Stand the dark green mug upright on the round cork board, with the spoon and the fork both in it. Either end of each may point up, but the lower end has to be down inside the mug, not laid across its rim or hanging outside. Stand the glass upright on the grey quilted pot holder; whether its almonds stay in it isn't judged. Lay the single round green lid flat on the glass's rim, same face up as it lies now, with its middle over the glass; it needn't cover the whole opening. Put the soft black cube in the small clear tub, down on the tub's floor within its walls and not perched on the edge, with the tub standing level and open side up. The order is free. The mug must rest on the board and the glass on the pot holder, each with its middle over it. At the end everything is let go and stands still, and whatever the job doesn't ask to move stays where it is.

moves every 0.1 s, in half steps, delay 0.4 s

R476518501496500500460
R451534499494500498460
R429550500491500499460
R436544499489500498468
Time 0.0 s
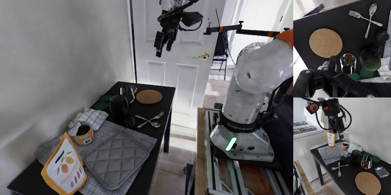C533 R516548411485598515446505416084e625474335

R431546501488502497477
R422542502488502497486
R412546503487502499494
R429536504489502498500
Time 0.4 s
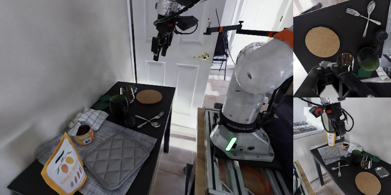C533 R510554411485598513447503415054e620470339

R426540505489502498500
R422540507489504498500
R413546506487504499500
R427536506489504498500
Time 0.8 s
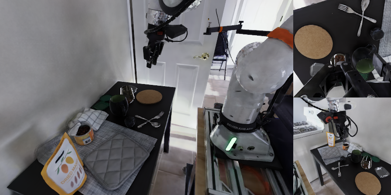C533 R502560410486599509447500415040e611465345

R425540506489502498500
R420544506489502498500
R413548506487502499500
R429538507489502498500
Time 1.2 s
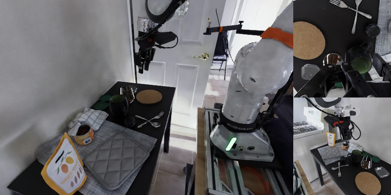C533 R492566410487599504447497415039e599461352

R425542509489500498500
R420544510488498500500
R412550508488498500500
R427540510491498499500
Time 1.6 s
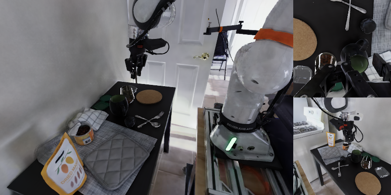C533 R482573410488599500446493416039e586459358

R425544509491498499500
R419546508490498501500
R415548507488498500500
R426540507491498499500
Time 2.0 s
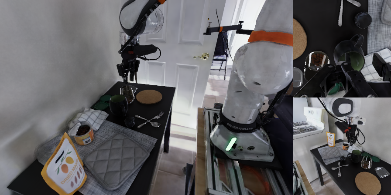C533 R472581410489599494446489417039e572460364

R431538508491498499500
R437532505493498500500
R444526502493498500500
R450522501493498500500
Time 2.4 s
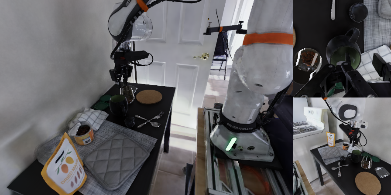C533 R462587410490599490446486417039e561463368

R456518498493498500500
R463514498493498500500
R469512497493498500500
R472508496493498500500
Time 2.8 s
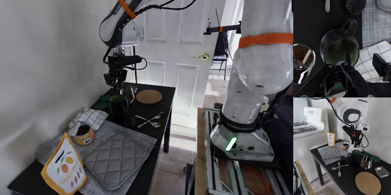C533 R456592411490599488446484417039e552466370

R473508497493498500500
R474508495493498500500
R479504496493498500500
R486502496494498498500
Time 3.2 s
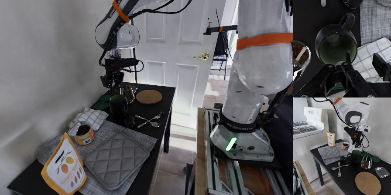C533 R452595411490599487446483418039e548468371

R491498496
R493496496
R493496496
R493496496
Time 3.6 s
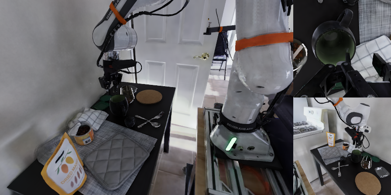C533 R449596411490598486446483418039e546469372

R495496497
R496498500
hold
hold
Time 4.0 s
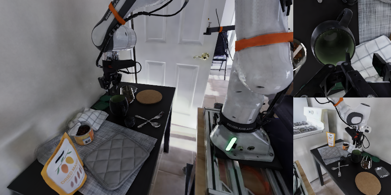C533 R449596411490598485446482418039e545470372

hold
hold
hold
hold
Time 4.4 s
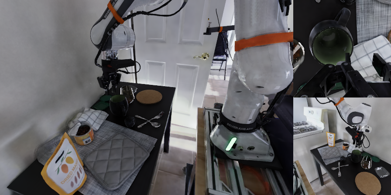C533 R448596411490598484446481418039e545470373

R503530499
R506556499
R506560499
R501566498
R499562497
R496554495
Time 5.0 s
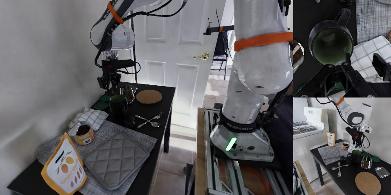C533 R449598410491598483446480418039e543471373

R497540498
R498534499
R497526501504500505500
R499524502504500505500
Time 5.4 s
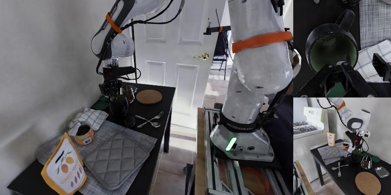C533 R449606409492598482446480418039e540474375

R499522502
R499522502
R500522500
R500522500
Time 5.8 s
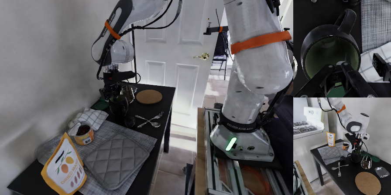C533 R448612408492598482447480418039e537476376

R499516502
R501510503
R500504504
R500502504
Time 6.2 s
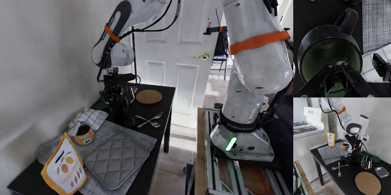C533 R448614408491598482447480418039e535477376

R500502504
R500502504
R502502504
R504502500
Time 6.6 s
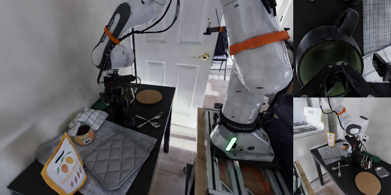C533 R448616408491598482447480418039e535478376

R506502499
R506500499
R503498499
R501496498
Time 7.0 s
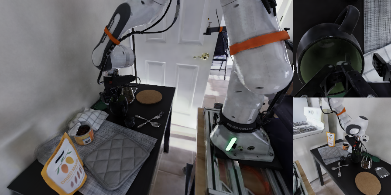C533 R447616408490598483447481418039e535478376

R501496498
R501496498
R501496498500500500460
R501496498500500500460
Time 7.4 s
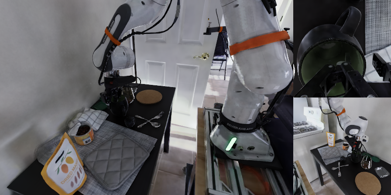C533 R448616408490598484447481418039e535478376

R501496498500500500464
R501496498500500500473
R501496498500500500482
R501496498500500500491
R500498500500500500493
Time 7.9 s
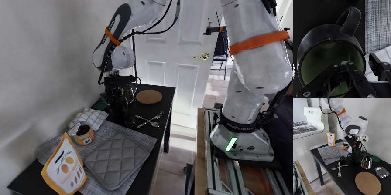C533 R448616408490598484447481418018e535478376

R500498500500500500493
R500498500500500500493
hold
hold
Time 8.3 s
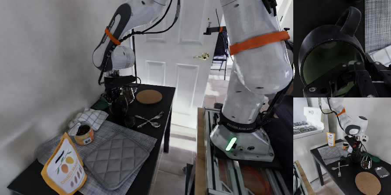C533 R448616408490598484447481418007e536477376

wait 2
R500492500
R500488500
R507440500500504500493
R514392500500508500493
R542386498499510497493
R572398499499512497493
R595422497500512496493
R581454495502510494493
R585476505503508495493
R586490515503510495493
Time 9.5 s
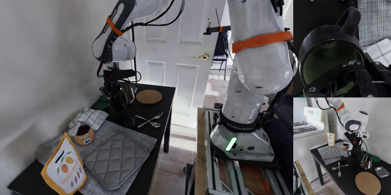C533 R450603408487598483445479420007e543472374

R594498527502510497493
R576496530504508498493
R568494546504508500493
R559494559504508500493
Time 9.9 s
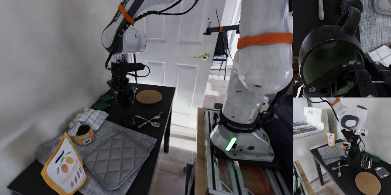C533 R461599407488598483442479422007e552466371

R561494575504508500493
R548494566504506500493
R540494575504506500493
R531494582504506500493
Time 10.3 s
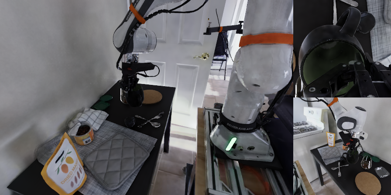C533 R474600412488598483437480425007e558464370

R530496593504506500493
R521496582
R514498590503506499493
R507502597501506498493
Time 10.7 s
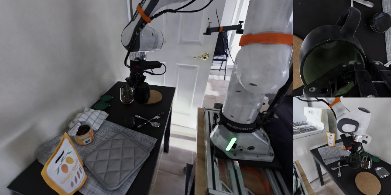C533 R482600421488598484434480428007e561463372

R505506608501506498493
R502506594
R500522593498506499493
R497532586498506499493
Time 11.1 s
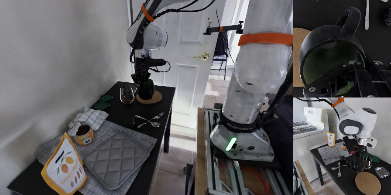C533 R486600430486598486432480430007e561464374

R495538582497506498493
R494536577498506496493
R488538559
R487536542
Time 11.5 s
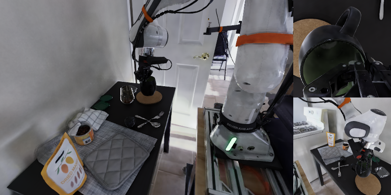C533 R489602443485598487429480432007e558466378

R485534531
R485530526
R485524526
R485522526
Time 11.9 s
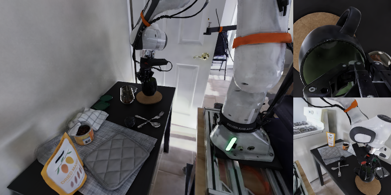C533 R490606449486598487427481434007e554469382

R483522527
R483524527
R484520525
R485516526
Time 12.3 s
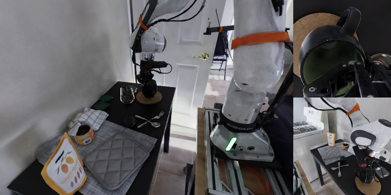C533 R491611449487598486427481435007e551471384

R485510526
R485506526
R484504525
R484504525
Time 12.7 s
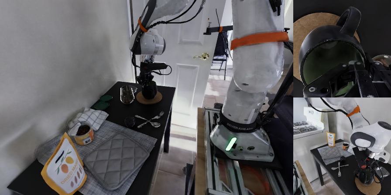C533 R490613449487598486427481435007e550471385

R486506522
R492506516
R495506508
R498502503
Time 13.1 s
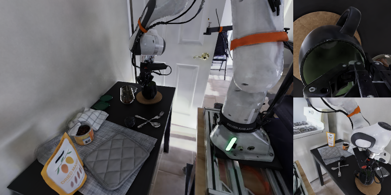C533 R490613450487598486427481435007e549472386

hold
R502502497
R503502495
R503502495
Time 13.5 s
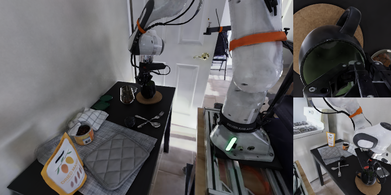C533 R488614452486598487427481434007e548473387

R502502497
R502502497
R502502497
R502502497
R502502497
R502502497500500500529
R502502497500500500529
R502502497500500500528
R504502498500500500519
R504500498500500500511
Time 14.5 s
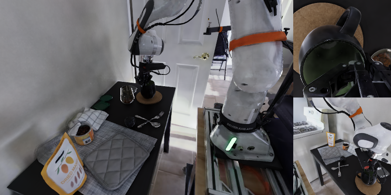C533 R488614453486598487427481434007e548473387

hold
hold
hold
hold
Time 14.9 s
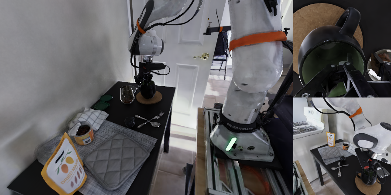C533 R488614452486598487427481434036e548473387

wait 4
R507458504
R511418509501498498500
R509382508505494496500
R505358503506490490500
R476380489508490488500
R447410478509490487500
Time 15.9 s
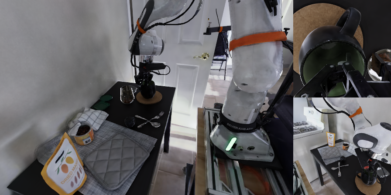C533 R488613453486598487427481434036e549472386

R443448478507492485500
R432486480508492484540
R430510486506492483540
R430520491506494483540
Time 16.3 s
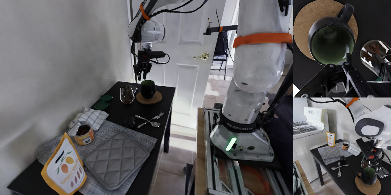C533 R485593453488599492432485428036e556467380

R446522499505496484537
R453522503504498486528
R459518505506498487520
R461514506506498487512
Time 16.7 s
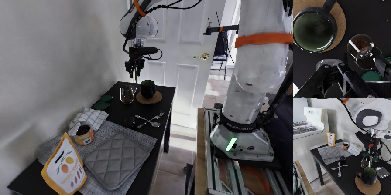C533 R475591449492600495435491424056e554467378

R465512503505498489500
R469510504505500489500
R473510504503500488500
R475510505503500488500
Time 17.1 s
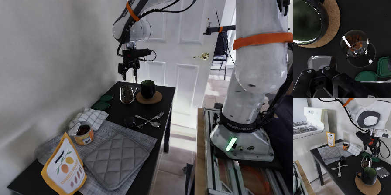C533 R469593447494600496437493423083e550469379

R478510505503500488500
R478510505505500489500
R481508504504502491500
R487506506504502491500
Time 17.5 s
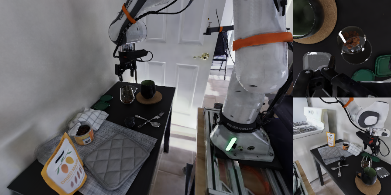C533 R465594446496600498439496421085e547471379

R491506506501502491500
R495504508501502491500
R496504509501502491500
R497504508501502491500
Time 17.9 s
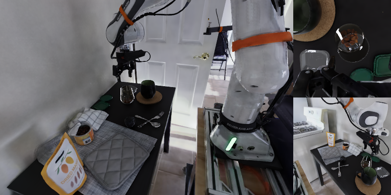C533 R462595446496600499439497421085e545472379

R497504508501502491500
R497504508503502492500
R497504505
R498504503
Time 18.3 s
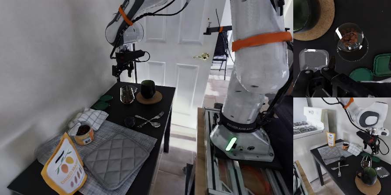C533 R462595446497600499439497420085e544472380

hold
hold
R503498499
R503496499
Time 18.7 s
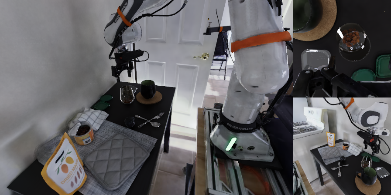C533 R461596447500600500439500421085e543473380

R503496499
R503498499
R502498497
R502498497
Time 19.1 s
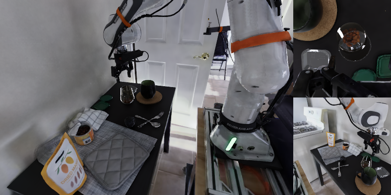C533 R461596447501600500439500421085e542474380

R502498497
R502498497
R503498499
R507528500
R509550501
R508558503
R503566507
R497564508
R496560507
R494550506
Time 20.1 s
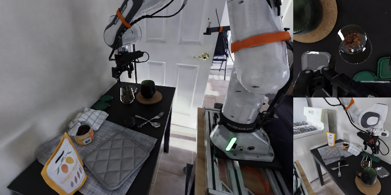C533 R463599446502600500439501421085e541474381

R492544505498500506500
R491536503497500508500
R489534502497500508500
R489528502497500508500
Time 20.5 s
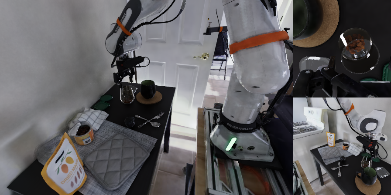C533 R464606447503600500439502421085e539477382

R490528501497498508500
R488528500497498508500
R488528500497498508500
R490524501498498506500
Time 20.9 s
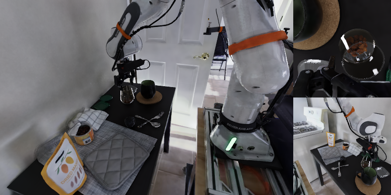C533 R464610447504600500438503422085e537478383

R490520501498498506500
R489516502498498506500
R489514502497498508500
R489514502499498509500
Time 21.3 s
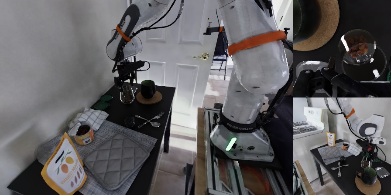C533 R464612447504600500438502422084e536479383

R492512502498500506500
R497510501
R498504499
hold
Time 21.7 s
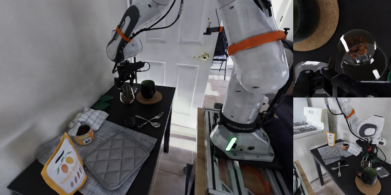C533 R463613447502600500438501421084e536480384

hold
hold
hold
R500498500500500500460
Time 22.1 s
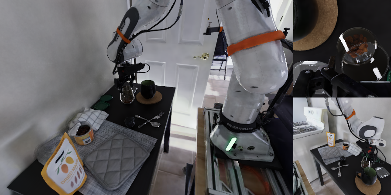C533 R463614448500600500438500421084e535480384

R500498500500500500460
R500498500500500500460
R501498498500500500460
R501498498500500500460
R501498498500500500460
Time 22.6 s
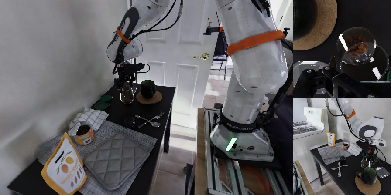C533 R462614448500600500438500421078e535480384

hold
hold
hold
hold
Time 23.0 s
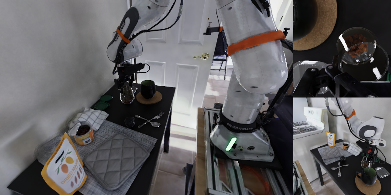C533 R463614448500600500438500421075e536480384

R501494498
R501488498
R500448486500498500490
R501408472500496500490
R503406443500492500490
R511420417499490497490
R519444400500488496490
R521466419502492494490
R523476420502494494490
R520478420503494495490
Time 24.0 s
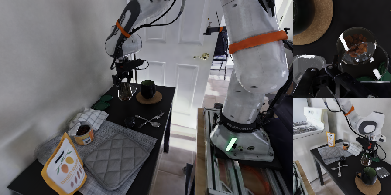C533 R460606444498600499440498420075e539477382

R518478412502494497490
R514478430504496498490
R512478429506494499490
R511478427506494499490
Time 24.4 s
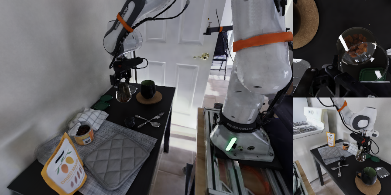C533 R461601431499600498445498416075e544471376

R511478417504492500490
R510480433504496500490
R511480431504496500490
R510480428506494502490
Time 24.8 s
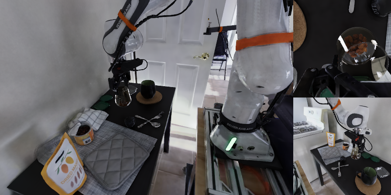C533 R462600417501600498450498413075e548468372

R509480420506492502490
R506482435506494502490
R508480432504496500490
R508482429504496500490
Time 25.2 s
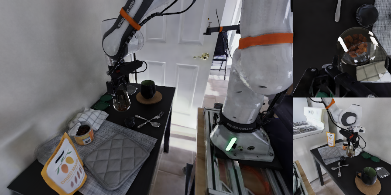C533 R462599406501600497453498412075e551466369

R506482421504494500490
R505482437506494502490
R504484434506494502490
R507484431506494502490
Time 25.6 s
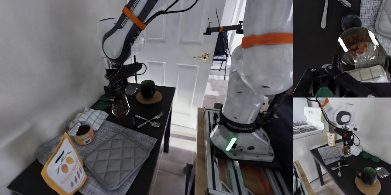C533 R463598393501600497458498409075e555464365

R506484421504494500490
R505486437504496500490
R504486434506496502490
R504488431506494502490
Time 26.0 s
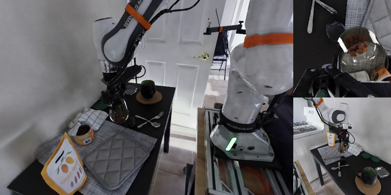C533 R463597381501600497463498407075e557463362

R503490421506494502490
R501490436505496503490
R502494435505496503490
R501498432505494503490
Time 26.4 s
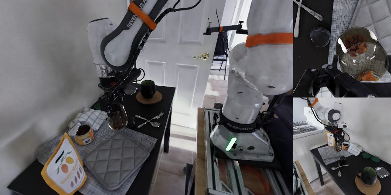C533 R463597370501600498466498406075e559463360

R500502422504492500490
R499500438504494500490
R498516444503496502490
R494530453505496503490
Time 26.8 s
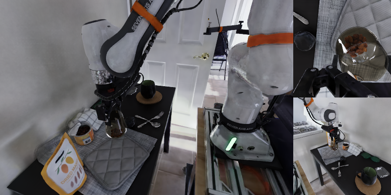C533 R464597357501600498471498404075e559462358

R495540456504496500490
R493540460504496500490
R490540475
R489536488
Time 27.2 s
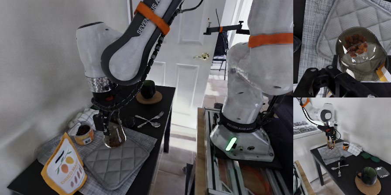C533 R465599347501600498476498403075e558463356

R487532499
R489528502
R489522502
R489520502
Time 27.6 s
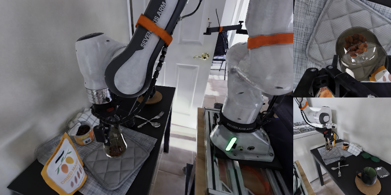C533 R465605341501600498479498402075e555464355

R489518502
R489520502
R489516502
R490510505
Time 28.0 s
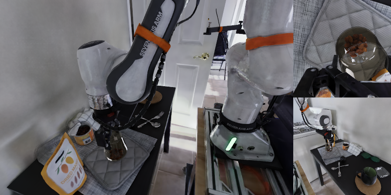C533 R465608341501600498479498402075e552465355

R490506505
R490502505
R490500505
R490500505
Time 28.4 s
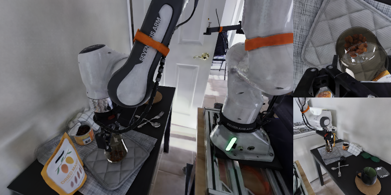C533 R465611341501600498479498402075e550466355

R491500503
R491502503
R493502500
R494502498
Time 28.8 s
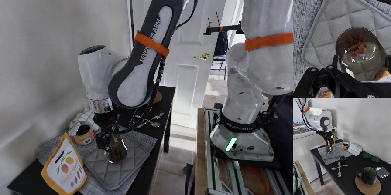C533 R465611341501600499478499402075e550466355

R495500497
hold
hold
hold
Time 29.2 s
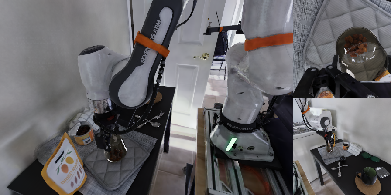C533 R464611342500600500477500403075e549466355

hold
hold
R502500501500500500514
R502500501500500500510
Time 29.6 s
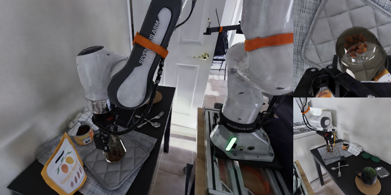C533 R464611341500600500477500403075e549466355

R502500501500500500510
hold
R504500500
R504500500
R504500500
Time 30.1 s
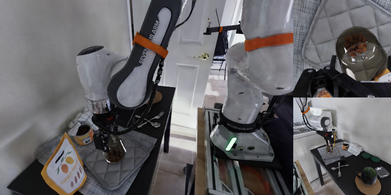C533 R463611341500600500477500403082e549466355

R504500500
R504500500
R504500500
R504500500
R506458516501502498500
R508416531501504498500
R510414559500508500500
R511428579499508502500
R517456592497508501500
R522480573497506498500
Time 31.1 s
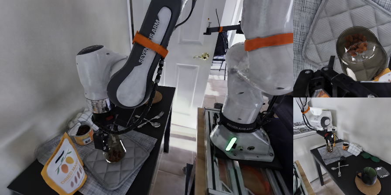C533 R464609343501600500477501403085e551465355

R521498571495504497500
R521506571495504497500
R520508580496506500500
R514506566496504500500
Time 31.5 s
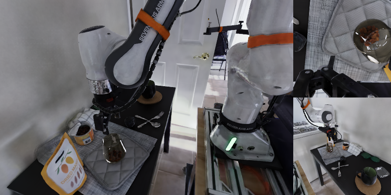C533 R464600356500600502471502404085e558463357

R513510568494504501493
R510516570496504502493
R508520576496506502500
R506520565496504502500
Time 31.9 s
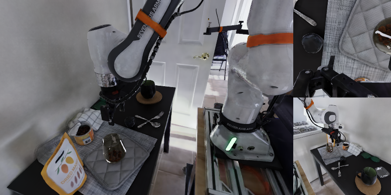C533 R467601368501600502468502405085e559463359

R500528555496504502500
R499534542
R496536536496502502500
R495534530496502502500
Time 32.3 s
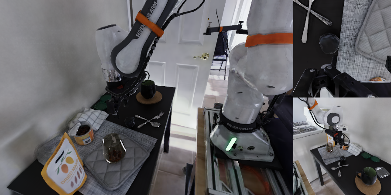C533 R469602379502600501465502407077e558463362

R493530526
R490524522497502505500
R490522520
R490520520
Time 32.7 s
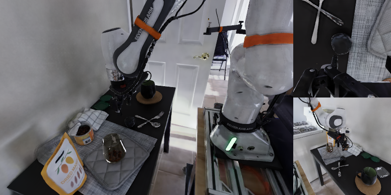C533 R471606385502600501463502407077e556464363

R491520518
R491518518
R490516515
R491512511
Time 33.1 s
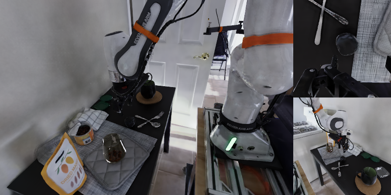C533 R471608388502600501461502408077e554464364

R488508507
R488506504
R488506504
R488506504
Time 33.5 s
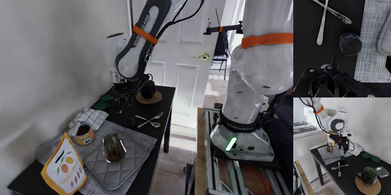C533 R471610389502600501461502408077e553465365

R490506505
R491506503
R493504500
R494502498
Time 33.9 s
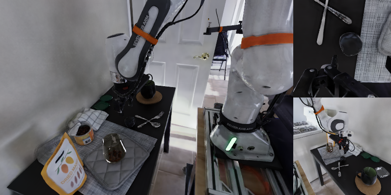C533 R471610390501600500461501408077e552465365

R498500496
hold
hold
hold
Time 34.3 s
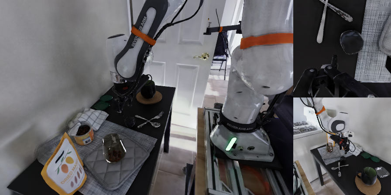C533 R470611390500600500462500408077e552466366

hold
R513526506
R520548510
R522554510
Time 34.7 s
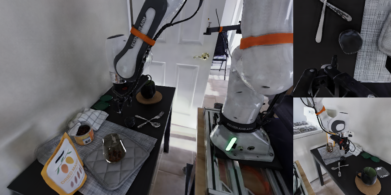C533 R470611390500600500462500408077e551466366

R522562507
R515558503
R510552499
R507542497
R506534499
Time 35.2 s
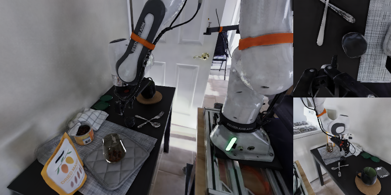C533 R471617392500600500461500408077e547468367

R503528499
R503524499
R500518500
R500518500
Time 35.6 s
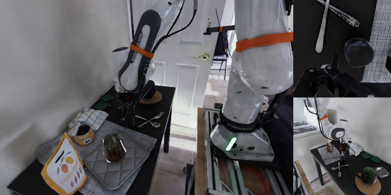C533 R472624392500600500461500408077e543470369

R500518500
R499518502
R499514502
R497510501
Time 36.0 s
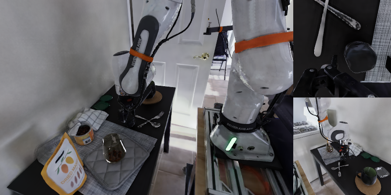C533 R473627392500600500461500408077e540472369

R497506501
hold
hold
hold
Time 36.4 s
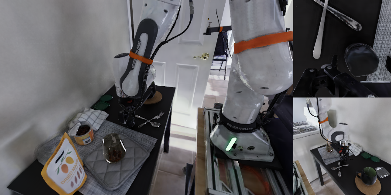C533 R473629392500600500461500408077e539473370

R499502502500500500460
R500502500500502500460
R500500500500502500460
R500500500500500500460
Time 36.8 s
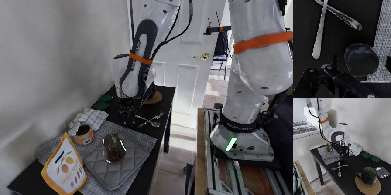C533 R473629392500600500461500408077e538473370

R500500500500500500460
R500500500500500500460
R500500500500500500460
R500500500500500500460
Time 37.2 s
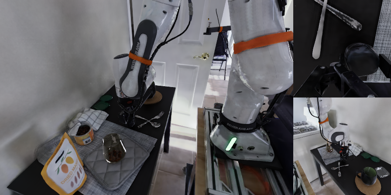C533 R473630392500600500461500408048e538473370

R500500500500500500460
hold
hold
hold
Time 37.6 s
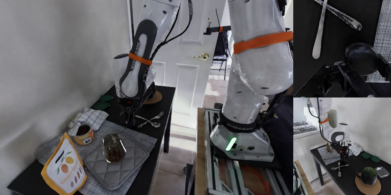C533 R473630392500600500461500408046e538473370

hold
R500494500
R500490500
R497454524500506500490
R494418551500512500490
R494414577501516498490
R497420590499518497490
R500438593499518497490
R505460567498514496490
R503472566498512496490
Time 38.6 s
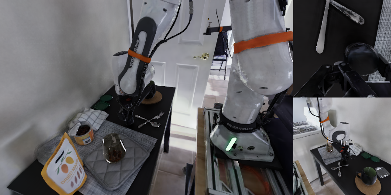C533 R470624397499600500458500409046e540472371

R499476568498512496490
R495478582498514496490
R496486569498512496490
R493490574499512494490
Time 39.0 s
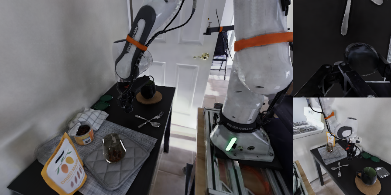C533 R469618410499600500450500413046e544471373

R491494577499512494490
R489494588498514496490
R492496571498510496490
R492496576498512496490
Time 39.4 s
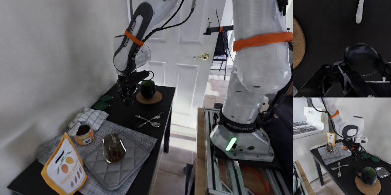C533 R468615422498600500444499417046e544472376

R490496579498512496490
R489496588498514496490
R491496573499510494490
R492498576499512494490
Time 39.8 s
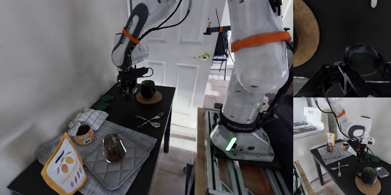C533 R467614433498600501439499421046e541474380

R488498578498512496490
R486498588498514496490
R490498575498512496490
R490500579498512496490
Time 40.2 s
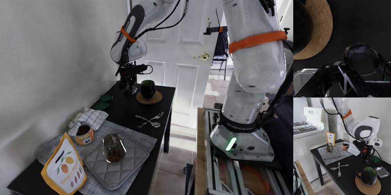C533 R466614444498600501434500424046e539477384

R489502581498514496490
R487502587498514496490
R487502575498512496490
R488506566499510494490
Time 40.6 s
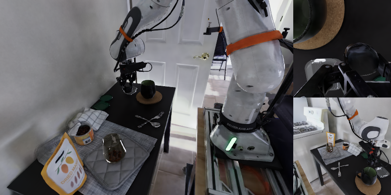C533 R464613456498600501430499429046e537481388

R490510556499510494490
R490510548499510494490
R492510542498510496490
R495508534498510496490
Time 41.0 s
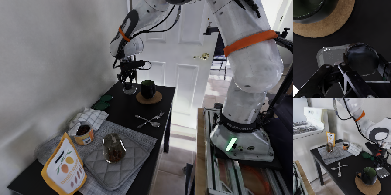C533 R462614468498600501425499434046e534487394

R498504529498508496490
R498502525499508494490
R498500522499508494490
R499500521499508494490
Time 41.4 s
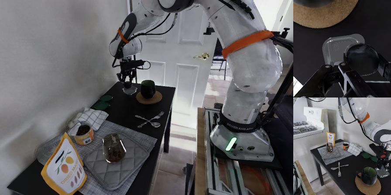C533 R461616475498600500423499436046e532491397

R499500521499508494490
R501498517498508496490
R502498511498506496490
R503496507499506494490
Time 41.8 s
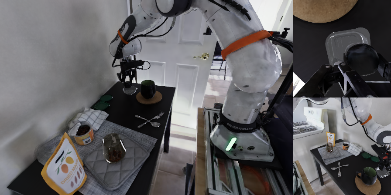C533 R460617478498600500422499437046e531494399

R503494502499504494490
R502494501499504494490
R504494500
R503494502
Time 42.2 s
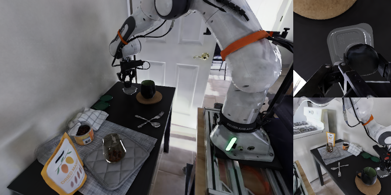C533 R460618480498600500421499438046e530496400

R503496502
hold
hold
hold
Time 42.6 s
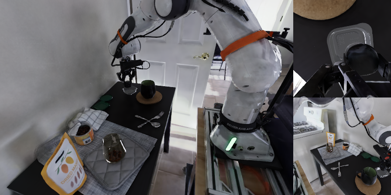C533 R460617480499600499421499439046e530496400

hold
hold
hold
hold
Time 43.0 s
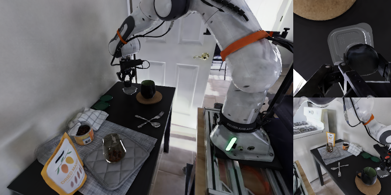C533 R460617480500600499420500440046e530496400

hold
hold
R511510502
R520520506
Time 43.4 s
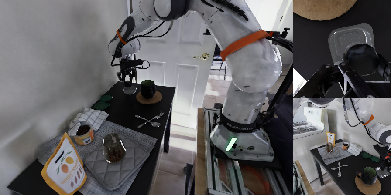C533 R460617480501600499420500440046e530497400

R520528506
R517534504
R509536501
R504534500
R500530500501498506490
R497526501501498506490
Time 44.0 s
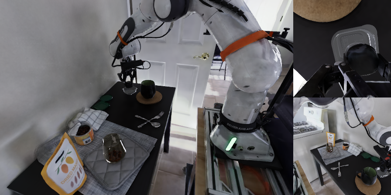C533 R463620481502600499420501440046e529498401

R497520501501498506490
R496518500501498506490
R496518500500498507490
R496520500500498507490
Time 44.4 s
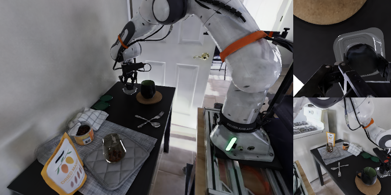C533 R463624481503600499420502440046e528500402

R494516498500498507490
R494512498500498507490
R494508498500498507490
R494504498500498507490
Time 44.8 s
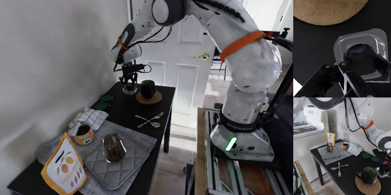C533 R464626481503600499420502440046e528501402

R492504497500498507490
R493504496500498507490
R496504495498498506490
R500504496
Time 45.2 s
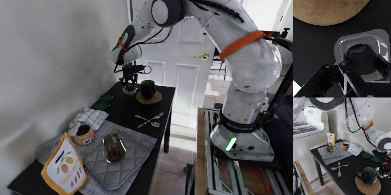C533 R464627481503600500420503440046e528501402

R502500497
hold
R500496496
R499496494
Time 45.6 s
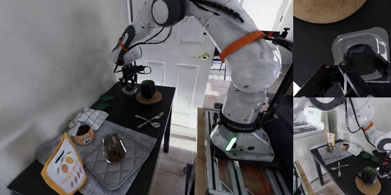C533 R463628481501600500420501440046e528501402

R500496496
R501496498
R501496498
R501496498
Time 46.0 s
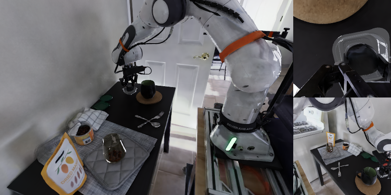C533 R463628481500600500420500440046e528501403

R501496498500500500524
R501496498500500500524
R501498498500500500524
R501500498500500500518
R501502498501500498509
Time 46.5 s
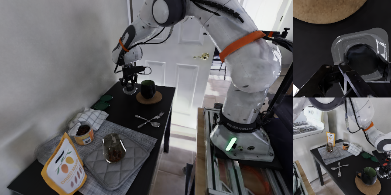C533 R463628481500600500420500440046e528501403

hold
hold
hold
hold
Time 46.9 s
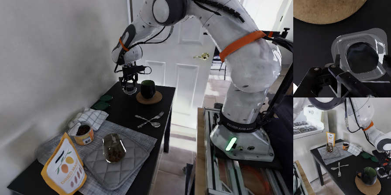C533 R463627481500600499420500440069e529501403

R502502504
R502502504
R502502504
R502500504
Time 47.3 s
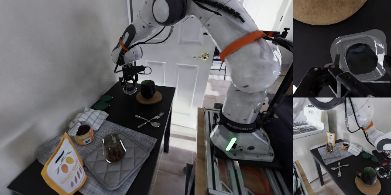C533 R463628480500600499420500440070e529500402

R497454501500502500500
R494408498500504500500
R469410482498512499500
R447428464497520498500
R430458450498526496500
R442484461498520496500
R439502466499520494500
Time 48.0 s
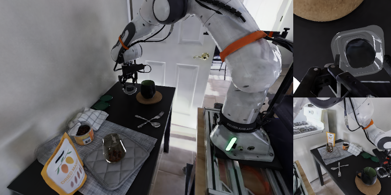C533 R462623481499600501420500440070e529499401

R436510471499524494500
R427514472498526496500
R435514480498522496500
R438516482498518496464
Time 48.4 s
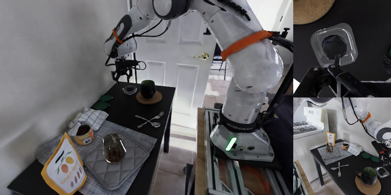C533 R451615473498600500414499449070e527496396

R447516487498518496464
R450514489498516496467
R456514491498514496476
R462512492498512496485
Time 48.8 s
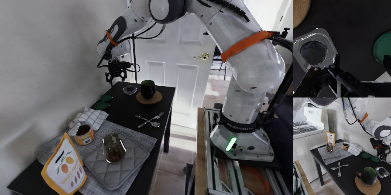C533 R442615467499600501409499459067e524499394

R467512496498510496494
R472510496497510498500
R473510497497510498500
R474510495497508498500
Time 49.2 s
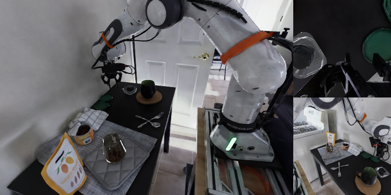C533 R437616465499600501407499464037e521501393

R474510495497508498500
R479510496495508497500
R482510498495506497500
R487508501497504498500
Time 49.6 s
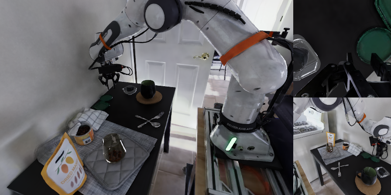C533 R433617464499600501405499468033e520504393

R490508501
R492508502
R492506502
R492506502
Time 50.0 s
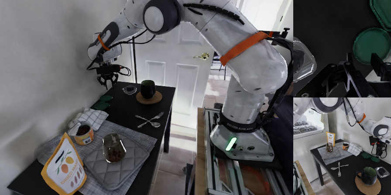C533 R432617463499600501405500469033e519505393

R492504502
R494502501
hold
hold
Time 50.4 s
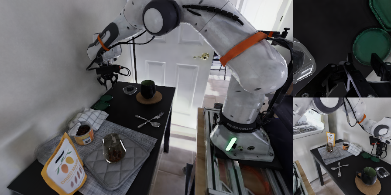C533 R431618463500600500405500470033e518506393

hold
hold
hold
hold
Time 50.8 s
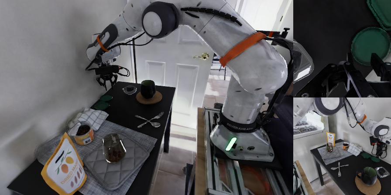C533 R430618463500600500404500471033e518508393

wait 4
R509526501
R514548504
R515558507
R511564509
R503558509
R497550508
R494540506
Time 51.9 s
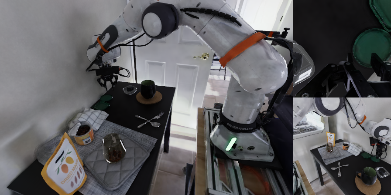C533 R432622463502600499404501471033e517509394

R491532506
R490528505
R488524507
R487524506
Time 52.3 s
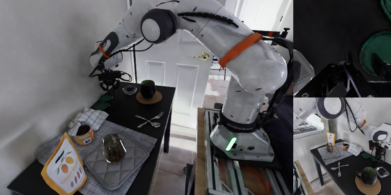C533 R434630463502600499404502472033e516512395

R487524506501496506500
R484524506501496506500
R484518506501496506500
R484514506501498506500
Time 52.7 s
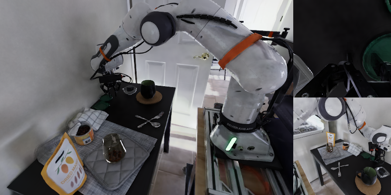C533 R435633463503600499404502472033e516514395

R487514506500498504500
R487514506500498504500
R487514506500498504500
R487514506
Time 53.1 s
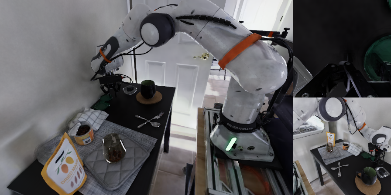C533 R434634463503600500404502472033e516515395

R490514505
R491514503
R493514503
R494514501
R494514501
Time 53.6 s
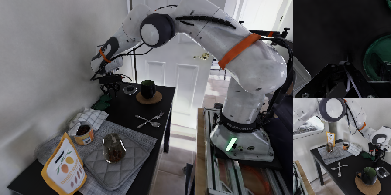C533 R434634464502600499404501472033e516515395

R494514501
R494514501
R496514502
R497514501
R497514501
R497514501
R497514501
R497514501501496503466
R497514501501496503466
R499514502502498501469
R508514503501498498478
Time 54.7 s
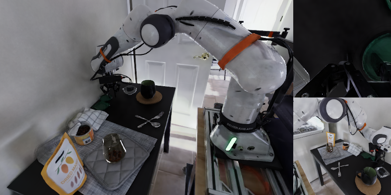C533 R433634464501600499404501472034e516516396

R509516504501498498486
R506516502501500498491
R502516501
R500516500
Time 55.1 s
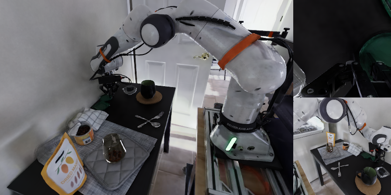C533 R432634464500600499404499471012e516516396

R498516499
R500516500
R500516500
R498516499
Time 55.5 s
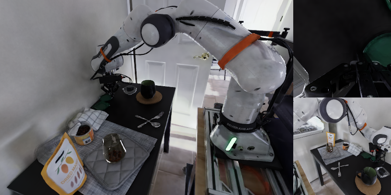C533 R433634464500600498404500471003e516515396

R498516499
R500516500
R500504500
R500494500
R504450486503494499497
R507406474503490499497
R517378437503484499497
R529358402503480499498
R531382408501482498498
R545406403501484498498
R559430407502484497498
R565440406502484497498
R559450424502488497498
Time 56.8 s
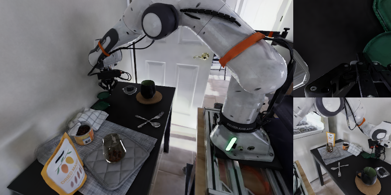C533 R431620457499600499407498464002e518506392

R558448421502488497498
R558446416502486497498
R560444406502484497498
R554450423501488498498
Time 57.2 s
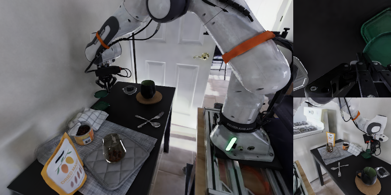C533 R434614446499600499409499458002e522494386

R555450419503488499498
R558452416503486499498
R560452406503484499498
R555456421503488499498
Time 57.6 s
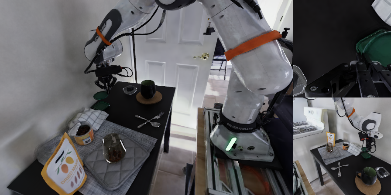C533 R437610435500600498412499453002e526487381

R556456420503488499498
R560456417503488499498
R561456409503488499498
R555460426503490499498
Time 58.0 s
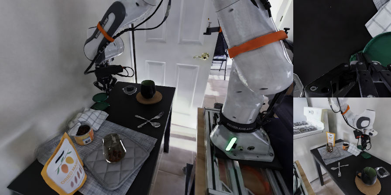C533 R439606426500600498414499448002e530481377

R557460422503490499498
R556460420504490500498
R560460410504490500498
R555464426504492500498
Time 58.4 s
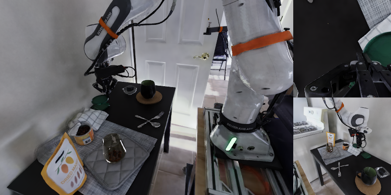C533 R443603413500600498419499442002e536476372

R556464424504492500498
R558462421504492500498
R559462412503490499498
R554466430503492499498
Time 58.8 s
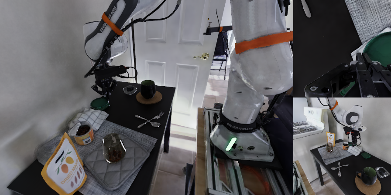C533 R446600402500600498422499437002e541471368

R555466429504492500498
R558468425504492500498
R560466415504490500498
R554470430504492500498
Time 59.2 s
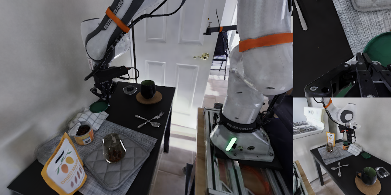C533 R449597392500600498425499433002e546468365

R556470431504492500498
R558472428504490500498
R559474424504490500498
R555476436504492500498
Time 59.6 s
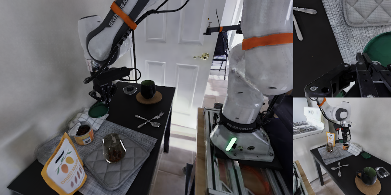C533 R452595380501600498429499429002e551466362

R552482445504494500498
R550486456504494500498
R547490464504494500498
R544492469504496500498
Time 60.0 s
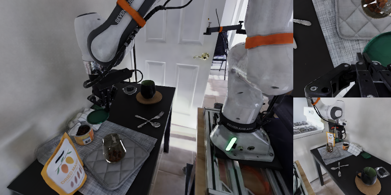C533 R455593369501600498433499425002e555464360

R541492474
R537492479505498503498
R535492482
R536490485
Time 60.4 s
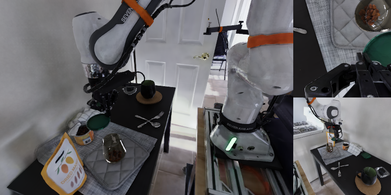C533 R458593361501600498437499423002e558463358

R536490485503498502498
R535490487
R533488490
R531488496
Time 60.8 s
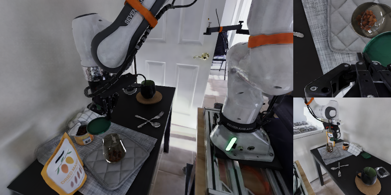C533 R459593357501600498438499422002e558463358

R530488498
R531488501
R531488501
R531488501
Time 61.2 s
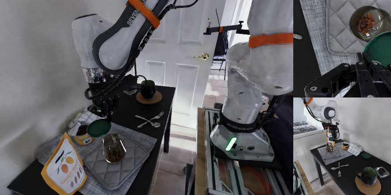C533 R460594355501600498439499421002e559462357

R525486502
R518488502
R511492502
R503498502
R498502503
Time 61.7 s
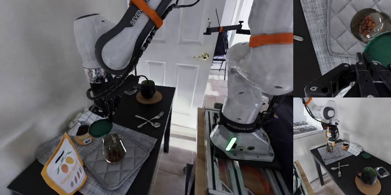C533 R462593355501600498439499421002e561462357

R495504504
R493504503
R494504501
R494504498
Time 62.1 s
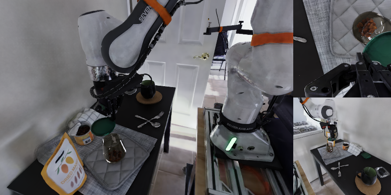C533 R464591355500600499438499421002e564461357

R494504498
R494504498
R494504501
R494502501
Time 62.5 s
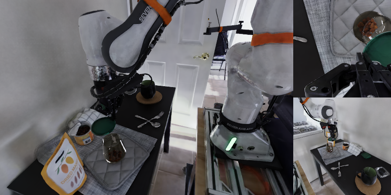C533 R464592355500600499438499421002e564461357

R494500501
R494500501
hold
hold
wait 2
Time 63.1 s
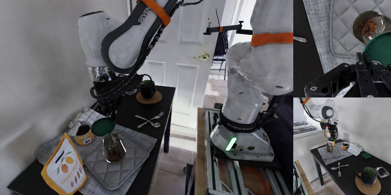C533 R464592355500600499438499421002e563461357

hold
R519512489
R531522477
R543530470
R539526473
R534528477
R525526483
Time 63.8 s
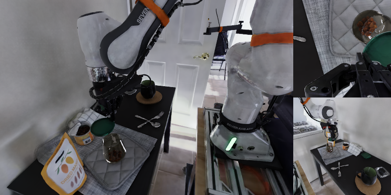C533 R464593355500600499438500421002e563461357

R521524485
R519524486
R518522487
R514516490
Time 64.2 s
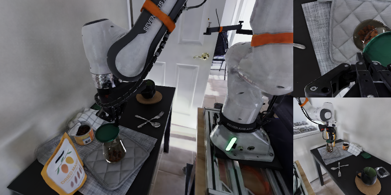C533 R468597352501600499439500420002e563461356

R511516490
R510518492
R510520492
R510516492
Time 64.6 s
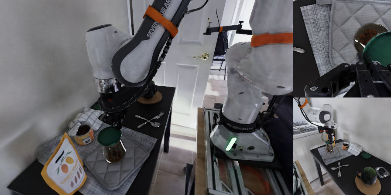C533 R470600351501600499439500421002e562462356

R509510494
R507506493
R507502493
R507502493
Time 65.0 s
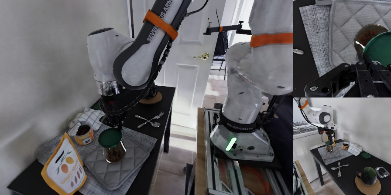C533 R470602351501600499439500421002e561462356

R509502494
R508502495
R508500498
R504498500
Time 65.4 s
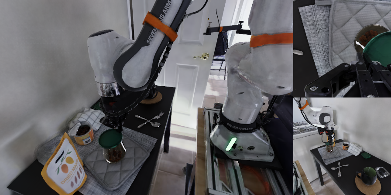C533 R470603351501600499439500421002e560462356

R503496502
R502494504
R502494504
R501494503
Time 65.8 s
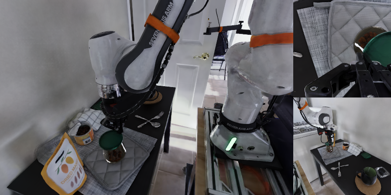C533 R471604350500600499438500421002e560462356

R502496501
hold
hold
hold
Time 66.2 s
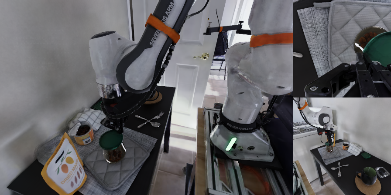C533 R471603350500600499438499421002e560462356

hold
hold
R500500500501500498518
R500500500501500498518
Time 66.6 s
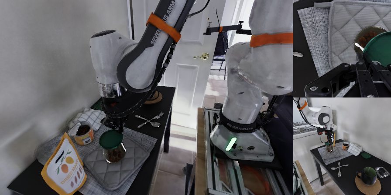C533 R471603350500600499438499421002e561462356

R500500500501500498515
R500500500501500498507
hold
hold
hold
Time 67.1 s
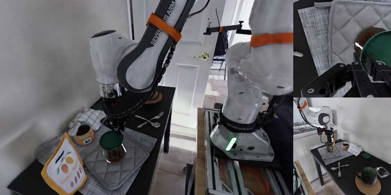C533 R471603350500600500439500421020e561462356

hold
hold
hold
hold
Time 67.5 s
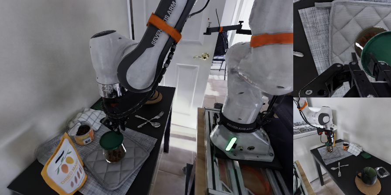C533 R471603350500600500438500421020e561462356

R500478522496500495500
R505458544492500490500
R511470569487500487500
R514488582483498486500
R516512586481498485500
R514530585480498483512
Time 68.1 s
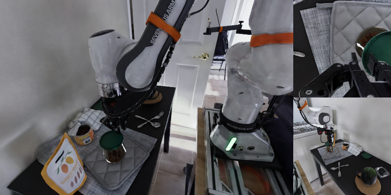C533 R472602351502600500438501421020e561462356

R510542580480498483512
R506548580480496483509
R503552580480496483500
R502554582479498482500
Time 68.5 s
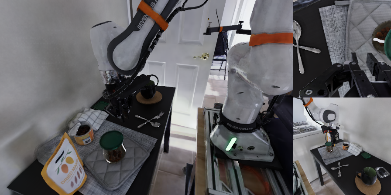C533 R475599366511599494438502422022e561462360

R499554583479498482500
R499556583479498482500
R498556584480498483500
R497556579482498484500
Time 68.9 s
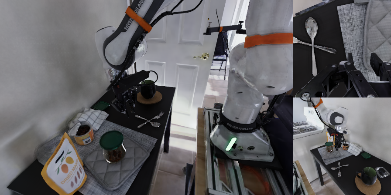C533 R478603377520597487438502421032e555464363

R492546557486498489500
R491542547487500491500
R491536540485500493500
R492532535487500494500
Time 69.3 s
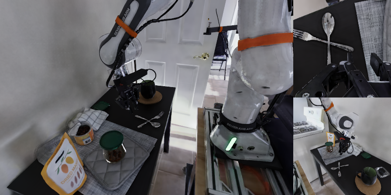C533 R481609390530593480438502421032e546469369

R492530535489500495500
R492528531491500496500
R492528523491498496500
R493526519491498499500
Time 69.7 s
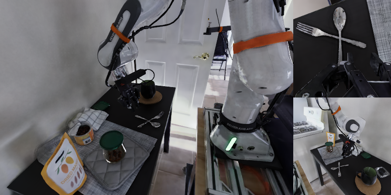C533 R482613398536590475439503421032e539474373

R493524519491498499500
R494524520491500499500
R494524520491500499500
R493522515493500500500
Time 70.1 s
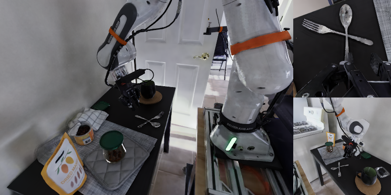C533 R482615402539588473439503421032e536477376

R492520509
R491518503
R492514502
R493514500
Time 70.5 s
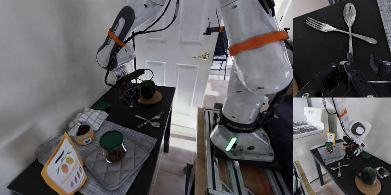C533 R483617405541587471439502421032e534479378

R494512501
R496510500
R496506500
R497502498
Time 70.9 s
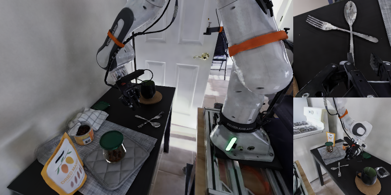C533 R482617406541586470439501421032e533480379

hold
hold
hold
hold
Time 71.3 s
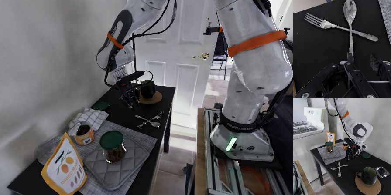C533 R482619406540586469439500421032e531481379

hold
hold
hold
hold
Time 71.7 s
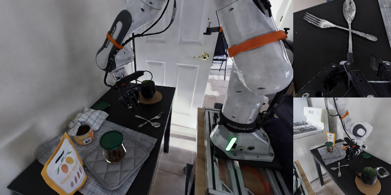C533 R481619406540586469439500421032e531481379

R514522500502498501500
R526542500502496501500
R532550499502494501500
R529558499
R521556501
R512550503
R508542503
R505534503
R503530502
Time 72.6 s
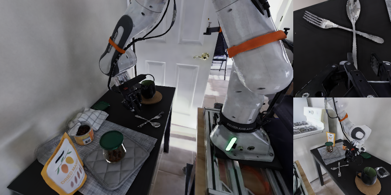C533 R485626405541586470440500420032e530483379

R502526501
R500526500
R498526499
R498526499
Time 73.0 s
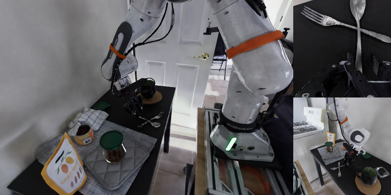C533 R486630406541586470441501419032e528485380

R497520498
R496516500
R496512500
R494510498
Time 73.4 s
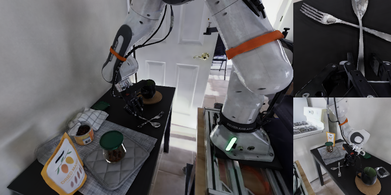C533 R486633406541586471441501419032e527486380

R494510498
R494510498
R496508500
R496508500
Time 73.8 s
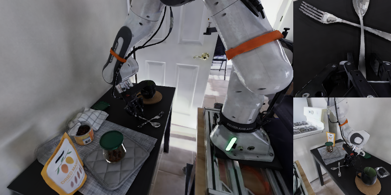C533 R486634406541586471441501419032e526487381

R496508500
R496508500
R497508498
R497508498
R497508498
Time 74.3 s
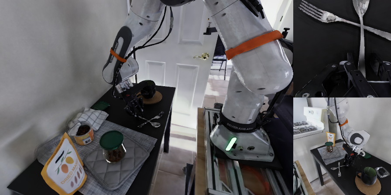C533 R486634406541586470441500419032e526487381

R497508498
R497508498
R496508500
R497508498500500500468
R497508498500500500468
R497508498500500500471
R500506496500500500480
R502506494498500499488
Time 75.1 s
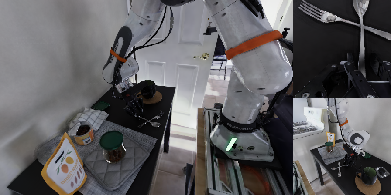C533 R486634406541586470441500419030e526487381

R500506493498498499489
R500506493498498499489
R500506493
R500506493
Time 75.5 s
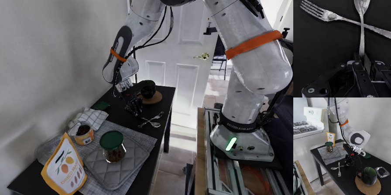C533 R486634407540587471441500419011e527487381

R500506493
R500506493
R500496493
R500488493
R500444496502500504490
R501402498506500509490
R503366507516500520490
R514344511524500530490
R525342523529498536490
R537348528532498539490
R540360538533500540490
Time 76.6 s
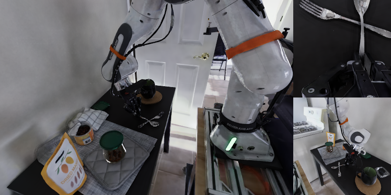C533 R482628407536589472441498419011e531482379

R543370544532500542490
R540382552531500541490
R538390560531500541490
R537398569531498541490
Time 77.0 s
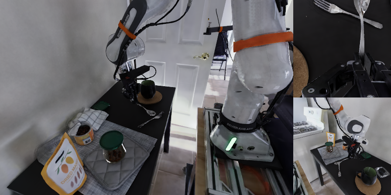C533 R480610413520597484443498418011e546470375

R533406574530498543490
R533412578530496543490
R531418582530494543490
R528422582531494541490
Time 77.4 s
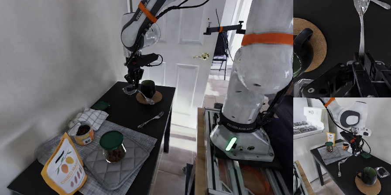C533 R481591426495600502442499418011e566462369

R524426582529494540490
R520434572526496538490
R517444559521494535490
R511456543515494529490
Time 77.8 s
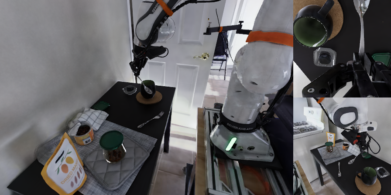C533 R483579442472594519443500418011e576460367

R506468520510494521490
R504480512508494517490
R502486508508494517490
R502492508506494516490
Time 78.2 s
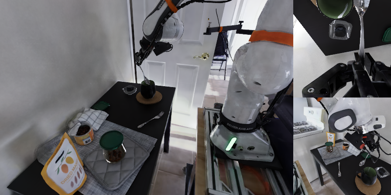C533 R485570457456584531443501418011e581460368

R501496503505494515490
R498498499503492514490
R498498496501492513490
R498498496499492513490
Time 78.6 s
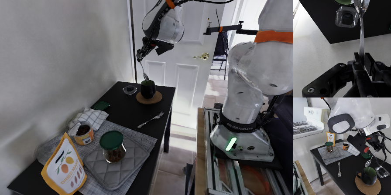C533 R485568462451579536443502418011e583460371

R496498495499494513490
R494498494499494513490
R493500488498494511490
R492502483497492508490
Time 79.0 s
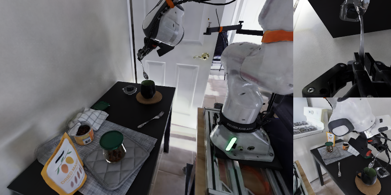C533 R486567466447575540443504418011e585461376

R494504480496492507490
R494504480497494505490
R494506480497494505490
R494506480497494505490
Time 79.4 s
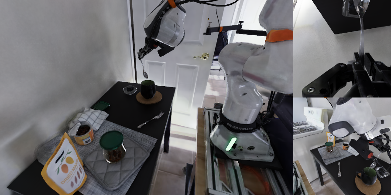C533 R486566467445573541443503418011e588462379

R496506481495494504490
R499502487497496505490
R500500493
hold
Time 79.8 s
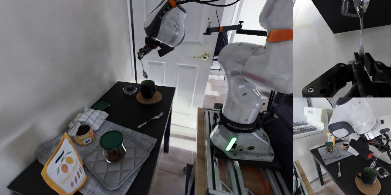C533 R486566467444573540444502417011e589463380

hold
hold
hold
R500500504
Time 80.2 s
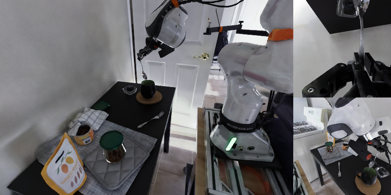C533 R485567465441572537446499416011e592464382

R500500504
R501502506
R502502504
R502502504
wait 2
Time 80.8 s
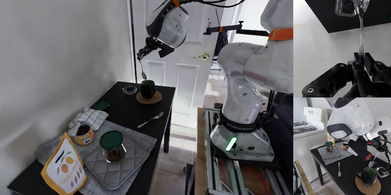C533 R485567464441571537446499416011e593464383

hold
hold
hold
hold
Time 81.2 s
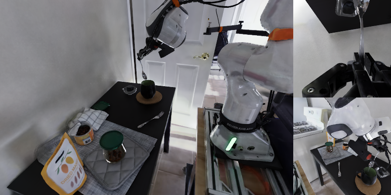C533 R485567465441572537446500416011e593464383

hold
hold
R500524500
R503552499
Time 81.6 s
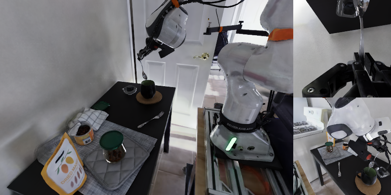C533 R485567465442572538446500416011e592464383

R503578495
R500590488
R499592483
R499586480496496502490
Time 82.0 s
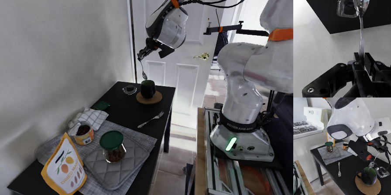C533 R486569466442572539445501417011e591465385

R497574482495494504490
R495562485498494503490
R495552490498494503490
R495546490499494502490
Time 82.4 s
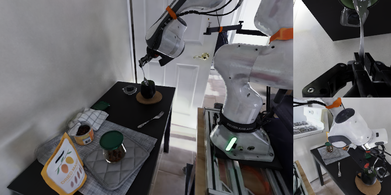C533 R487581466444573540444502417011e588468394

R494538491
R494532494
R493528496
R495528497
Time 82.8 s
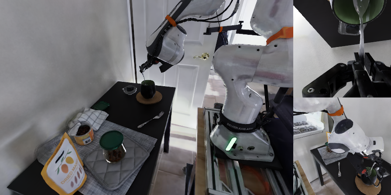C533 R488588465443573539444500417011e588472401

R494528498
R494524498
R491520499
R491514499
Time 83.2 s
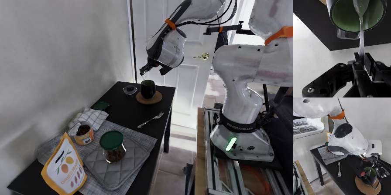C533 R488592464443573538444500417011e588475404

R492510502
R492508502
R493508503
R493508503
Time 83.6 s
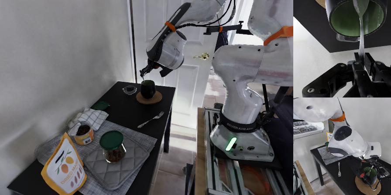C533 R488594464443573538444500417011e588476407

R494506501
R497504501
hold
hold
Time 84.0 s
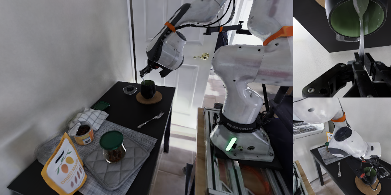C533 R487595464443573538445500416011e588477408

hold
hold
hold
R503498499500502500523
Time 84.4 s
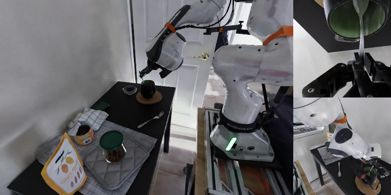C533 R487595464442572537446500416011e589479410

R503498499500502500523
R501498498500502500522
R501500498500500500513
R501500498500500500505
hold
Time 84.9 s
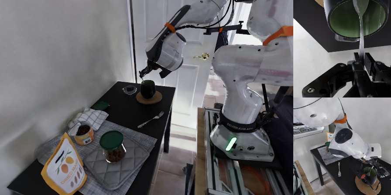C533 R487595464442572537446500416016e589479410

hold
hold
hold
hold
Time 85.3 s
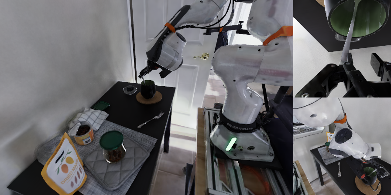C533 R487595464442572538446500416034e590479409

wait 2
R516476479499496494500
R531452463500492488500
R533462441499484476500
R539490425499478461500
R535522416501474451500
R532538413501472446500
R531546418502474444500
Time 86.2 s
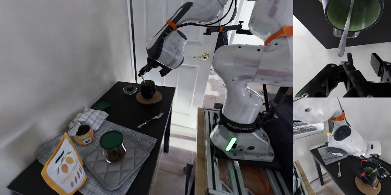C533 R487589461440572536450501414034e590475403

R533550423502474444500
R534556429502476444500
R534562429501474443500e429486419
R533570423500472441500e448494448
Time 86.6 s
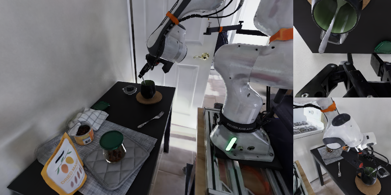C533 R487589448449582527466510406034e584465387

R532572416498470440500
R532570413498470440500
R528560423502472442500
R520550435503474447500
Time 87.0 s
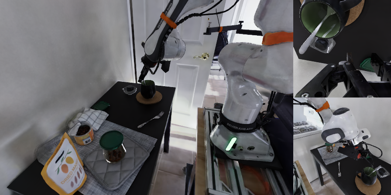C533 R487592439461589525479518404034e575461374

R514544440505474448500
R512544444504474450500
R511544443504474450500
R509544442505472448500
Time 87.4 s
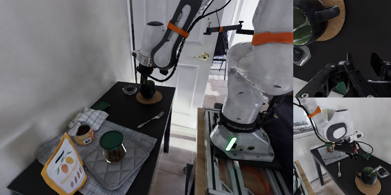C533 R488601423484597519505520402034e570461369

R511544443505470448500
R510544444505470448500
R510544444505470448500
R507542448504472453500
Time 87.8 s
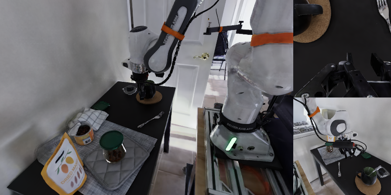C533 R488606412502598519524518405034e564462367

R509538453504476457500
R509534463503482462500
R510524480502490471500
R511518486502492475500
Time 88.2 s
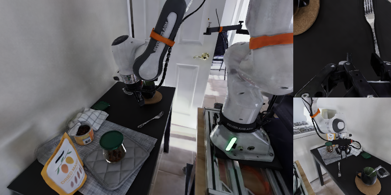C533 R488611403517596522541514410034e556464364

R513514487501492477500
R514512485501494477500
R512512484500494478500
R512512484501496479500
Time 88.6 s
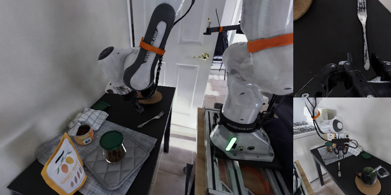C533 R487615396528592527552509415034e547467360

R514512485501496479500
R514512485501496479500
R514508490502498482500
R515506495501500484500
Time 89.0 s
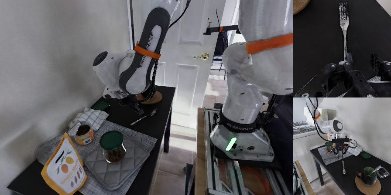C533 R487617393533590528558505418034e543469358

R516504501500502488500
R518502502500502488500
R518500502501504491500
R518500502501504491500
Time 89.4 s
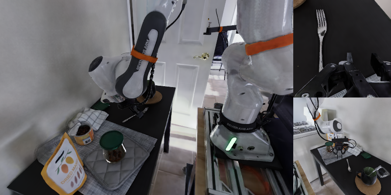C533 R487618391536588530560503420034e541470357

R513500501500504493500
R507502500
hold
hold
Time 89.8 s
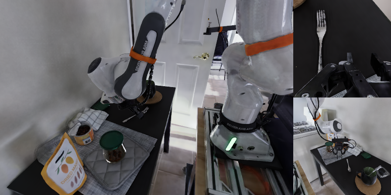C533 R488618391538587530560501420034e540471357

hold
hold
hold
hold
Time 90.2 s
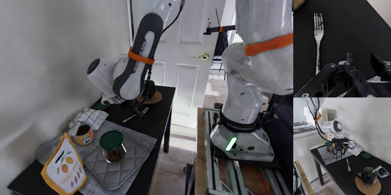C533 R489618391541586530559500419034e539471357

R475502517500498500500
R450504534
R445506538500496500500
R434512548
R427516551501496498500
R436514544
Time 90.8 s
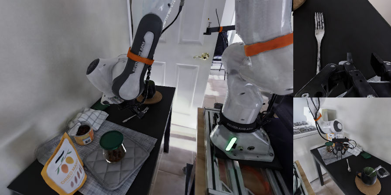C533 R486618393540587530560500420034e538472357

R442520539
R451524532501496498500
R466530523
R479534515
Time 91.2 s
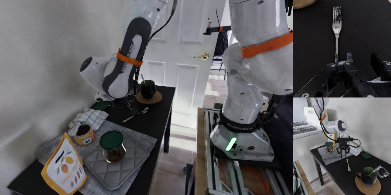C533 R477619399539587530561500421034e533476358

R487536509
R491538503
R491538503
R491540503
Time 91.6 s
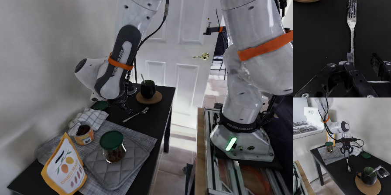C533 R472622403540586531562500422034e527481358

R490530505
R490530505
R490528505
R490528505
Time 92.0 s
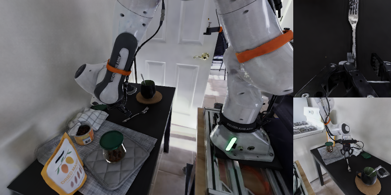C533 R472627403541586531562499422034e524484358

R491524503
R491524503
R491524503
R491526503
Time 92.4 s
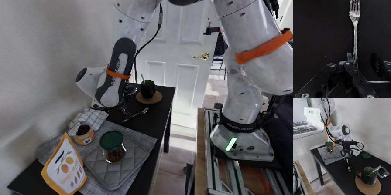C533 R472629403541586531562498422034e522486358

R491520503
R491516503
R489510502
R489508502
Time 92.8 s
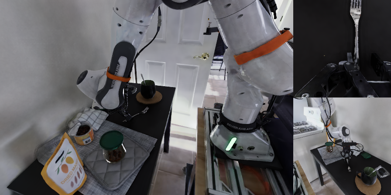C533 R472632403541586531563498422034e521487358

R491508503
R492508502
R493506503
R497504501
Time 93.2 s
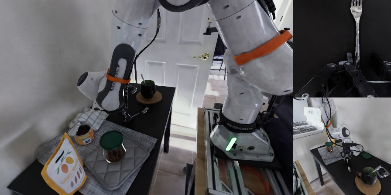C533 R471633403541586531563498422034e520488358

R499504502
R500504500
R500504500
R500504500
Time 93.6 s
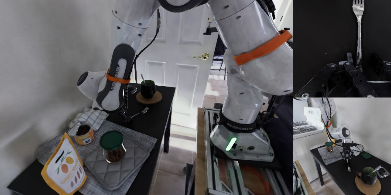C533 R471634403540586531563499422034e520488358

R500504500
R502504501
R502504501
R502504501
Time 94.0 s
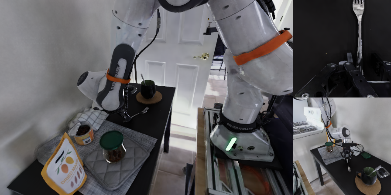C533 R470634403540586531562500422034e520488358

R502504501
R502504501500500500466
R502504501500500500466
R503504499500498500469
R507506497501498498479
R508506498501498498488
R508506498501498498490
R508506498501498498490
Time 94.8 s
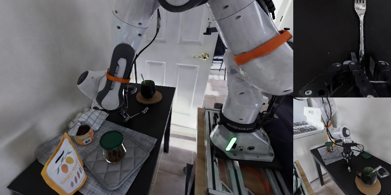C533 R470634404539587531562500421017e520488359

R508506498501498498490
R508506498
R508506498
R508506498
R508506498
R508498498
R508488498
R507446500496504509490
R507406500491508521490
R511368505487516535490
R521342509483520541490
R532334513480520546490
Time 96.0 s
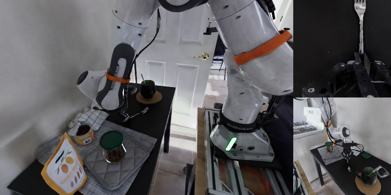C533 R469633404539587531562500421011e521487359

R541338514477520547490
R546348520477518547490
R548358526477516547490
R549370534479516548490
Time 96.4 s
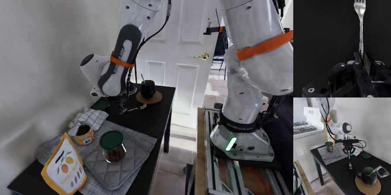C533 R466620407526593525555507417011e531478362

R550378541478516550490
R550388551478514550490
R550396558479514548490
R548408566479514548490
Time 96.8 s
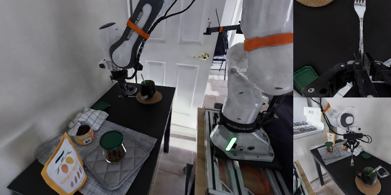C533 R468597415501599513540512409011e555465366

R546416570480514549490
R541428566482510546490
R536438559482508543490
R527450543485506538490
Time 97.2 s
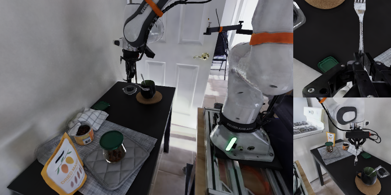C533 R474582428477597506526512404011e572461368

R519454541486504536490e548502510
R513456539487504535490e538502510
R508458539488502533490
R506462528491500525490
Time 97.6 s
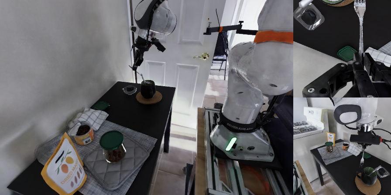C533 R480573443457590502514509401011e582460370

R500470519490498522490
R495476511490496522490
R493482507489494521490
R495486508491494518490
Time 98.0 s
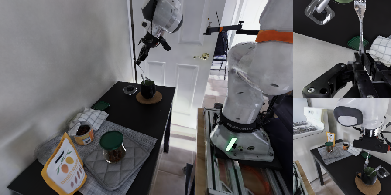C533 R484568452445583502506506400010e585460371

R493488507492494516490
R491490506493494515490
R490492505494494513490
R490492505497494512490
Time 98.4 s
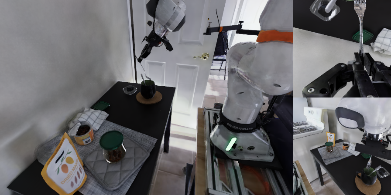C533 R486567456438578501502503400010e586461373

R490492505497494512490
R488492500496492509490
R487492494497490508490
R485490490498490506490
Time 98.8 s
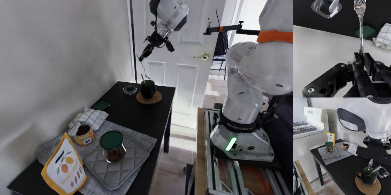C533 R487567459434575501500501400010e586461374

R483490489498490506490
R484490488498492506490
R486492489498492506490
R489492491498492503490
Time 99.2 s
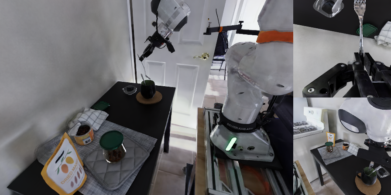C533 R487567460433574501500501400010e585461374

R493494496
R497496498
hold
hold
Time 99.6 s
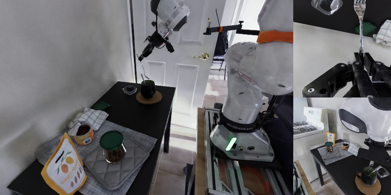C533 R486566459431573499502500400010e585461374

hold
hold
hold
hold
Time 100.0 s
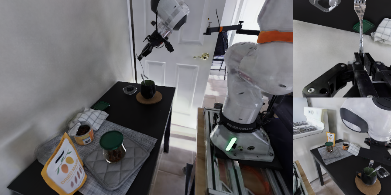C533 R485565459431572497504500400010e583461375

hold
R504530500
R507560500
R506564502
R508582503
R506584502
R507578504
R507572507
R506562509
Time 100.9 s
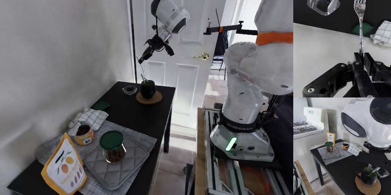C533 R486572458430571496504499400010e577461375

R507552512
R506544513
R507536512
R505528510
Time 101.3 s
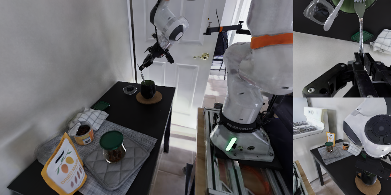C533 R486583457431572496505499400010e565463374

R502524508
R500522507
R500522507
R501524506
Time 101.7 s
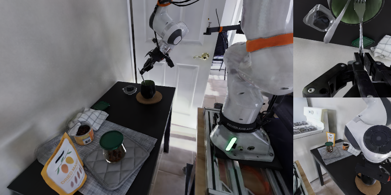C533 R487588458431573496505499400010e557465374

R503520507
R503514507
R501508506
R501506506
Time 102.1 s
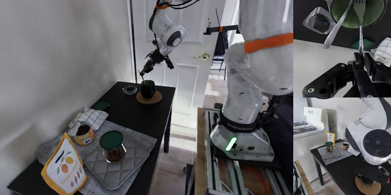C533 R487590458431573496505500400010e554466374

R500504504
R501504506
R502504504
R502502504
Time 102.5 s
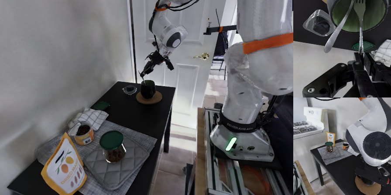C533 R487592458432573496505500400010e552467374

hold
hold
hold
hold
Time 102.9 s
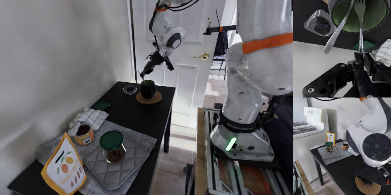C533 R487592459431572497504500400010e552467375

R500500500502502501523
R500500500502502501523
R501502498500500500523
R502502497501500498514
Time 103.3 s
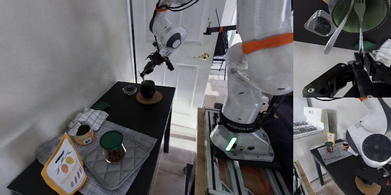C533 R487592459431572497504500400010e552467375

R502502497501500498506
R504502498
R502502497
R502502497
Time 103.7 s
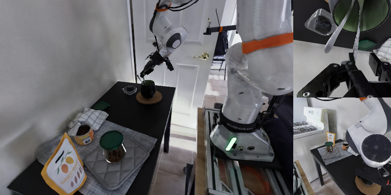C533 R487592459430572497504500400031e552467375

R502502497
R502502497
R502500497
hold
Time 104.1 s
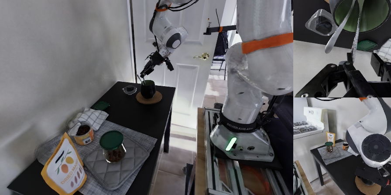C533 R487592459431572498504500400034e552467375

R514476497
R529452499
R542428498
R548408495494502506500
R553394491494502510540
R555388485492502512540
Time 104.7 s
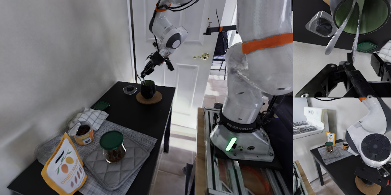C533 R488592459432573498504502400034e554467375

R536412481494502513540
R519436481493502515539
R505464482495502511531
R503486485495502504522
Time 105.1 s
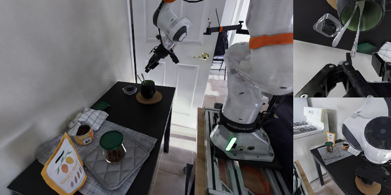C533 R497581462435576499505503400045e572462375

R502498489496502500513
R502500494494502498505
R504500498
R504498500
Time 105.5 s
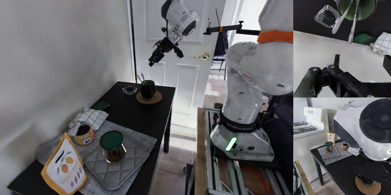C533 R499574460430572498504502400075e588461376

R504498500
hold
hold
R498498496
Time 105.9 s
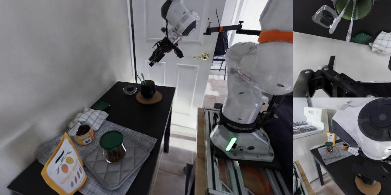C533 R499574459431572498504500400084e590461375

R498498496
hold
hold
hold
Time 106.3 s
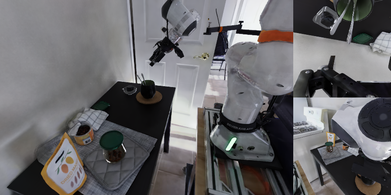C533 R500574460431572498503500400084e590461375

hold
hold
hold
hold
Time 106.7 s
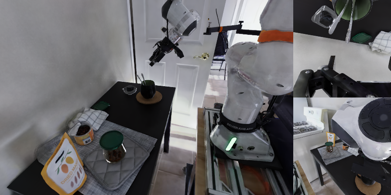C533 R499574459431572497504499400084e590461375

hold
hold
hold
hold
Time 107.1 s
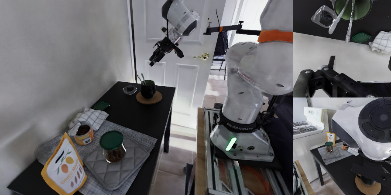C533 R499574459431572497504499400084e590461375

hold
hold
hold
hold
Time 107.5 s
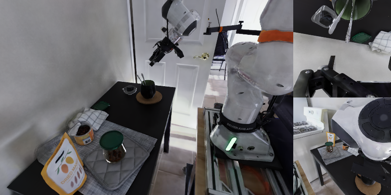C533 R499574459431572497504499400084e590461375

done
